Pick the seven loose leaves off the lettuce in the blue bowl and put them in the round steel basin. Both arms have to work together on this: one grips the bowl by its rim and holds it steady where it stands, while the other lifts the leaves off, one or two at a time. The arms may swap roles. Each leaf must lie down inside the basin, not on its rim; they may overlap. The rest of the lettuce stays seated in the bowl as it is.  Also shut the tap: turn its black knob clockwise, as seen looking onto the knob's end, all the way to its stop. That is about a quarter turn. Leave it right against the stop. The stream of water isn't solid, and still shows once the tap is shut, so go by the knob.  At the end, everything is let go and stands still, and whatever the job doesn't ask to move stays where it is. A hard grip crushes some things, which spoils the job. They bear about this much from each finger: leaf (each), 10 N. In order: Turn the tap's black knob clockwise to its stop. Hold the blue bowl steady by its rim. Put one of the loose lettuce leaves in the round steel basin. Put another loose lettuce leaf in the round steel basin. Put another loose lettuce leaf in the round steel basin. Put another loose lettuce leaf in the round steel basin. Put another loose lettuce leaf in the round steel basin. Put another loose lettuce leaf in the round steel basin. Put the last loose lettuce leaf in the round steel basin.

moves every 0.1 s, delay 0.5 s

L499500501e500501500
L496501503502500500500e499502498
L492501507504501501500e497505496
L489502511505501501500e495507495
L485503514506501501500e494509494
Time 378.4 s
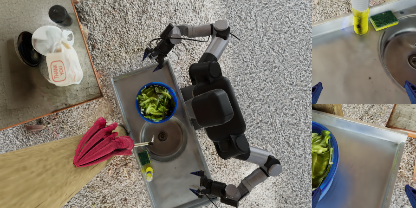C587 R486832331439557444433501574104e593777368 L559835137419559504504499600104e662781179

L481503519508502501500e492511491
L478502522509502501500e490512489
L476501525510503500500e488514488
L474501528511504500500e485515487
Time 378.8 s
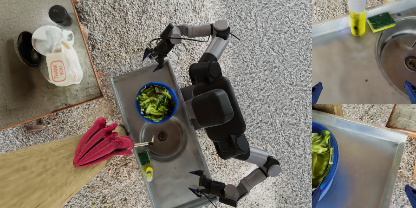C587 R486832331439557444433501574104e593777368 L556835140419558507504494600104e660783178

L472500530511504500500e483516486
L472499533512504499500e481516486
L472497536512505498500e479516484
L472497538512505497500e477515484
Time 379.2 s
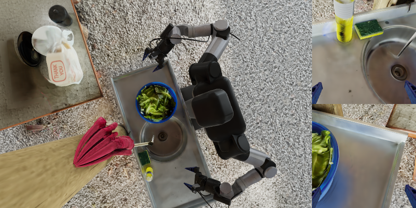C587 R486832331439557444433501574104e593777368 L547836148419556517506480598104e656788174

L473495540511505496500e475514483
L475494541511506496500e473513483
L476493541510506495500e470512483
L478494540509505493500e468511483
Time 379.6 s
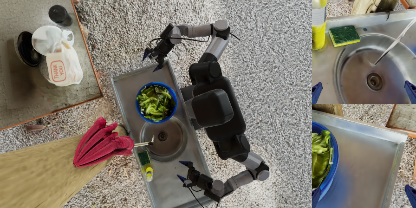C587 R486832331439557444433501574104e593777368 L537836160420553529510465593104e650794169

L480492540508506493500e466509483
L483493538506505492500e465506484
L485493536504504491500e464504484
L487492536503504491500e463501485
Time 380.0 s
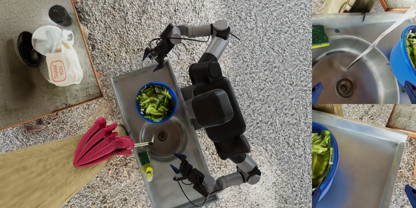C587 R486832331439557444433501574104e593777368 L526834176426552543513448585104e639799162

L488493533502503491500e463498486
L490494529501502491500e463496487
L492494525499501491500e463493488
L492494522497499491500e463490489
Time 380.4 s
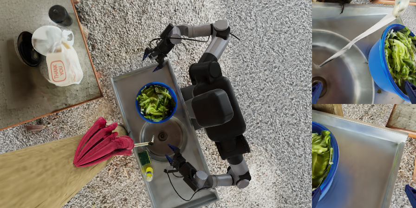C587 R486832331439557444433501574104e593777368 L518832194437556554509437577104e624803154

L493495519496498492500e464488490
L493495515495497493500e466486491
L493495510494495493500e467484493
L493494507494494494500e468482494
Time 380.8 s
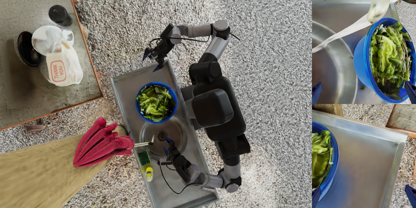C587 R486832331439557444433501574104e593777368 L513829206447563556500434575104e608801148

L492494504493493496500e471480495
L491494501493491497500e473479496
L491492499493490498500e475478497
L490491496493490499500e477477498
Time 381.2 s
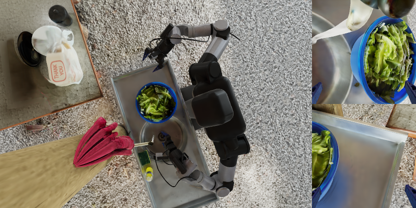C587 R486832331439557444433501574104e593777368 L511828211451572550489438578104e596797145

L490490494494490501500e480477498
L490489492494489502500e483477499
L490489491494489502500e483478500
L489487491495489503500e485478501
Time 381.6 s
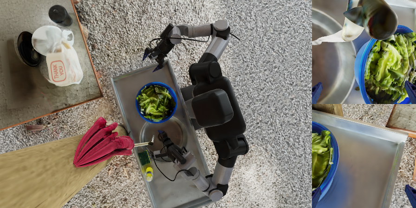C587 R486832331439557444433501574104e593777368 L507825212450580534471448580104e583787143

L489486490496489504500e488478501
L490486490497490505500e490479501
L491486490497490505500e492481501
L491486490497491505500e492482502
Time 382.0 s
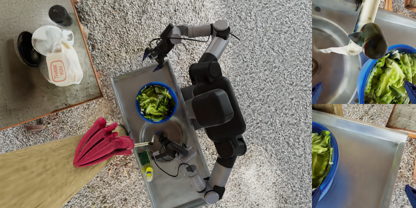C587 R486832331439557444433501574104e593777368 L503821209445581520460453579104e575779142

L492486491498492505500e494484502
L493488491498492504500e495486502
L494489493499493504500e496487502
L495490494499495504500e498490501
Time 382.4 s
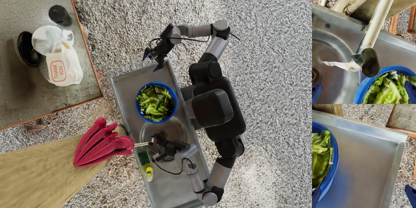C587 R486832331439557444433501574104e593777368 L498815205438579507449454573104e570771142

L496492495499496503500e499492501
L497494496500497502500e499494501
L498496497e500497500
L499499499e500499500
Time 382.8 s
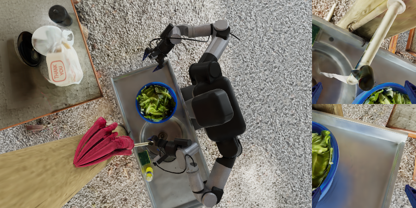C587 R486832331439557444433501574104e593777368 L495810201433574497444452567104e568764143

hold
hold
hold
hold
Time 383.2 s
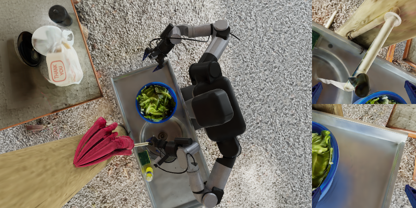C587 R486832331439557444433501574104e593777368 L494807199431572493442451565104e567761143

L498507503e496505502
L496521509e489515507
L498526512e488518508
L501516506e494510505
L501505501
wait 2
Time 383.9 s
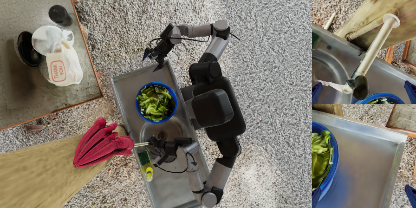C587 R486832331439557444433501574104e593777368 L492810201430571493443450565104e566763144

hold
L501501499500500500460
L501500499500500500460
L500500500500500500460
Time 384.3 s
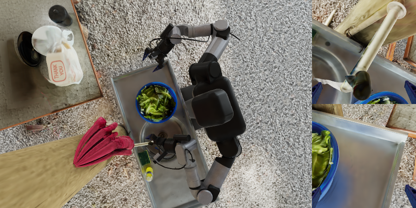C587 R486832331439557444433501574104e593777368 L492814203430571493442450565104e564766146

L500500500500500500460
L500500500500500500466
L500500500500500500482
L500499501500500501495
hold
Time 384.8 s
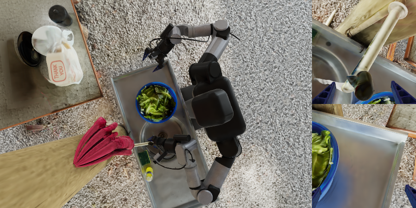C587 R486832331439557444433501574104e593777368 L492814202431572493442450565064e564766146

hold
hold
L500499500500500500506
hold
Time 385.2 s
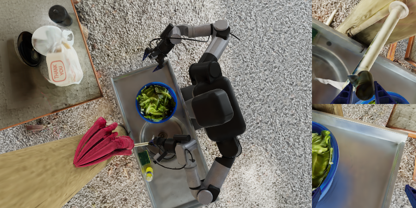C587 R486832331439557444433501574104e593777368 L492814202431572492442450564028e564766146

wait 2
L499500500494506499504
L499501500489511499500
L499501500478522498500
L499501500468533497500
L499500501466535496500
L499500501466535496500
L499500502469533497500
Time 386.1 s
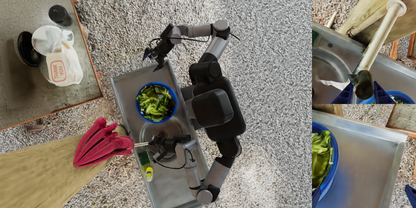C587 R486832331439557444433501574104e593777368 L493814202431572492446455571027e563765146

L499501503472530497500
L499501503478524497500
L499501504483520498504
L500501504487516498500
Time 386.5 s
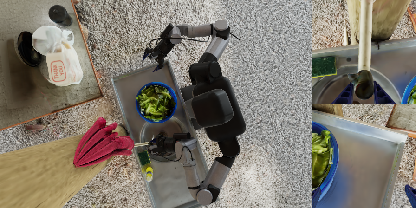C587 R486832331439557444433501574104e593777368 L493814202431572491487499599026e561759147

L500501504489513499500
L500502504490512499500
L500500500500500500500
L500500500500500500500
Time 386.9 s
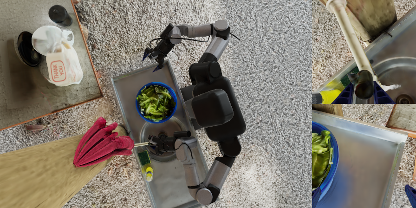C587 R486832331439557444433501574104e593777368 L492814201431572491530540586026e559753149

L500500500497503500500
hold
hold
L499500501500501500521
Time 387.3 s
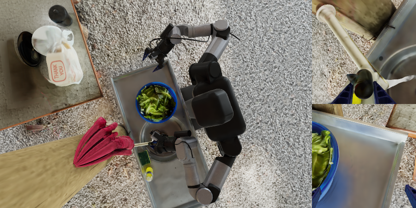C587 R486832331439557444433501574104e593777368 L492814201431571491540549577026e559752149

L499500501500501500521
L500501500500499500512
hold
hold
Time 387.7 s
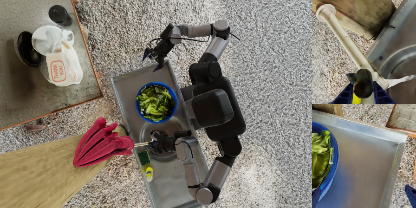C587 R486832331439557444433501574104e593777368 L493814201431571490541550576026e559751149

hold
L506489504
L511478509
L501474519
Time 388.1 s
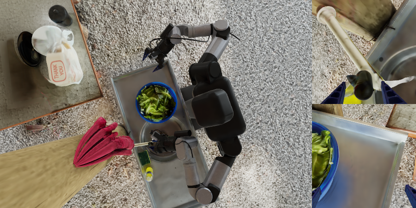C587 R486832331439557444433501574104e593777368 L492814202430571491541551576046e559751150

L491479525
L487480527
L487480526
L492488515
L497496504e500492503
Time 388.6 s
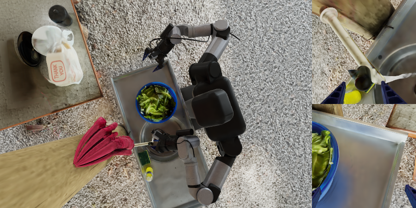C587 R486832331439557444433501574104e593777368 L495808205431572490542550576046e556748153

Le502494500
hold
hold
hold
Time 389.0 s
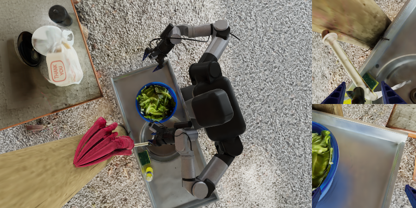C587 R486832331439557444433501574104e593777368 L490802214431571491542551576046e550745160

L501501500501500499500e501500499
L502504501503499499500e501501498
L502509503505498498500e501503498
L505514505507497496500e500505498
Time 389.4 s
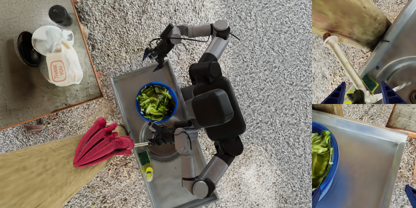C587 R486832331439557444433501574104e593777368 L490801215430571491541551576046e550743160

L507519506509495495500e500506497
L508523508511494494500e501507496
L511527509513493493500e502509495
L513529510515491492500e502510494
L516531512517490490500e503511494
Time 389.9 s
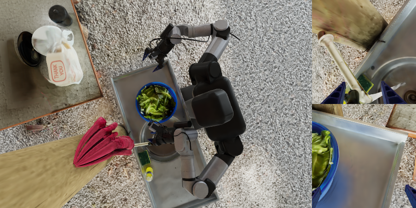C587 R486832331439557444433501574104e593777368 L491804216433574494541544580046e550744160

L518532514518488488500e503512493
L520533514519486487500e503513494
L522533517520484487500e504514493
L524532517520482485500e505515493
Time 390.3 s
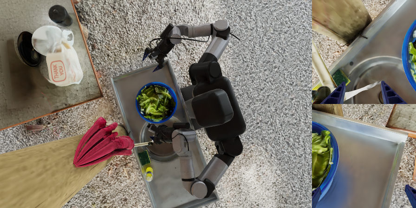C587 R486832331439557444433501574104e593777368 L494813219439579500535527590046e550747158

L527531519521481483500e506516493
L527529520522479482500e507516492
L529527520522478481500e508516492
L529524521522476479500e508516492
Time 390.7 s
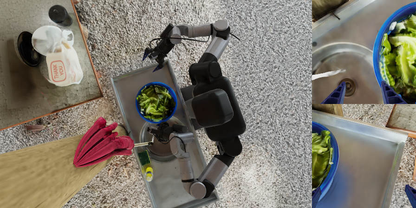C587 R486832331439557444433501574104e593777368 L503828227453587515514491599046e552753155

L530522521521475477500e509517493
L528518521521474476500e509517493
L527515521521473475500e511517493
L525512519520472474500e511517493
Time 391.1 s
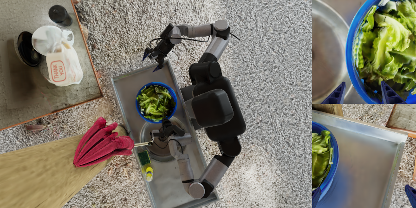C587 R486832331439557444433501574104e593777368 L513838235467589530483463591046e554759153

L523509518519472473500e512517493
L520507517519472472500e512516494
L518505516519471471500e513516494
L515504512518471470500e514515494
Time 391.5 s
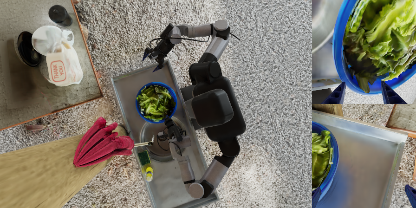C587 R486832331439557444433501574104e593777368 L526847246483584552432452555046e558766149

L513502510517472470500e515514494
L509502507517472471500e515514495
L507502505517473471500e515513495
L505503501516474471500e515512496
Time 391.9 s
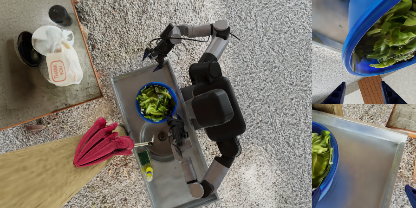C587 R486832331439557444433501574104e593777368 L533849253489573567404473513046e563772147

L503502498516474472500e516511496
L502503496516475472500e515510496
L501505494515476473500e515510497
L501505492515477475500e516510497
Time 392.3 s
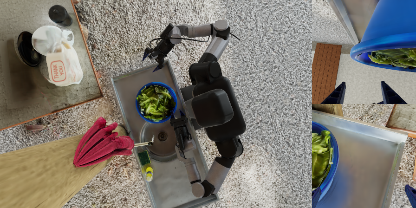C587 R486832331439557444433501574104e593777368 L538849258486556581410526466046e569779145

L500506489514478476500e516509497
L500507488513480477500e515507498
L500507487513481479500e513506498
L501507486512482482500e512505498
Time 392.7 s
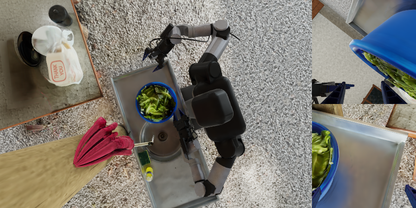C587 R486832331439557444433501574104e593777368 L538849257476545586442564450046e574783144

L501508486510483483500e512505499
L501508487509484484500e511504499
L502506488509486487500e509503499
L503505489508489489500e508503499
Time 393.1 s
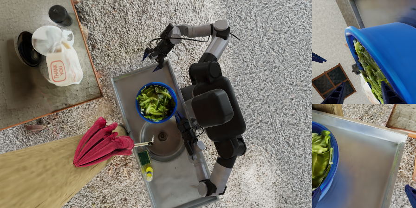C587 R486832331439557444433501574104e593777368 L538851253463537585485588455046e580786143

L502506490506491491500e507502499
L501505491505492493500e506502500
L501503494503494495500e504501500
L501502496502497497500e502500500
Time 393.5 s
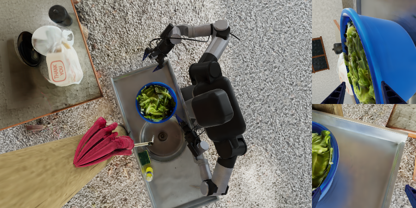C587 R486832331439557444433501574104e593777368 L538854247450534580520594472046e585788142

Le501500500
L500501498
hold
hold
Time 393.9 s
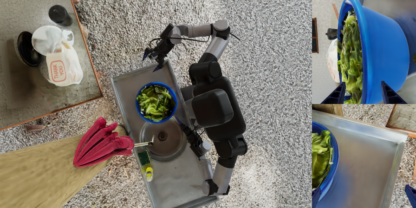C587 R486832331439557444433501574104e593777368 L538856244446534577531593481046e587789142

hold
L498503501500499501500e499505502
L493508506501499505500e495516509
L490512515504499510500e491529518
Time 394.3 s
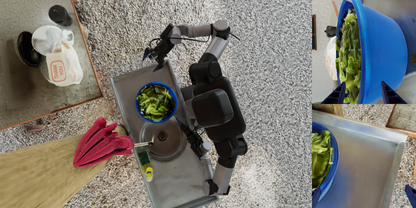C587 R486832331439557444433501574104e593777368 L539856244445534576533593483046e587791143

L490513522506499513500e490537525
L494510526507500513500e491536528
L497505524506501511500e493529526
L500503516504501507500e496518517
L500502507502501503500e499507507
L500502502
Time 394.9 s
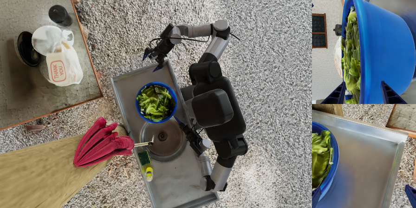C587 R486832331439557444433501574104e593777368 L535859248441524577523597488046e585797147

hold
hold
hold
R500500500500500500460 L500499501500500500473
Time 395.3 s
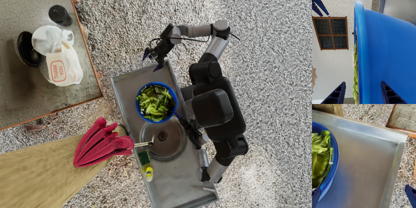C587 R486832331439557444433501574104e593777368 L534861256439510579510599495046e583808156

R500500500500500500460 L500499500500500500473
R500500500500500500462 L500499500500500500485
R500500500500500500481
R500500500500500500493
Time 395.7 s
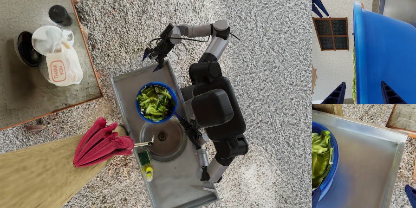C587 R486832331439557444433501574104e593777368 L534861256439509579509599495046e583808156

hold
hold
hold
L499500500500500500489
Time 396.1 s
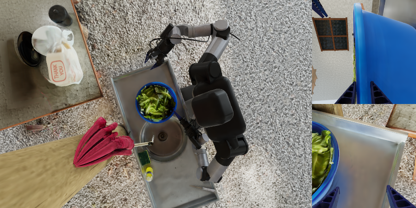C587 R486832330439557444433501574053e593777368 L534861257440510579509599495019e583808156

L499500500500500500489
L500500500500500500495
hold
hold
hold
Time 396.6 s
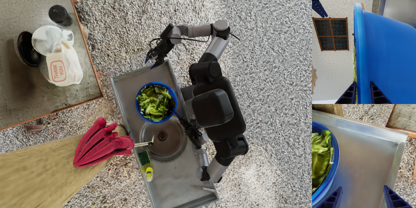C587 R486832331439557444433501574052e593777368 L534861257440509579509599495014e583808156

L500501500500500500505
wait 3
R500501498e499501500
R499503491498499499500e496505501
R499506479495497497500e491511501
R499509469493496496500e486515502
R499511461492494495500e482519501
R500511452491492493500e476522501
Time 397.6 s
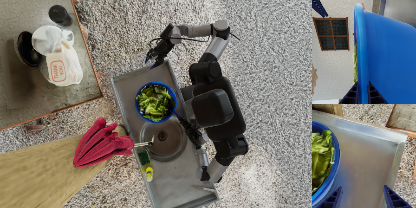C587 R486832330439557444433501574052e592778368 L534861257440509579509599495012e583808156

R501510445491491492500e472524500
R505510439491490492500e468525498
R508509434492488491500e464525496
R512507433494486490500e458524494
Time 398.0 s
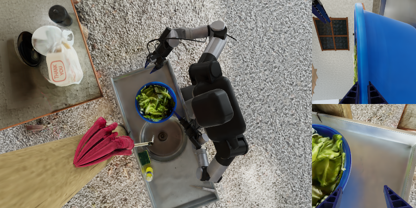C587 R486835321444555438430510571052e588782369 L534861257440509579509599495012e583808156

R515505433496484490500e454522492
R519505436498484490500e452518489
R522505441501484491500e451514487
R524507447505484492500e449510485
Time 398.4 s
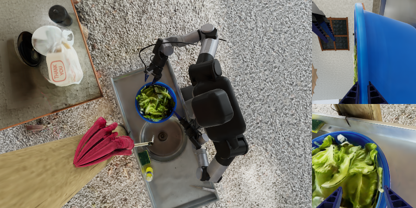C587 R487840298460552425424528559052e576791368 L534861257440509579509599495012e583808156

R524508454508484494500e448505482
R523509463510485496500e449500481
R520510473513487497500e451494480
R515512482515488499500e453490479
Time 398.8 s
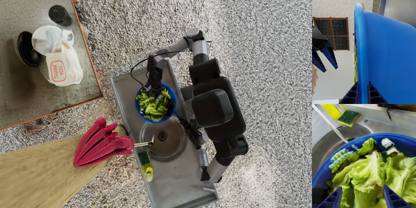C587 R494843271486553416419542541052e557800364 L534861257440509579509599495012e583808156

R508512489516490502500e456486479
R502513497518493504500e460482479
R496511503518495506500e464480480
R490509507517497508500e468478481
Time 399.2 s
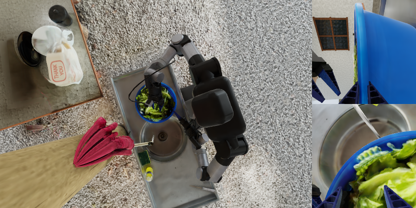C587 R504847253508564423416546529052e537801357 L534861257440509579509599495012e583808156

R485508510516498509500e473476483
R482505512514499509500e477477485
R479502513513501510500e481478487
R479500513512502510500e484479488
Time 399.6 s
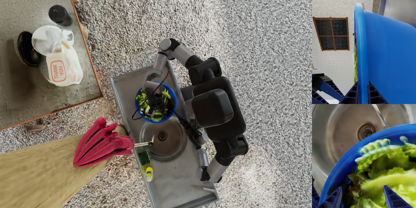C587 R506852250513583446411534530052e517794347 L534861257440509579509599495012e583808156

R481499511509502508500e488482490
R483498510507502507500e491485493
R486498508505502505500e494489495
R492498505503500503500e497494497
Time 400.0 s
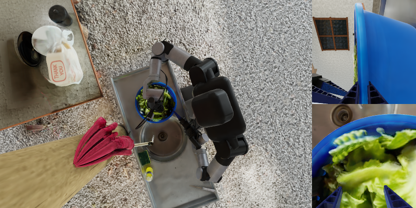C587 R499855255501594465408515536052e507785340 L534861257440509579509599495012e583808156

R497500503e499497499
hold
hold
hold
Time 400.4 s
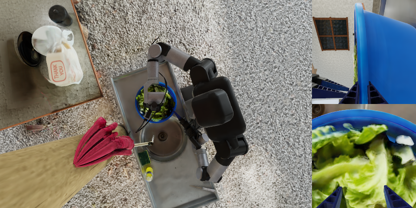C587 R492854259491596475408502539052e503779337 L534861257440509579509599495012e583808156

hold
R498505499
R498510497
R500512498500500500495
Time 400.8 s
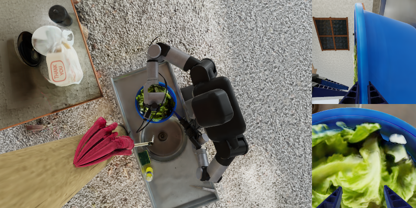C587 R492854259490597476408500539052e502778336 L534861257440509579509599495012e583808156

R501511499500499500495
R501510500500500499495
R501509500500500499495
R500505501501500500495
R501502500501500500495
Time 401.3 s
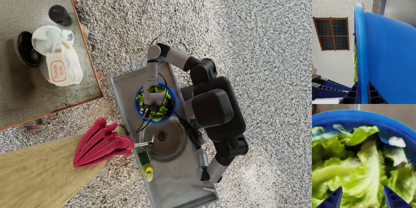C587 R491857258489596476408499539050e502779336 L534861257440509579509599495012e583808156

R501501500500500500495
R500500500500500500495
R500501500500500499495
R500501500500500499495
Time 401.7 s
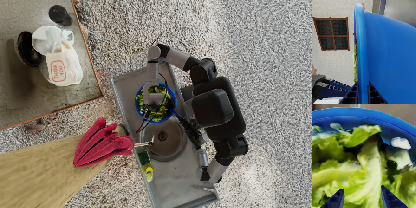C587 R491860259489597476408499539044e503781335 L534861257440509579509599495012e583808156

R500500500
hold
hold
hold
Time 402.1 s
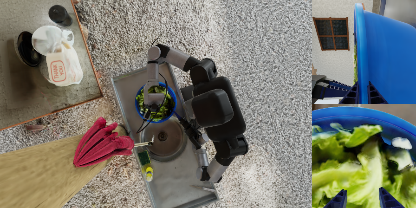C587 R491860258490597476408499538038e503781335 L534861257440509579509599495012e583808156

R500496500500500500495
R500493500500500500508
R510477491
R521464483499501501500
R530463472497500502500
R535468471498500502500
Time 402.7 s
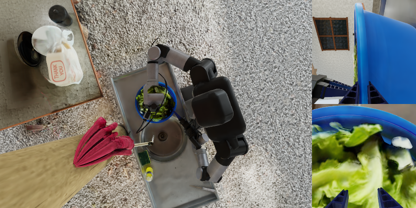C587 R491860259490597476408500539035e502781335 L534861257440509579509599495012e583808156

R537470470498500501500
R536469469497500501500
R536469469497500501500
R537470470498500502500e491475451
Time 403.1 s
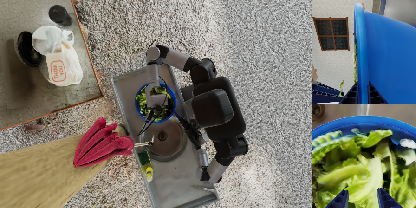C587 R497850254489597476409500541036e500779331 L534861257440509579509599495012e583808156

R521482483e495478470
R504495496
hold
hold
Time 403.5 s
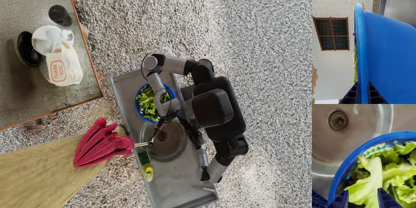C587 R515836240488596473410501543036e496776315 L534861257440509579509599495012e583808156

R499503498e500502500
R500509492500498498500e501507497
R501517484500497496500e503515495
R500526479500496494500e505522491
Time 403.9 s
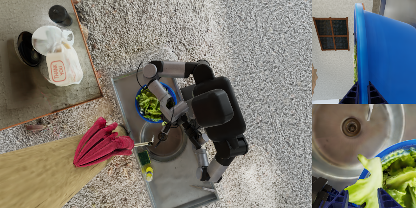C587 R520831236487595472410500543036e495772305 L534861257440509579509599495012e583808156

R500535475500494494500e508528489
R499545473501494494500e511532486
R501554474502493494500e515535484
R501561478502492496500e519536485
R504567483502491497500e522537485
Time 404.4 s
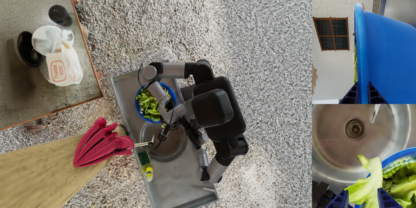C587 R520836231491595471408503539036e496776303 L534861257440509579509599495012e583808156

R507571489503490498500e525536485
R509572495504489499500e528534485
R512570501505488500500e529531486
R515566506505488501500e529527487
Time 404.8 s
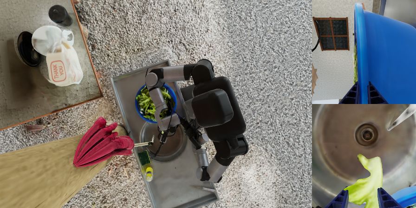C587 R520858218502596471404510525036e502791297 L534861257440509579509599495012e583808156

R517559510504487502500e528523489
R516550512504488502500e525519491
R515540511504490501500e521514492
R512529509503492501500e516510494
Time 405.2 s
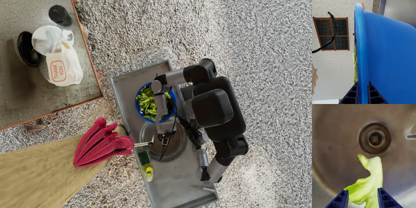C587 R523884214507597475401510510036e512804292 L534861257440509579509599495012e583808156

R507517506502496501500e510506497
R503507503e504502499
hold
hold
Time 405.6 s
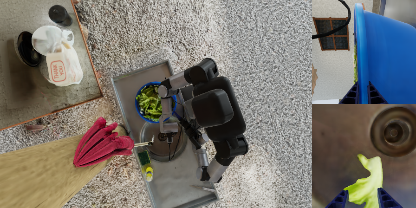C587 R530908218509598483401507489036e523813287 L534861257440509579509599495012e583808156

hold
hold
R500500500500500500514
R500500500500500500514
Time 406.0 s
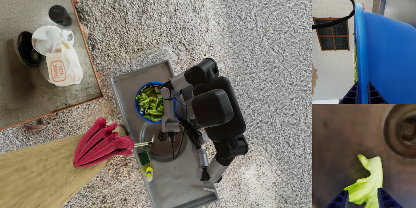C587 R532912219509598485401506486036e526815286 L534861257440509579509599495012e583808156

R500500500500500500508
hold
hold
hold
R498479501
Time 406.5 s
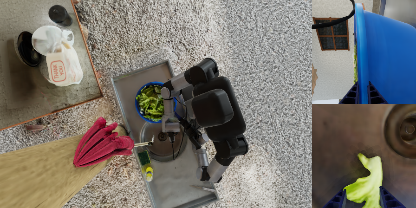C587 R532912219509598485401506486044e526815286 L534861257440509579509599495012e583808156

R496459501499502500500
R492450494497505501496
R492450492497507501500
R491449491497507502492
R491449491497508502494e481482500
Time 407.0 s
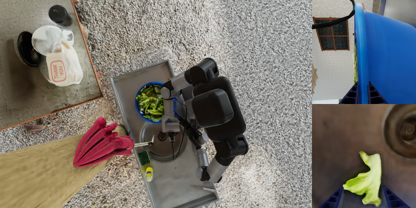C587 R532910221509599486401507486048e524814287 L534861257440509579509599495012e583808156

R491450493497508502492e480480500
R488450496497507503494
R486452504497508502495
R484454511497509502500
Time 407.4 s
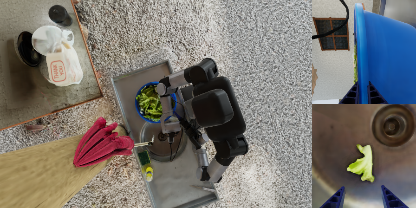C587 R528889219505598482400505496043e517810291 L534861257440509579509599495012e583808156

R481458519497509502500e478477520
R481461523497508502500e477472525
R478463526498508503500
R480463526498507502500
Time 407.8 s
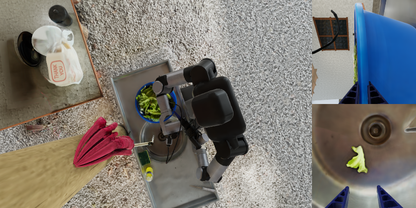C587 R525872218501598479400503508035e511803292 L534861257440509579509599495012e583808156

R488478514498504502500
R496492502e494489506
Re496491502
hold
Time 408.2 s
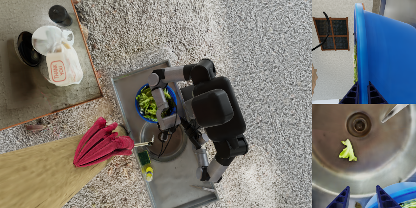C587 R517855227496597477402501522034e504795300 L534861257440509579509599495012e583808156

hold
hold
R493502508499506499500e500501510
R476506528499520497500e503503534
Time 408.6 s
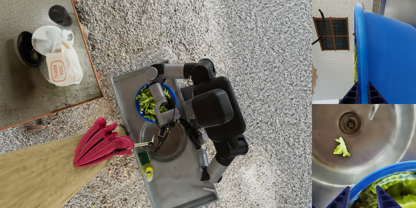C587 R513848232493597475404500527034e501790306 L534861257440509579509599495012e583808156

R459512554499536497500e509503559
R452515575500545499500e516499573
R458513586501545500500e523492573
R469508578502537502500e523488561
R482504552502522502500e516489537
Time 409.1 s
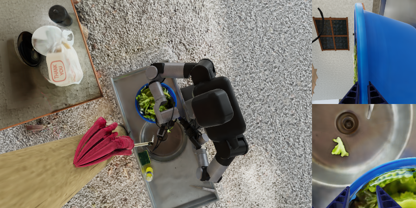C587 R509849237491597476408502539034e502789314 L534861257440509579509599495012e583808156

R494501520500508501500e507495514
R499500503
hold
hold
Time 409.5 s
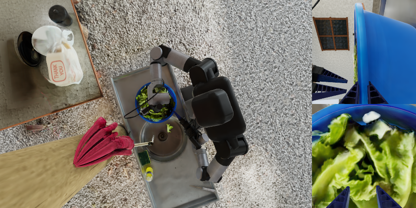C587 R490854270478597487450500586034e507788338 L534861257440509579509599495012e583808156

hold
R499505498
R498511497
R500513499501500499495
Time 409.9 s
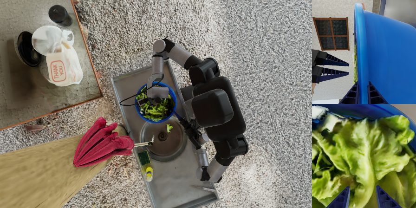C587 R489855275476597489456500590034e510787345 L534861257440509579509599495012e583808156

R501511500501500499495
R501510500500500500495
R501509501500500500495
R501505501500500499495e498497500
R501502500500500499495e497496499
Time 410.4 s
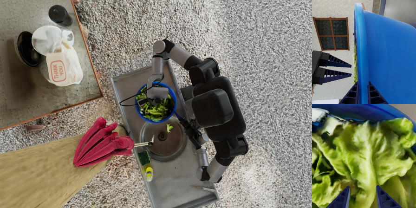C587 R488858274476596489456500590032e511788344 L534861257440509579509599495012e583808156

R500501501501500500495
R500501500501500500495
R500501500500500500495
hold
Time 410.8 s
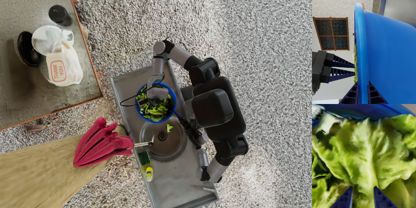C587 R489860274476596488456500590026e511789344 L534861257440509579509599495012e583808156

hold
hold
hold
hold
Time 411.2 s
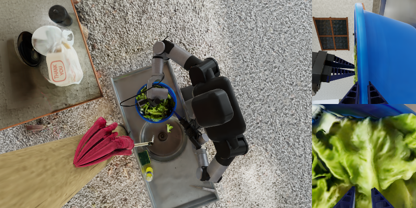C587 R489861274476597489456500590020e511788344 L534861257440509579509599495012e583808156

R500497501500500500495
R500493501500500500508
R507477489500495500500
R512462475499490501500
R517461462498485502500
R521466458498482502500
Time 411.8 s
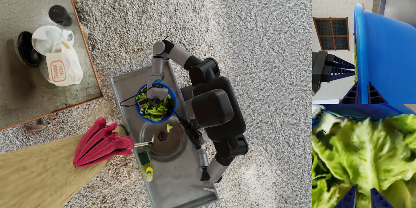C587 R489861274477597488456500590019e510788343 L534861257440509579509599495012e583808156

R524469457498481502500e477480465
R524469458498481502500e477473463
R523469459499481502500
R524469459499481502500
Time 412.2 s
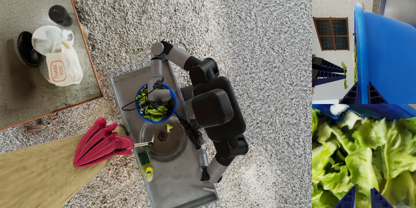C587 R493851269478597487447500585019e507785339 L534861257440509579509599495012e583808156

R523469459498482502500e488471458
R523469458498482502500e491464459
R511481476499490502500
R503494493
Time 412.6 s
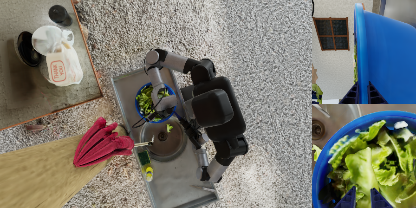C587 R504838251481596479427500568019e498778324 L534861257440509579509599495012e583808156

hold
hold
R500502497500499499500e500502499
R503511490500497496500e501508496
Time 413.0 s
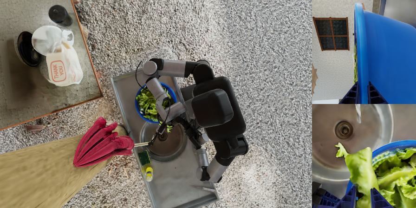C587 R514826235486595473411500546019e494769308 L534861257440509579509599495012e583808156

R509525480499495493500e503518492
R512538473499494490500e506527488
R514550469498492489500e509534486
R514561467497491489500e513538485
R518570469498490490500e517541483
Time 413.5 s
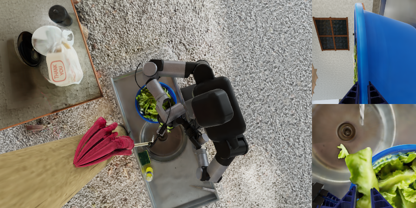C587 R514827234487595473411501545019e494770306 L534861257440509579509599495012e583808156

R519577473498490493500e522543482
R522581479497488496500e526542484
R525581486497487498500e529539486
R527577492497487500500e530535487
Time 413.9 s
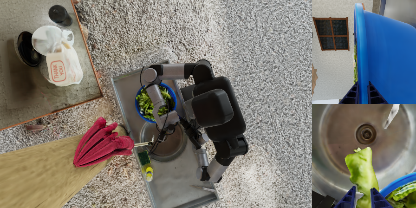C587 R519844221504595469407515534019e498781301 L534861257440509579509599495012e583808156

R527570497497487502500e530531488
R525560501497488503500e529525490
R523548502498489503500e525519491
R517535502499491503500e519514492
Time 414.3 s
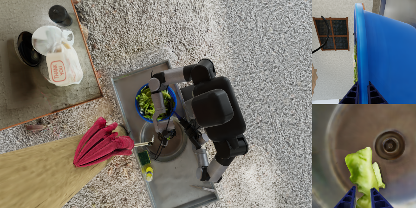C587 R528876210517592466404523514019e507798294 L534861257440509579509599495012e583808156

R510519501499495501500e511508496
R504507501e504503500
hold
hold
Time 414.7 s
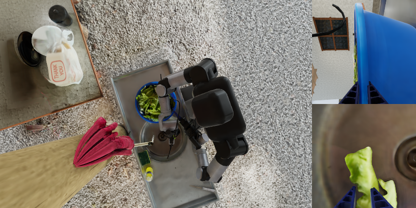C587 R539903208521591465402520494019e518810290 L534861257440509579509599495012e583808156

hold
hold
hold
R500500499500500500514
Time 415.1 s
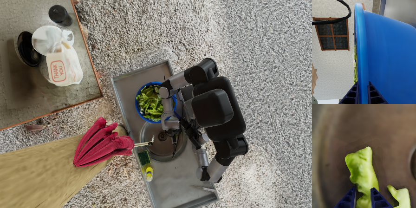C587 R542911209522591466403518487019e523813288 L534861257440509579509599495012e583808156

R500500499500500500514
R499500500500500500508
hold
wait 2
R494478505500503501500
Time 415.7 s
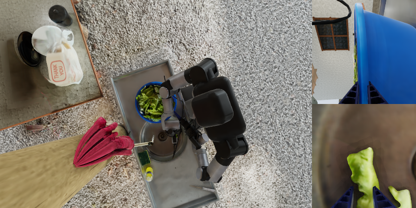C587 R542911209522591465403518487032e523813288 L534861257440509579509599495012e583808156

R489457510501506501500
R487447506500509502507
R486447504501514503508
R485448504501516503509
R484448504501515502506
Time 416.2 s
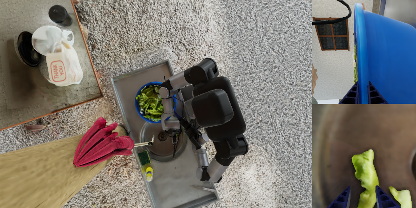C587 R541908211521592466402518490032e521812290 L534861257440509579509599495012e583808156

R483449507501515502508
R481449508502516503505
R479452513502517503500
R478453517501517503500
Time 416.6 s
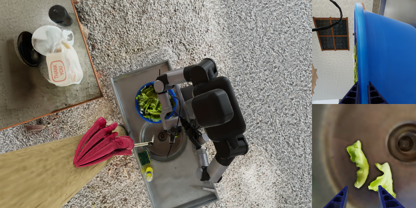C587 R536889214512593466402516508040e514807296 L534861257440509579509599495012e583808156

R476456521502516503500
R476458522502516503500
R475459523502516504500e481467510
R476458524502516503500e480460510
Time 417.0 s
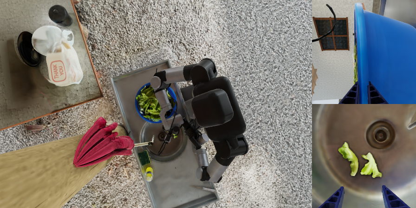C587 R528869218500595468406512533048e508801299 L534861257440509579509599495012e583808156

R483474513501509503500
R494492502
hold
hold
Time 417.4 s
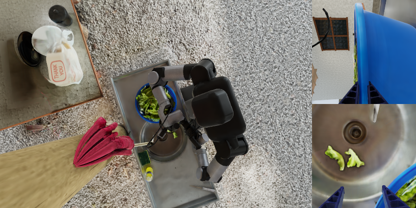C587 R518851228489596473418507557048e503794302 L534861257440509579509599495012e583808156

R497509515501503501500e500502514
R495526551503512501500e503503544
R501538580505518500500e508502566
R510530569505513499500e510500554
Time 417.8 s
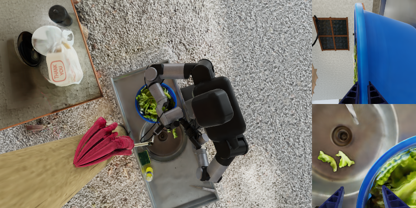C587 R513843232484596476425504566048e499786306 L534861257440509579509599495012e583808156

R510513532502504498500e506499524
R504502506
hold
hold
hold
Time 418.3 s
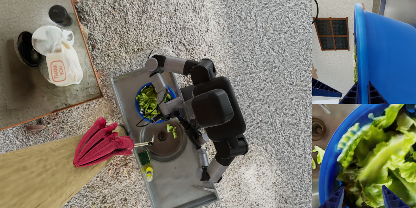C587 R511853254479596483438500578048e500786321 L534861257440509579509599495012e583808156

R498506499
R497512498
R498510500
R500508500501500500495e497496497
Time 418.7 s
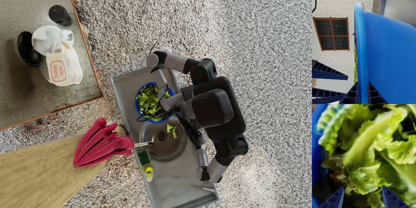C587 R513855258480597484439500579048e501786327 L534861257440509579509599495012e583808156

R499510499501500500495e497496497
R498509500501500501495
R500508501500500500495
R501505501500500500495
R500503501500500500495
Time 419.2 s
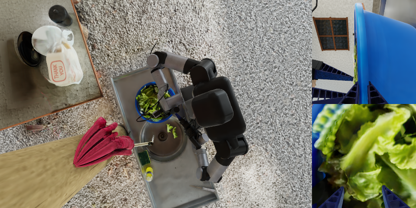C587 R512859258480597484440501580047e502787327 L534861257440509579509599495012e583808156

R500501501500500500495
R500501501500500500495
hold
hold
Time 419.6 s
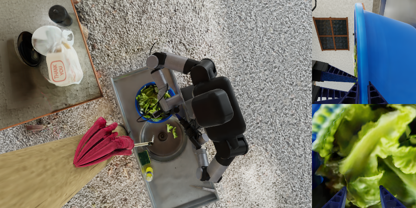C587 R512861257479597484439500580041e501786326 L534861257440509579509599495012e583808156

hold
hold
R501497500501500500495
R501493500501500500508
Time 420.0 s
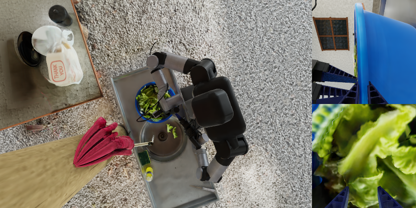C587 R512861258479596484439500580036e501787326 L534861257440509579509599495012e583808156

R501479488499495500500
R501467476498490501500
R500467464497486502500e486477470
R502472460497483502500e487477466
R501474459498483502500
R502474458498483502500
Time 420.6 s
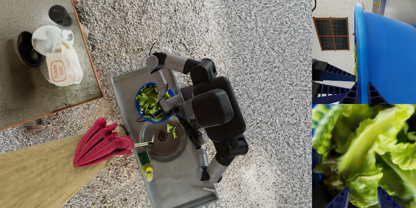C587 R513860258480597485439499579036e501785324 L534861257440509579509599495012e583808156

R501474457497483502500
R503474458498483502500
R501484475499491501500
R499494492
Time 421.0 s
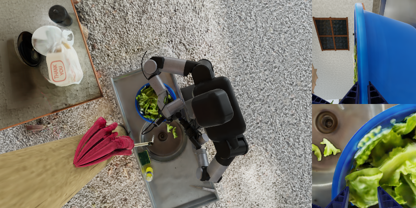C587 R514848244483596479423500564036e496778314 L534861257440509579509599495012e583808156

hold
hold
hold
hold
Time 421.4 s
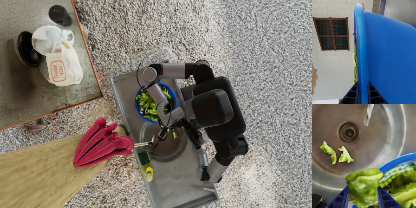C587 R515838229487595473410500543036e495773302 L534861257440509579509599495012e583808156

hold
R500502497e500502499
R502512493500498498500e502508497
R505527487501495496500e504517493
R506542484502494494500e508525490
R509554483502493494500e511531488
R510564485502492495500e515535487
R513571488503489495500e519538485
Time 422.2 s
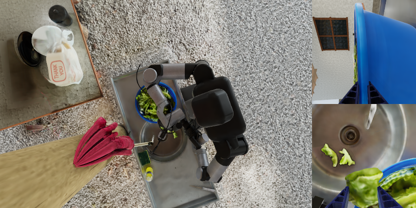C587 R516839226488595472409501541036e496775299 L534861257440509579509599495012e583808156

R515575492504488497500e522538485
R517575496503488499500e525536485
R519572501502486500500e526533488
R519567506503486501500e527530489
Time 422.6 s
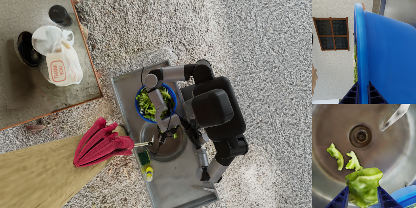C587 R519860218499596472405507529036e500786295 L534861257440509579509599495012e583808156

R519558508503487502500e526525490
R517546507502488502500e522519492
R513533506501491501500e517514495
R508519504500495501500e510508497
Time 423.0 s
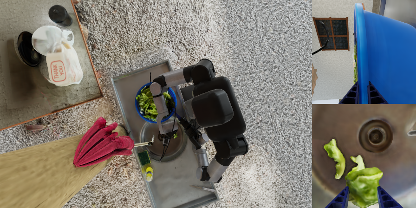C587 R526890215506597476401508509036e510800289 L534861257440509579509599495012e583808156

R503508503e504503499
R501502501
hold
hold
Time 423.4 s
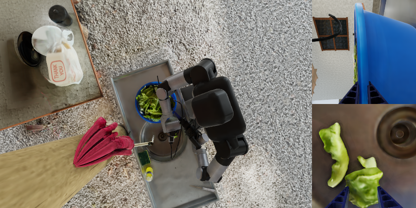C587 R532909217507597479401506491036e518808286 L534861257440509579509599495012e583808156

hold
R501501500500500500514
R501501500500500500514
R501500500500500500508
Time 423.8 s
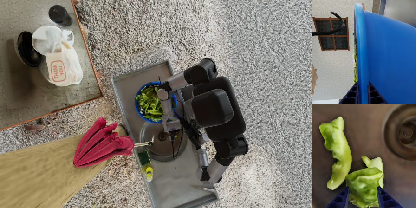C587 R533911218507598479401505490036e520810286 L534861257440509579509599495012e583808156

hold
hold
hold
R498476501500503500500
R496453503500506500500
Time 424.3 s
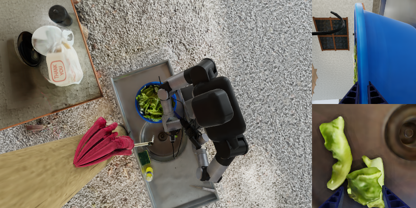C587 R533912218507598479401505490048e520810286 L534861257440509579509599495012e583808156

R493442496499511501500
R495442494499516501500
R494441492498517502500
R492442493498517502500
R491444500498517501496
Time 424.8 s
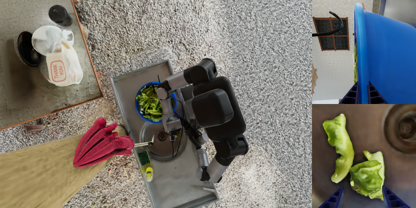C587 R533906219506598480400505494048e517808287 L534861257440509579509599495012e583808156

R489447508499518501500
R486451518499518502500
R485453525499518502500e481475517
R483456531499518502500e479469521
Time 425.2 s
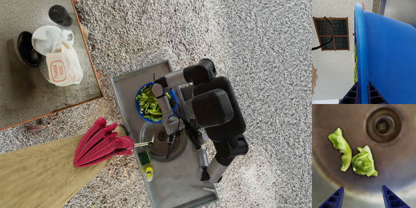C587 R530879218498598479402503522048e509800290 L534861257440509579509599495012e583808156

R481456531499517502500
R490475518499509501500
R497492502e496492504
Re498494500
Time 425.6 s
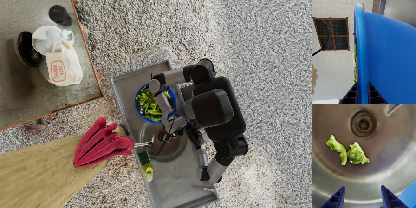C587 R525859226491598480413502549045e504794294 L534861257440509579509599495012e583808156

R498499501
hold
hold
hold
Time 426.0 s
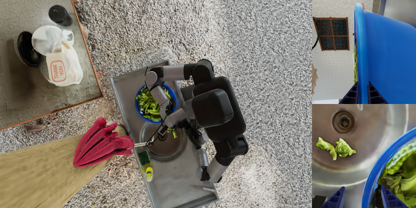C587 R521848234487597481421502561045e499786300 L534861257440509579509599495012e583808156

hold
R493501503500504500500e499500506
R476504514499515498500e499502522
R454509530499529497500e501504544
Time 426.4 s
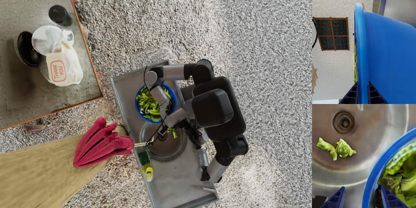C587 R520848234487597481421501561045e499785303 L534861257440509579509599495012e583808156

R437513549499539498500e505502559
R431514567500543499500e511498567
R433513580502543501500e516494566
R443509582503539503500e518490557
R458505571503530503500e517488544
R475502546502518503500e512491527
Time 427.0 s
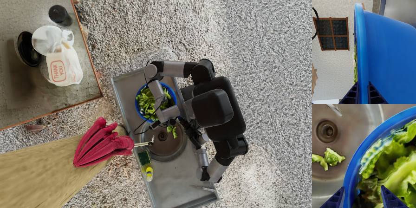C587 R507850243484597484442504582045e499785313 L534861257440509579509599495012e583808156

R491501518500507501500e505497510
R499500503
hold
hold
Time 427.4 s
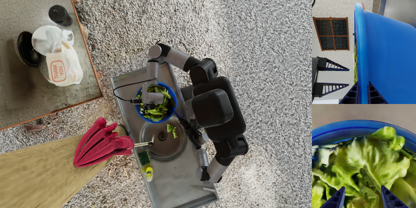C587 R481855275476597499497501600045e504783337 L534861257440509579509599495012e583808156

hold
R499506500
R498512500
R499512501
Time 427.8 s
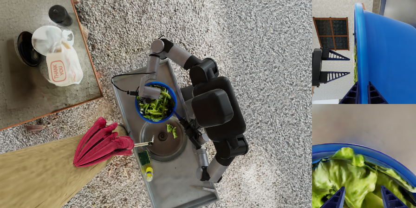C587 R477855283474597502508500600045e507781343 L534861257440509579509599495012e583808156

R500511501501500500495
R500511500501500500495
R501511500500500500495
R500510500500500500495
R501507500500500499495
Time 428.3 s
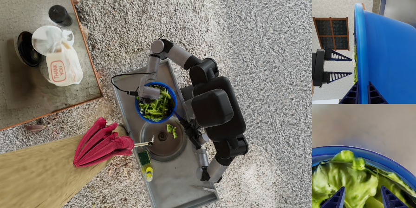C587 R476858283474597502508500600045e507782343 L534861257440509579509599495012e583808156

R501503500500500500495
R501501500500500500495
R501501500500500500495
R501501500500500500495
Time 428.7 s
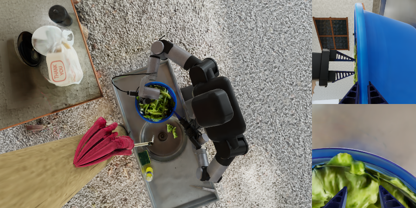C587 R475861283474596502508500600039e508784342 L534861257440509579509599495012e583808156

hold
hold
hold
R501497500500500500495
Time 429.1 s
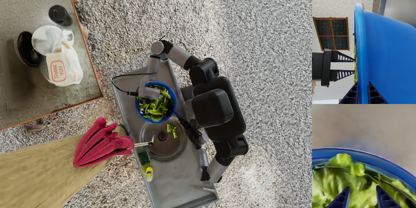C587 R475862283474596502508500600033e508784342 L534861257440509579509599495012e583808156

R500493500500500500508
R507478491500495500500
R513464481500490501500
R519464470499485502500
R524469466499482501500e486485483
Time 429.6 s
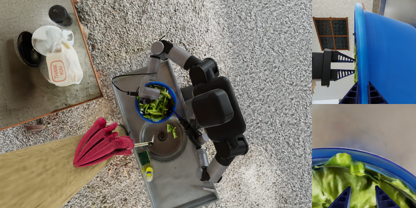C587 R476862283474597502508500600031e508784342 L534861257440509579509599495012e583808156

R527471464499481501500e484482479
R525471465499481502500
R527472465499481501500
R527471466499481501500
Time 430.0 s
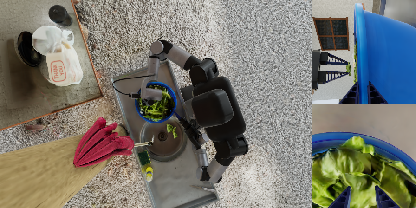C587 R481853278474597500499499600031e505781340 L534861257440509579509599495012e583808156

R526470465499481502500e486473468
R526470464499481502500e487466466
R525471466499481502500
R526472466499481502500
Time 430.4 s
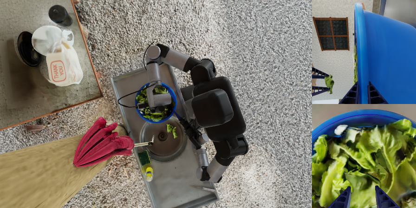C587 R494840262475596491469500595031e499774329 L534861257440509579509599495012e583808156

R526471465499482502500e497470463
R526470464499482501500e500464464
R525471466499482502500
R526472466499482502500
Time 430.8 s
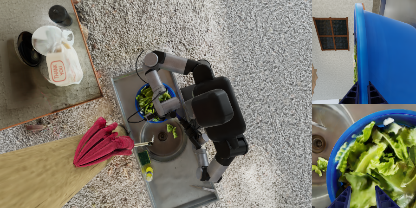C587 R506828248477596484443501582031e495765315 L534861257440509579509599495012e583808156

R515482479499490501500
R503493493e502488496
Re501491502
R498499500
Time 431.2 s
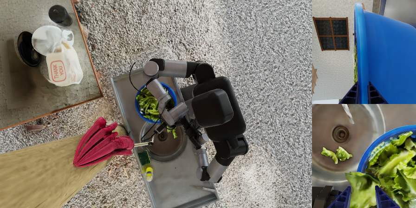C587 R518817234482596477423500564031e494756302 L534861257440509579509599495012e583808156

hold
R500502496500499499500e500502499
R501511485498499496500e499511496
R502525471496498492500e499524493
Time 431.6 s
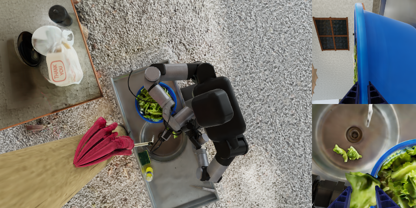C587 R521813229483595475418500557031e495751295 L534861257440509579509599495012e583808156

R501539462496498489500e500536490
R498553456495498488500e503546489
R495566455493498489500e507553490
R493580459493498491500e513558491
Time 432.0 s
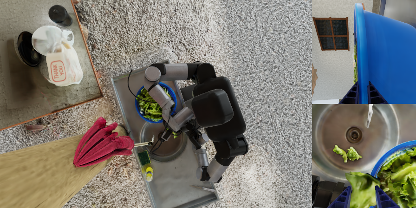C587 R521814227484595474417502556031e495753295 L534861257440509579509599495012e583808156

R493591467494496495500e520560491
R497598477496495498500e526559492
R503600488497494501500e531556493
R509597499498492504500e534551495
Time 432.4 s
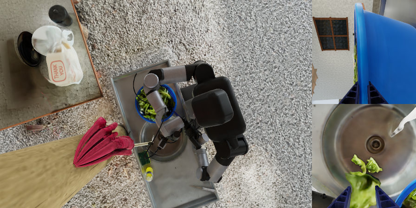C587 R521835207501593464416521550031e498771290 L534861257440509579509599495012e583808156

R516589507499491506500e536544497
R521576511499490506500e534536498
R522561512499490505500e530527498
R517544511500492504500e523518498
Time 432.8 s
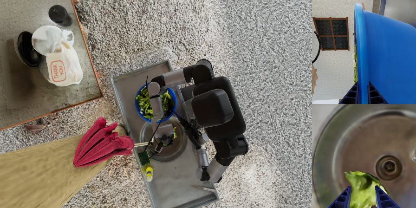C587 R520874195507589456412527540031e507794287 L534861257440509579509599495012e583808156

R511525507500495503500e514510499
R504509502e505504500
hold
hold
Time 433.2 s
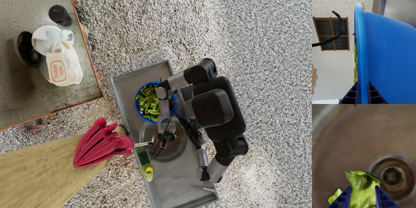C587 R526903197506589454406520526031e519809286 L534861257440509579509599495012e583808156

hold
hold
R500500500500500500514
R500500500500500500514
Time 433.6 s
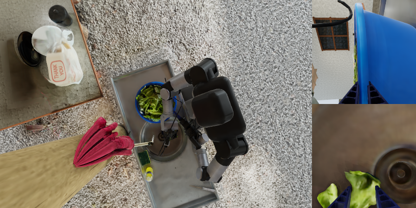C587 R530912200506589455404517521031e525813285 L534861257440509579509599495012e583808156

R500500500500500500508
hold
hold
hold
R498480507501502500500
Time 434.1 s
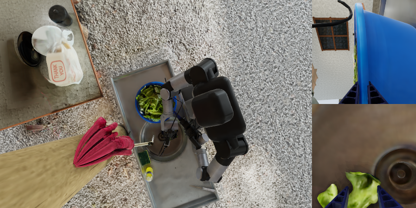C587 R530912200506589454404517521043e525813285 L534861257440509579509599495012e583808156

R496460514501504501500
R493449513500506502505
R494449512501509502505
R491450512501511503506
R491450512501511503500
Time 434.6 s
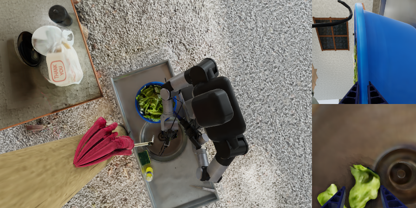C587 R530911201506589455404517522044e524813286 L534861257440509579509599495012e583808156

R491451514501511503505
R490451515501511503500
R488453519502511503500e485484505
R487454521502512503500e485482505
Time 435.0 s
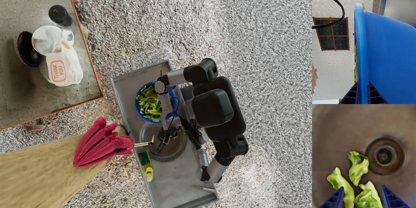C587 R526892207497591458407513534049e515809295 L534861257440509579509599495012e583808156

R485457525502511503500
R485460528502511503500
R483461530502512503500
R484462529501511503500e482471510
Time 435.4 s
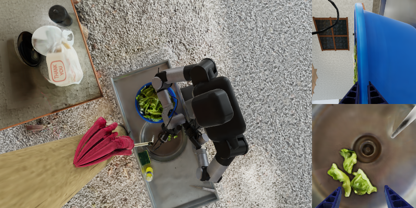C587 R522870216485592464415507553054e510804300 L534861257440509579509599495012e583808156

R490477516500506502500e486476506
R495492503
hold
hold
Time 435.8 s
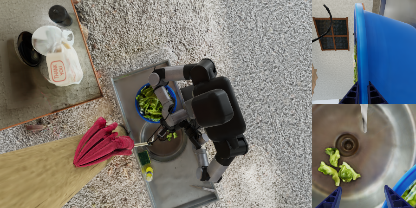C587 R516855226476593470425502566054e505798302 L534861257440509579509599495012e583808156

hold
R499502508500503499500e500500506
R497507526501510495500e501501524
R497512550503518489500e504502545
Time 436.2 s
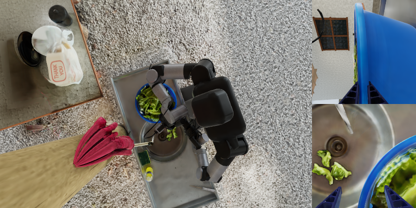C587 R513848232472592472430500571054e501791307 L534861257440509579509599495012e583808156

R498514568504525487500e508499562
R503513578505528487500e514494569
R511510580506527488500e520488568
R515505573506524490500e522483559
R516502558506518493500e519483545
R511500536504511496500e512488525
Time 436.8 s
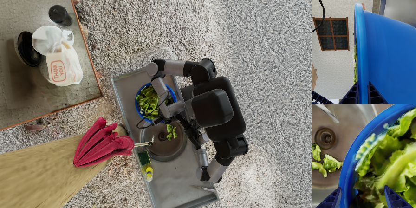C587 R511851247478595481445504584054e502791317 L534861257440509579509599495012e583808156

R505499513502504498500e505495510
R501499502
hold
hold
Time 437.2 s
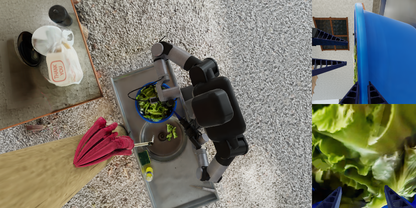C587 R515855279489599496481502598054e509786342 L534861257440509579509599495012e583808156

hold
R499506500
R497512499
R499512500
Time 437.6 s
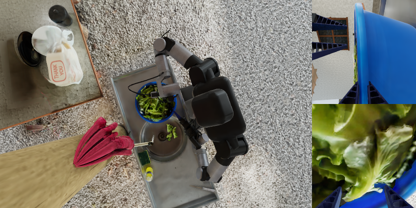C587 R518855285492600499487499599054e511784348 L534861257440509579509599495012e583808156

R500510500500500500495e498496500
R500512500500500500495e498495500
R499511502500500500495
R500509501500500500495
R500505502501501500495
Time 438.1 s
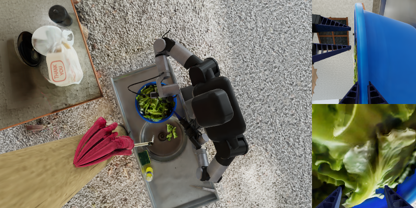C587 R517858284491600499487500599054e512785347 L534861257440509579509599495012e583808156

R501503501501500499495
R501501501500500499495
hold
hold
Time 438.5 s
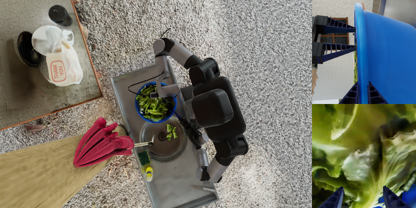C587 R516862284491600499487500599048e511784347 L534861257440509579509599495012e583808156

hold
hold
hold
R500497500500500500495
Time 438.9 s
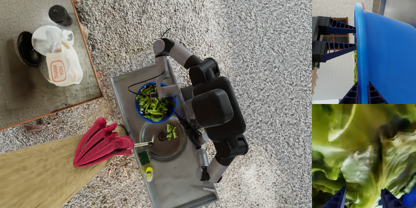C587 R516863284491600499487500599043e511785347 L534861257440509579509599495012e583808156

R500493500500500500495
R501483486499495502495
R503475472498490503508
R504482472498490502500e480493473
R501492481499493502500e485490480
R501497487500495502500
R503497486499495501500
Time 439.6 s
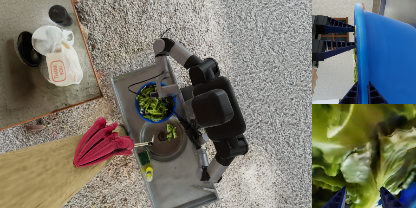C587 R517861284492600499486499599042e511784346 L534861257440509579509599495012e583808156

R502497486499495501500
R502497486499495501500e490491484
R502497486499495501500e489488483
R500498492500497501500
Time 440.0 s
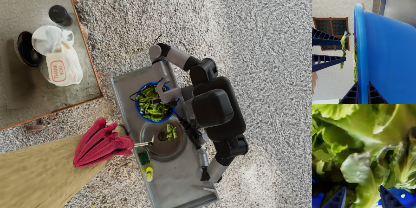C587 R519854274489599496474501597042e504782336 L534861257440509579509599495012e583808156

R501499491500497501500
R502498488500495501500
R502497486499495501500e492491483
R502497486499495501500e492488483
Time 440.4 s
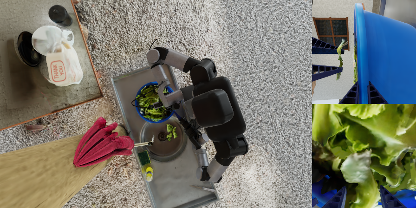C587 R520853269488599494468502595042e501782331 L534861257440509579509599495012e583808156

R501497486500495502500
R502497486500495501500
R502497487499495501500
R501498492499497501500
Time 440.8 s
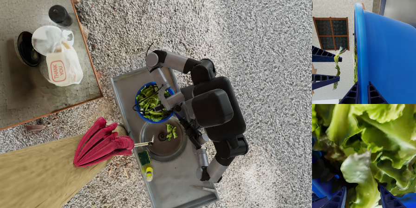C587 R521852264488599492462502593042e499781326 L534861257440509579509599495012e583808156

R501498491500497501500e495489488
R501498488500495501500e495488483
R501497486499494502500
R502498486500495501500
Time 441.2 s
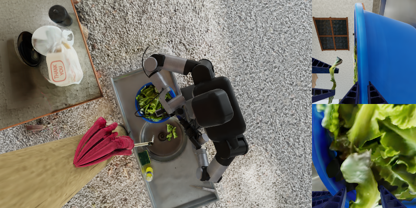C587 R522851259487599491456503590042e497778319 L534861257440509579509599495012e583808156

R502497486500495501500
R502497486499495502500
R502497486499495502500e498491485
R500498492e498490490
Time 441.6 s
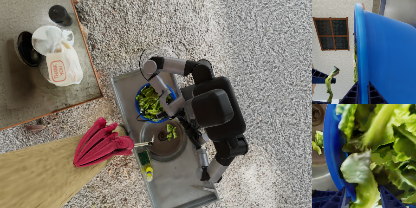C587 R523850254486598489449503586042e496776314 L534861257440509579509599495012e583808156

R500498491500497501500
R502498488500496501500
R502497486499495501500
R502497486499495501500
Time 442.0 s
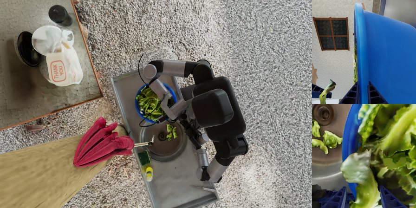C587 R524849248486598487444503583042e495775308 L534861257440509579509599495012e583808156

R503497485499495501500
R502496485499495501500
R501496487499496501500e500492488
R501498490499497501500e500492491
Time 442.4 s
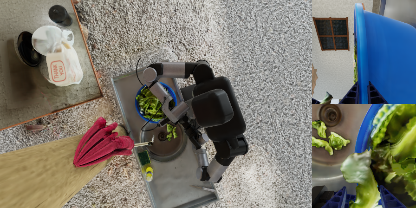C587 R525848243485598485438502579042e495773303 L534861257440509579509599495012e583808156

R501499492500497501500
R501498491500497501500
R501498491500497501500
R501498492500497501500
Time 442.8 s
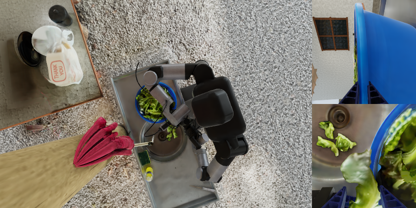C587 R526847238485597483434503575042e495772299 L534861257440509579509599495012e583808156

R501498492499497500500
R501498493
R501498493500498501500
R501498493
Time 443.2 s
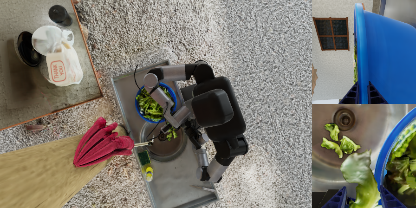C587 R527846235485597482430502572042e495770295 L534861257440509579509599495012e583808156

R500499495500498501500
R500499496
R500499495
R500499495499499500500
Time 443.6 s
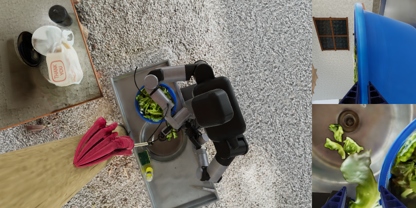C587 R527845232485597481427502569042e496770293 L534861257440509579509599495012e583808156

R500499496499498500500
R500498496
R500498495500499501500
R501498495
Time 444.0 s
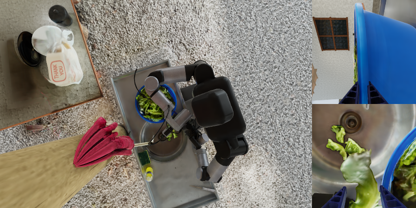C587 R528845230485597481426502567042e496770291 L534861257440509579509599495012e583808156

R500499496499498500500
R500499496
R500499495500499501500
R500499495
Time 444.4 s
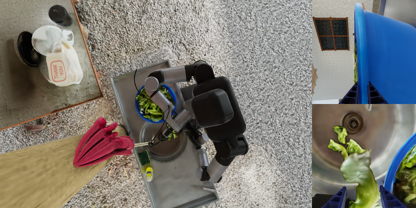C587 R528845229485597480425502566042e496770291 L534861257440509579509599495012e583808156

R499499497
hold
hold
hold
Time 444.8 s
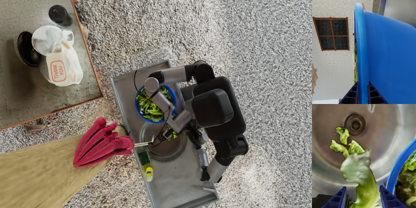C587 R528844228485597479424502564042e497769289 L534861257440509579509599495012e583808156

R500502497499499500500e500502501
R499506491498498499500e501508500
R498514482497498497500e503516499
R497521474496497497500e505523497
R494528470496496497500e508529496
R491535469496495498500e511534497
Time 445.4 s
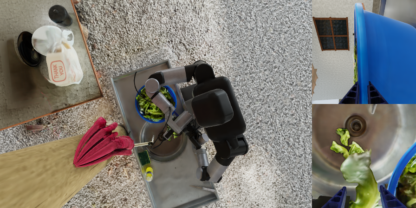C587 R528844226485597479423502564042e497770288 L534861257440509579509599495012e583808156

R487541470495495499500e514537498
R487547473496495500500e517539499
R485553480497494502500e521539498
R487557487499493503500e524538499
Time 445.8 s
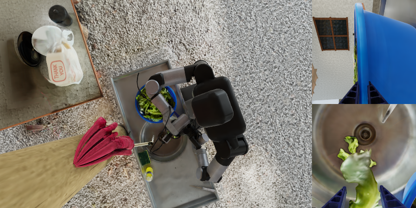C587 R527850217489596473419507559042e499777287 L534861257440509579509599495012e583808156

R488559495501492505500e526536499
R492559501502491505500e527533499
R495557508503491505500e527529500
R499553512504492505500e526525501
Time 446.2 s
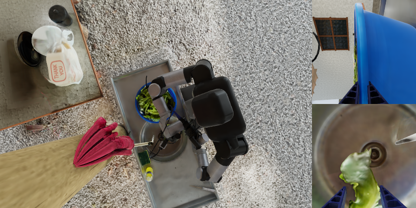C587 R521867204491593465414510549042e505792286 L534861257440509579509599495012e583808156

R503546514504492505500e524521500
R504538514504492504500e520516501
R504528512503494502500e515511501
R503517508502497501500e509507501
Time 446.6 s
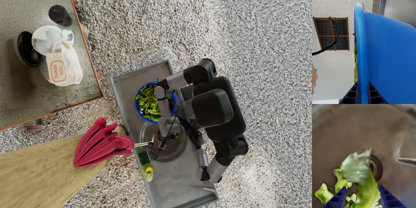C587 R517891201489593464407503536042e516806285 L534861257440509579509599495012e583808156

R501506503e504503500
R501501500
hold
hold
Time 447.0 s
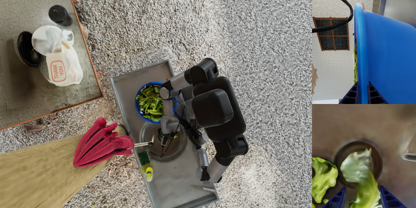C587 R517908206487594467403495524042e525814285 L534861257440509579509599495012e583808156

hold
R500500500500500500514
R500500500500500500514
R500500500500500500508
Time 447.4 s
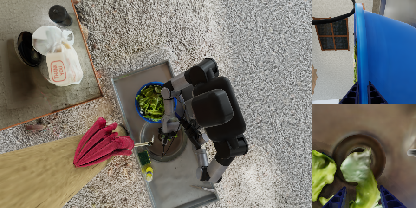C587 R518911208487594468403494522042e527815285 L534861257440509579509599495012e583808156

hold
hold
hold
R501477504
R502454509
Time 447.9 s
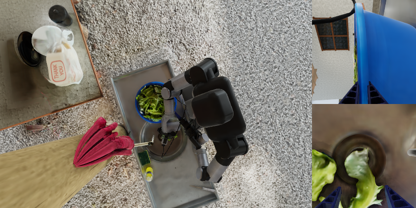C587 R518911208487594468403494522055e526815286 L534861257440509579509599495012e583808156

R500443505500500499495
R500442503500501498495
R497442502500501498491
R497443504501500498494e475476502
R495444510501501499493e475475506
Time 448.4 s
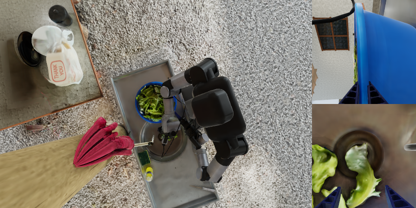C587 R518905210487594470403493522055e524814288 L534861257440509579509599495012e583808156

R492446516501501499500
R493451524
R492453529500501499500
R493456534501501498500
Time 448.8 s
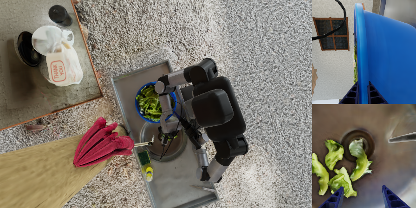C587 R518879213490596472403497524046e514807294 L534861257440509579509599495012e583808156

R492457534e478464527
R494476519e484472516
R496493504
hold
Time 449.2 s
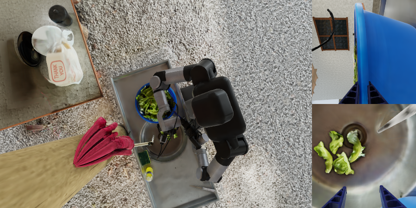C587 R516861222492596474403498526042e507799298 L534861257440509579509599495012e583808156

hold
hold
hold
hold
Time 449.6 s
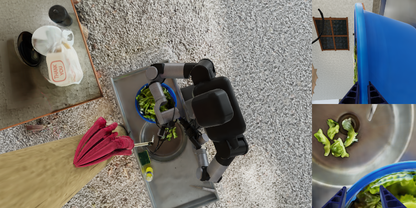C587 R513848232492596474404500527042e500790307 L534861257440509579509599495012e583808156

R489502506501506499500e500499506
R461509524501522498500e500498527
R430515549500540498500e503495552
R418517570500546499500e508492563
R426514575501542501500e511489556
R452508556502528502500e509491536
R481503524501511501500e504497514
R496500504
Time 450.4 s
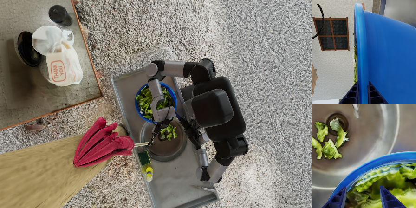C587 R502850239489597477412501547042e500789314 L534861257440509579509599495012e583808156

hold
hold
hold
hold
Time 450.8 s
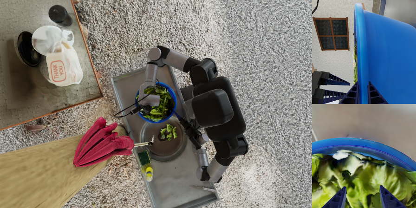C587 R477855264478597486445499583042e503785333 L534861257440509579509599495012e583808156

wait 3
R498506501
R497512500
R498512500
R499512500500499500495
R499513500500499500495
R501512500500500499495
R501510500500500500495
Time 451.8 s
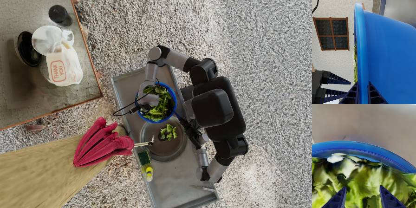C587 R476856264478597486445500584042e504786333 L534861257440509579509599495012e583808156

R501506500500500500495
R502503500501500500495
R501501500500500500495
R501501500500499500495
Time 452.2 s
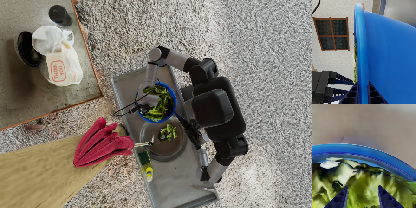C587 R475861263478597486445500584038e505788333 L534861257440509579509599495012e583808156

hold
hold
hold
hold
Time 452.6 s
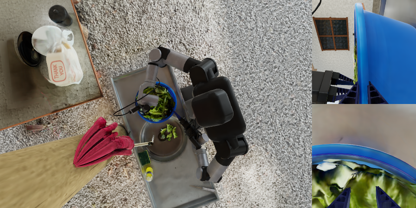C587 R475863263478596486445500584030e505789333 L534861257440509579509599495012e583808156

R500496500500500500495
R500493500500500500495
R510477491500496500495
R520462482499493501508
R529461473498489502500
R534467470498487501500
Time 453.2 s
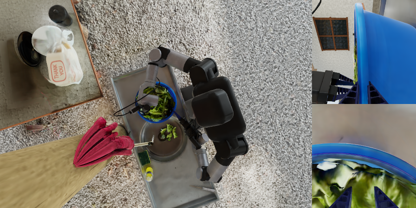C587 R476863264478597486445500583028e505789333 L534861257440509579509599495012e583808156

R537469468498486501500
R536468469498487502500e486480473
R537468469499487502500e485474469
R536469470499486502500
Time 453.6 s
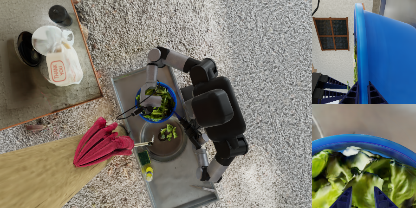C587 R482853259479597485439500579028e503786331 L534861257440509579509599495012e583808156

R537470469499486501500
R537469470499487501500e492470461
R536468469498487502500e494463461
R535469470498486503500
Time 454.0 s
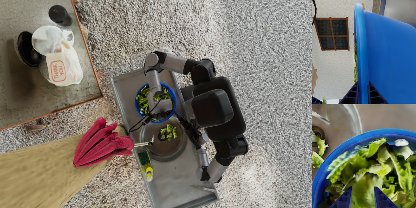C587 R500838245482596479424500565028e498779319 L534861257440509579509599495012e583808156

R521482482499492501500
R504493494e500490494
Re499494501
hold
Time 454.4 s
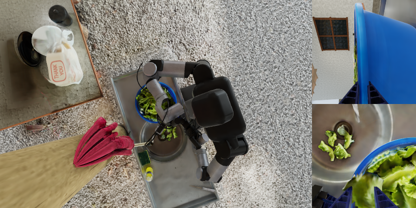C587 R516826233486595474413500549028e495770304 L534861257440509579509599495012e583808156

hold
R499503497e500502499
R498511489499501498500e501509497
R498524480499501495500e503520494
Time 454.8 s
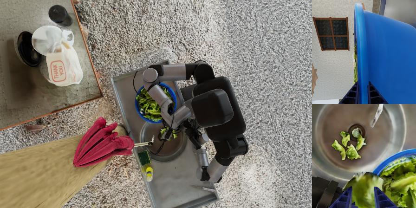C587 R522821229487595472409500542028e495764297 L534861257440509579509599495012e583808156

R496538474499502494500e505528491
R493551472500502494500e508535490
R491563473501501495500e512540489
R491575477501501497500e517544489
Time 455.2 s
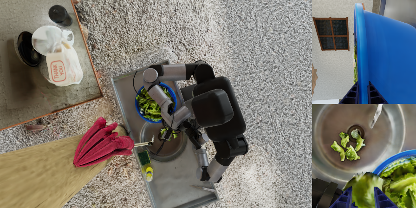C587 R521822228487595472410500543028e495765296 L534861257440509579509599495012e583808156

R493583484503500499500e521545489
R496588493504498501500e525544489
R499587501505495504500e528542491
R503584508506493505500e530538492
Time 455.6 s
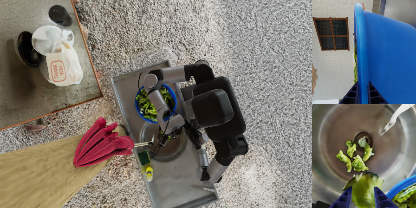C587 R518843214494595470410508544028e499780292 L534861257440509579509599495012e583808156

R508575511505491505500e530533492
R509564514505491506500e527527494
R510551514505491505500e524521494
R509536510504492504500e519515496
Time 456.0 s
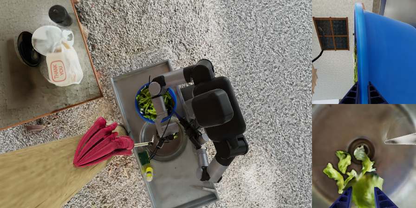C587 R515878209492596473408503540028e508797287 L534861257440509579509599495012e583808156

R505521507502496502500e511508498
R503508503e504503500
hold
hold
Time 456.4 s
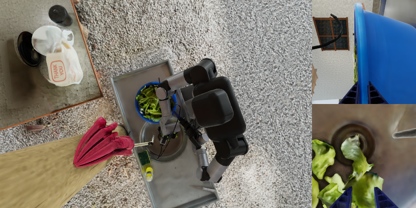C587 R518902213487597478404494528028e518808285 L534861257440509579509599495012e583808156

hold
hold
R500500499500500500514
R500500499500500500514
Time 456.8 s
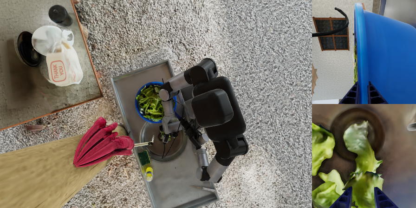C587 R520910215486597480403491522028e523811284 L534861257440509579509599495012e583808156

R500499499500500500508
hold
hold
hold
R502476501
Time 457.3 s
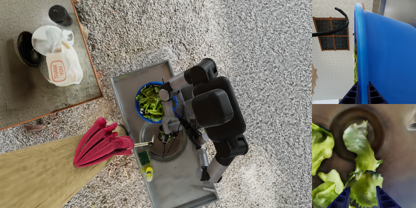C587 R520910216486597480403491522037e523811284 L534861257440509579509599495012e583808156

R504452503
R504442498497500499500
R504442496497501497500
R502442497498501497500
R501441497497501498500
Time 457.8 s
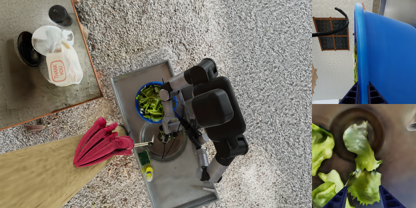C587 R520907216486597481403491523041e520810285 L534861257440509579509599495012e583808156

R501443505497501498500
R501445513498500498500e478474512
R500449522498501498500e477472519
R498451528497501499500
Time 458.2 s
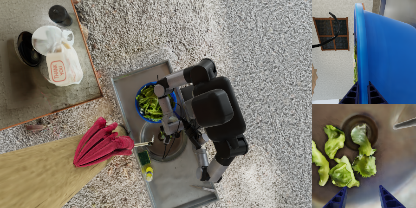C587 R522886216489597479403494524041e513805289 L534861257440509579509599495012e583808156

R499473518
R500492504
hold
hold
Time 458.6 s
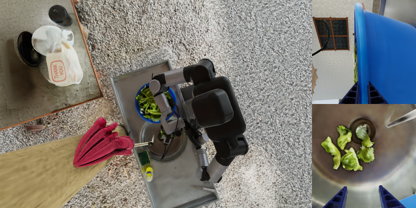C587 R522860222493597476404499526041e505795293 L534861257440509579509599495012e583808156

hold
R499501501501501500500e500499500
R497501502501504499500e500499500
R494501503501509499500e499499501
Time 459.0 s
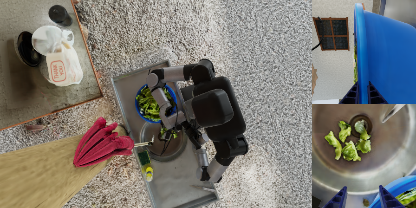C587 R522853226493596475404500526041e502791298 L534861257440509579509599495012e583808156

R492501505501513499500e499499501
R490502507502517499500e499498501
R488502508502520499500e499498501
R486502509502522499500e498497502
R485502510502525499500e498497502
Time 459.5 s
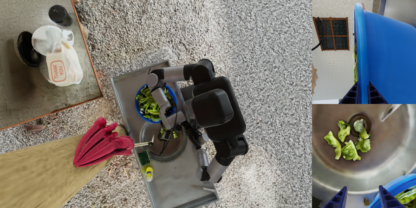C587 R521853227492597476406501533041e501791299 L534861257440509579509599495012e583808156

R484502510502527500500e498497502
R484501511501528500500e498497502
R484501512501529500500e498496503
R484501512501529501500e498496502
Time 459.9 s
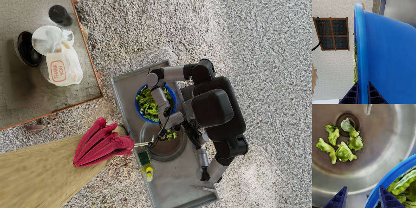C587 R518854230488597481417501555041e501790299 L534861257440509579509599495012e583808156

R485501512501528501500e498497501
R485501513501528501500e498497502
R485501512501527502500e498497502
R486500511501526502500e499497501
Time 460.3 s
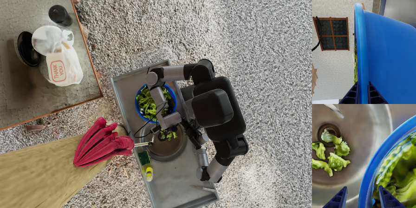C587 R511855235482598490451500587041e500789300 L534861257440509579509599495012e583808156

R488500510500524502500e499497502
R489500509500521502500e499497502
R491499508500517502500e499498501
R493499507500514502500e499498501
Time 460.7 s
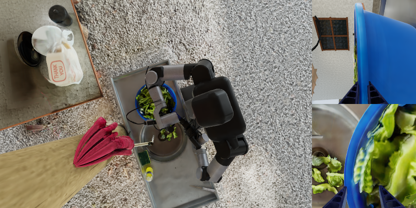C587 R505855240478598499492499600041e500788301 L534861257440509579509599495012e583808156

R494499505500511501500e499498501
R496500503500506501500e499499500
R498500502e500499500
hold
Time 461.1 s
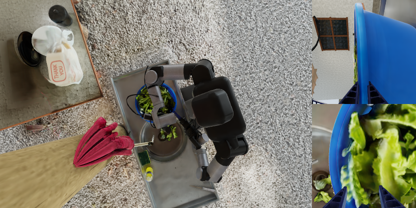C587 R501855243476597506521499598041e499787302 L534861257440509579509599495012e583808156

hold
hold
hold
R498506500
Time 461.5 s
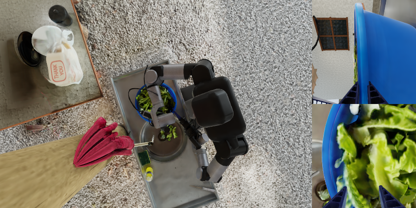C587 R499855245476597508533500594041e499786302 L534861257440509579509599495012e583808156

R496512500
R497513501e497491499
R499513501501501499495e495487498
R496511501501500500495
R498511501500500500495
R500510500500500500495
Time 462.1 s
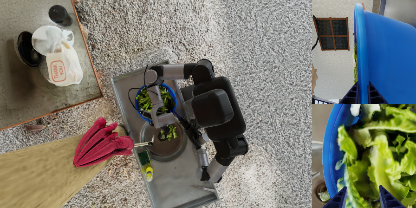C587 R498857245475596508533501594041e499786303 L534861257440509579509599495012e583808156

R501507501501500500495e498495498
R501503500500500500495e498494498
R499500500500500500495
R500500500500500500495
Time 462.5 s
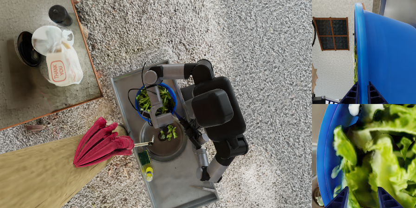C587 R497862245476597508534500594036e498784302 L534861257440509579509599495012e583808156

R500500500500500500495
hold
hold
hold
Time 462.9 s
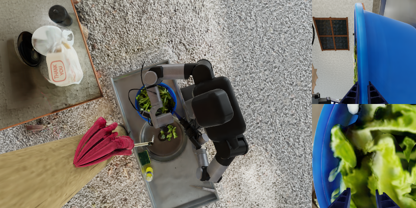C587 R497863245475597509534500594029e498783302 L534861257440509579509599495012e583808156

R500497500500500500495
R500493500500500500495
R510479499500495500495
R519468498500491500508e493474497
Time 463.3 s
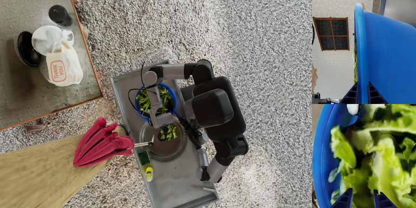C587 R497863245476597509534500594026e498783302 L534861257440509579509599495012e583808156

R528468496499486501500e493470493
R532473498499482502500
R538476499500481501500
R537476497499482501500
R521485497499489500500e499479489
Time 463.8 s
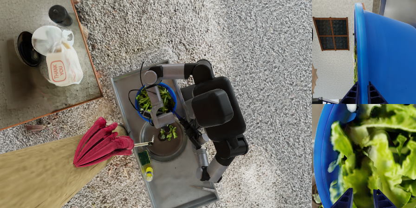C587 R501858245476597509530499596026e497780301 L534861257440509579509599495012e583808156

R506495499500497500500e498483496
R497499501
hold
hold
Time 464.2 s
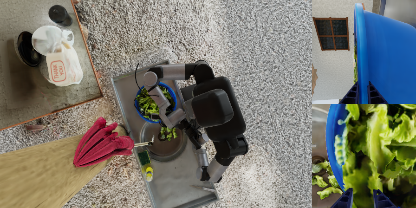C587 R514847245473596502506500600026e495772298 L534861257440509579509599495012e583808156

R500501499e500501500
R501503496500498499500e500503500
R503507492499496497500e501506500
R505511488498495496500e501509499
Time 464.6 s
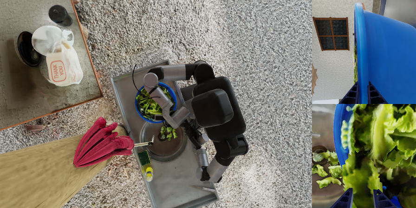C587 R518844244473596500500500600026e495768295 L534861257440509579509599495012e583808156

R506514484499493495500e502511497
R507517481499491495500e503514495
R506519479497491494500e504517496
R507522478497489494500e505519497
R506524475497488494500e506520495
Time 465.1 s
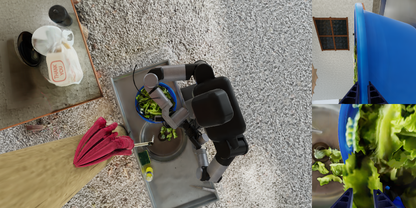C587 R519846242476597498495501600026e495769295 L534861257440509579509599495012e583808156

R507526474496487494500e507521494
R505527474495487495500e508522495
R506529474495486496500e510523495
R505531474494486497500e511524494
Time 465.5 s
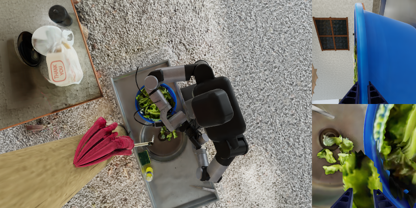C587 R521854232485598491478506597026e497776293 L534861257440509579509599495012e583808156

R504532475494485498500e512524495
R503532477494485499500e513524495
R503533479493485500500e514523496
R503534481494485501500e515523496
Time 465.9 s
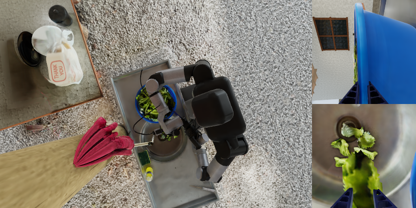C587 R524865220495598481458515589026e501785291 L534861257440509579509599495012e583808156

R503533484494485502500e516522495
R503532485494486503500e516520496
R502533488495486504500e517519496
R504531490495486504500e517518496
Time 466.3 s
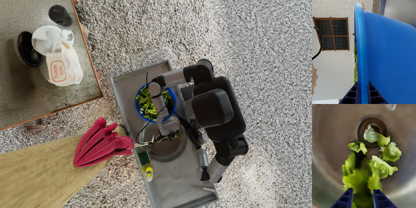C587 R526876211501596472440523577026e505793289 L534861257440509579509599495012e583808156

R503529493495487505500e516516498
R503527494496487505500e516515498
R504525496496488505500e515513497
R504522497496490505500e513511498
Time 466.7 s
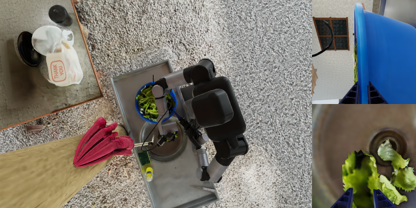C587 R527890203505593464422526557026e511802287 L534861257440509579509599495012e583808156

R504520499498491504500e513510498
R505516499498492503500e511508497
R502512499498495503500e508506499
R502509500499496503500e507504499
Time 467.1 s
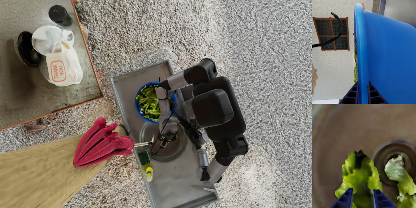C587 R528901199506591458410523537026e518808286 L534861257440509579509599495012e583808156

R503505500e504503499
R502502500e502501500
hold
hold
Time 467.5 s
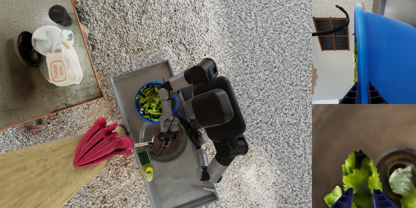C587 R529909199506589455404518523026e523812285 L534861257440509579509599495012e583808156

hold
hold
R500500500500499500514
R500500500500499500514
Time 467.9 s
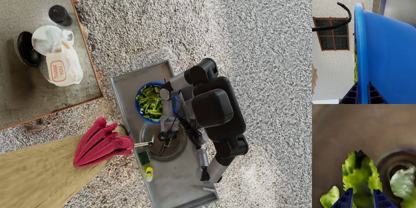C587 R530910199506589455404517522026e524813285 L534861257440509579509599495012e583808156

R500500500500500500508
hold
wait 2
R497478507501500501500
R494456516502501502500
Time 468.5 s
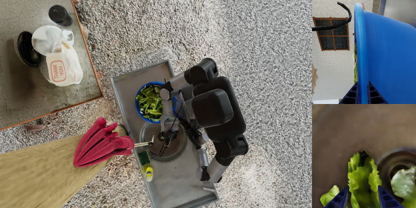C587 R530910199506589455404517521038e524813285 L534861257440509579509599495012e583808156

R489445516503500504500
R490444515505500504500
R487445514506501505500
R486446515506501506500
R486446515506501506500
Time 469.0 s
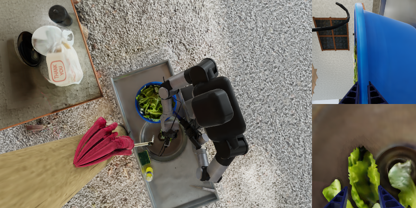C587 R529905202505590457404516522038e521811287 L534861257440509579509599495012e583808156

R486446515507501505500
R491467508503500503500e488479497
R496489500
hold
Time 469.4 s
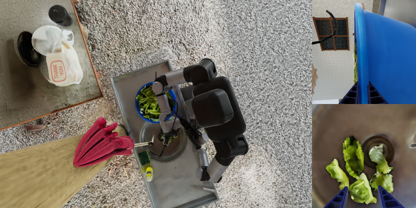C587 R524883209498594465403507525038e510802292 L534861257440509579509599495012e583808156

hold
L500500500500500500533
L500500500500500500533
L500498500500500500520
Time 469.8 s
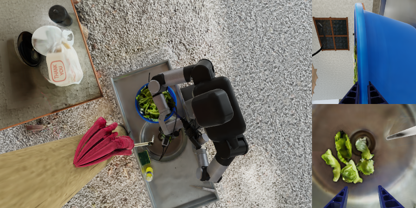C587 R520867214492596472403500526038e504793291 L534861257440509579509599495012e583808156

L500498500
L500498501
hold
hold
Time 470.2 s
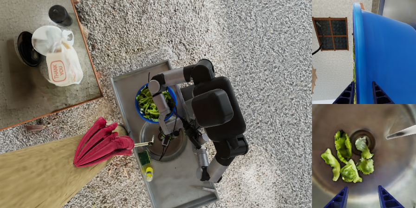C587 R520867214492596472403500526038e504793291 L534861256440510579509599495041e583808156

L501498494499500497500
L502496489497500494500
L503495488496500494500e517486483
L503493490498500495500e520489486
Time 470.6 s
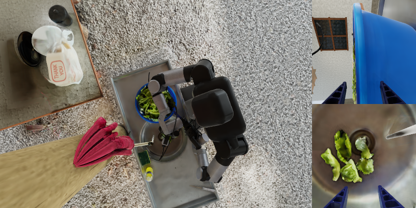C587 R520867214492596472403500526038e504793291 L534861256440510579510599495044e583808155

L502495490498499495500
L502496493498500496500
L505486484496500491500
L508476473492500486500
L504479484496500492500e518470482
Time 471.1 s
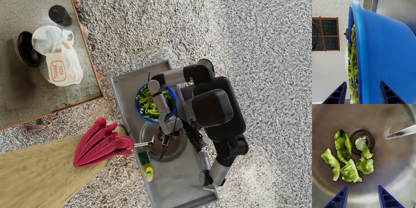C587 R520867214492596472403500526038e504793291 L535860252441518579517598491044e586803151

L501489500e510494496
hold
hold
hold
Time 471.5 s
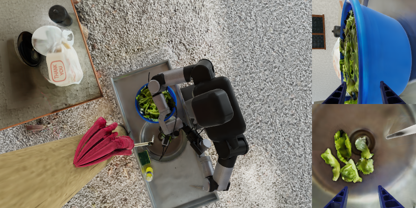C587 R520867214492596472403500526038e504793291 L538856243444534576533593482044e592795144

hold
hold
hold
hold
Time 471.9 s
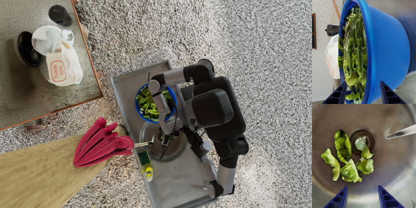C587 R520867214492596472403500526038e504793291 L538853243445534576534593483044e595789141

hold
hold
hold
hold
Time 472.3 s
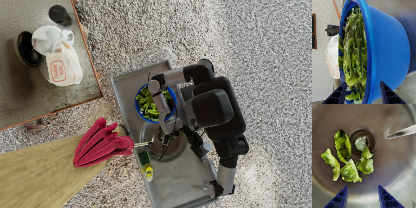C587 R520867214492596472403500526038e504793291 L538853243445534576534593483044e595789141

hold
hold
hold
hold
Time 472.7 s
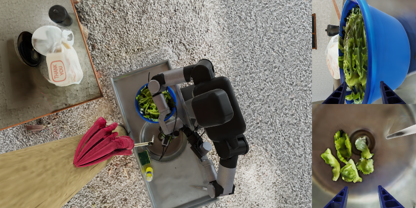C587 R520867214492596472403500526038e504793291 L538853243445534576533593483044e595789141

done
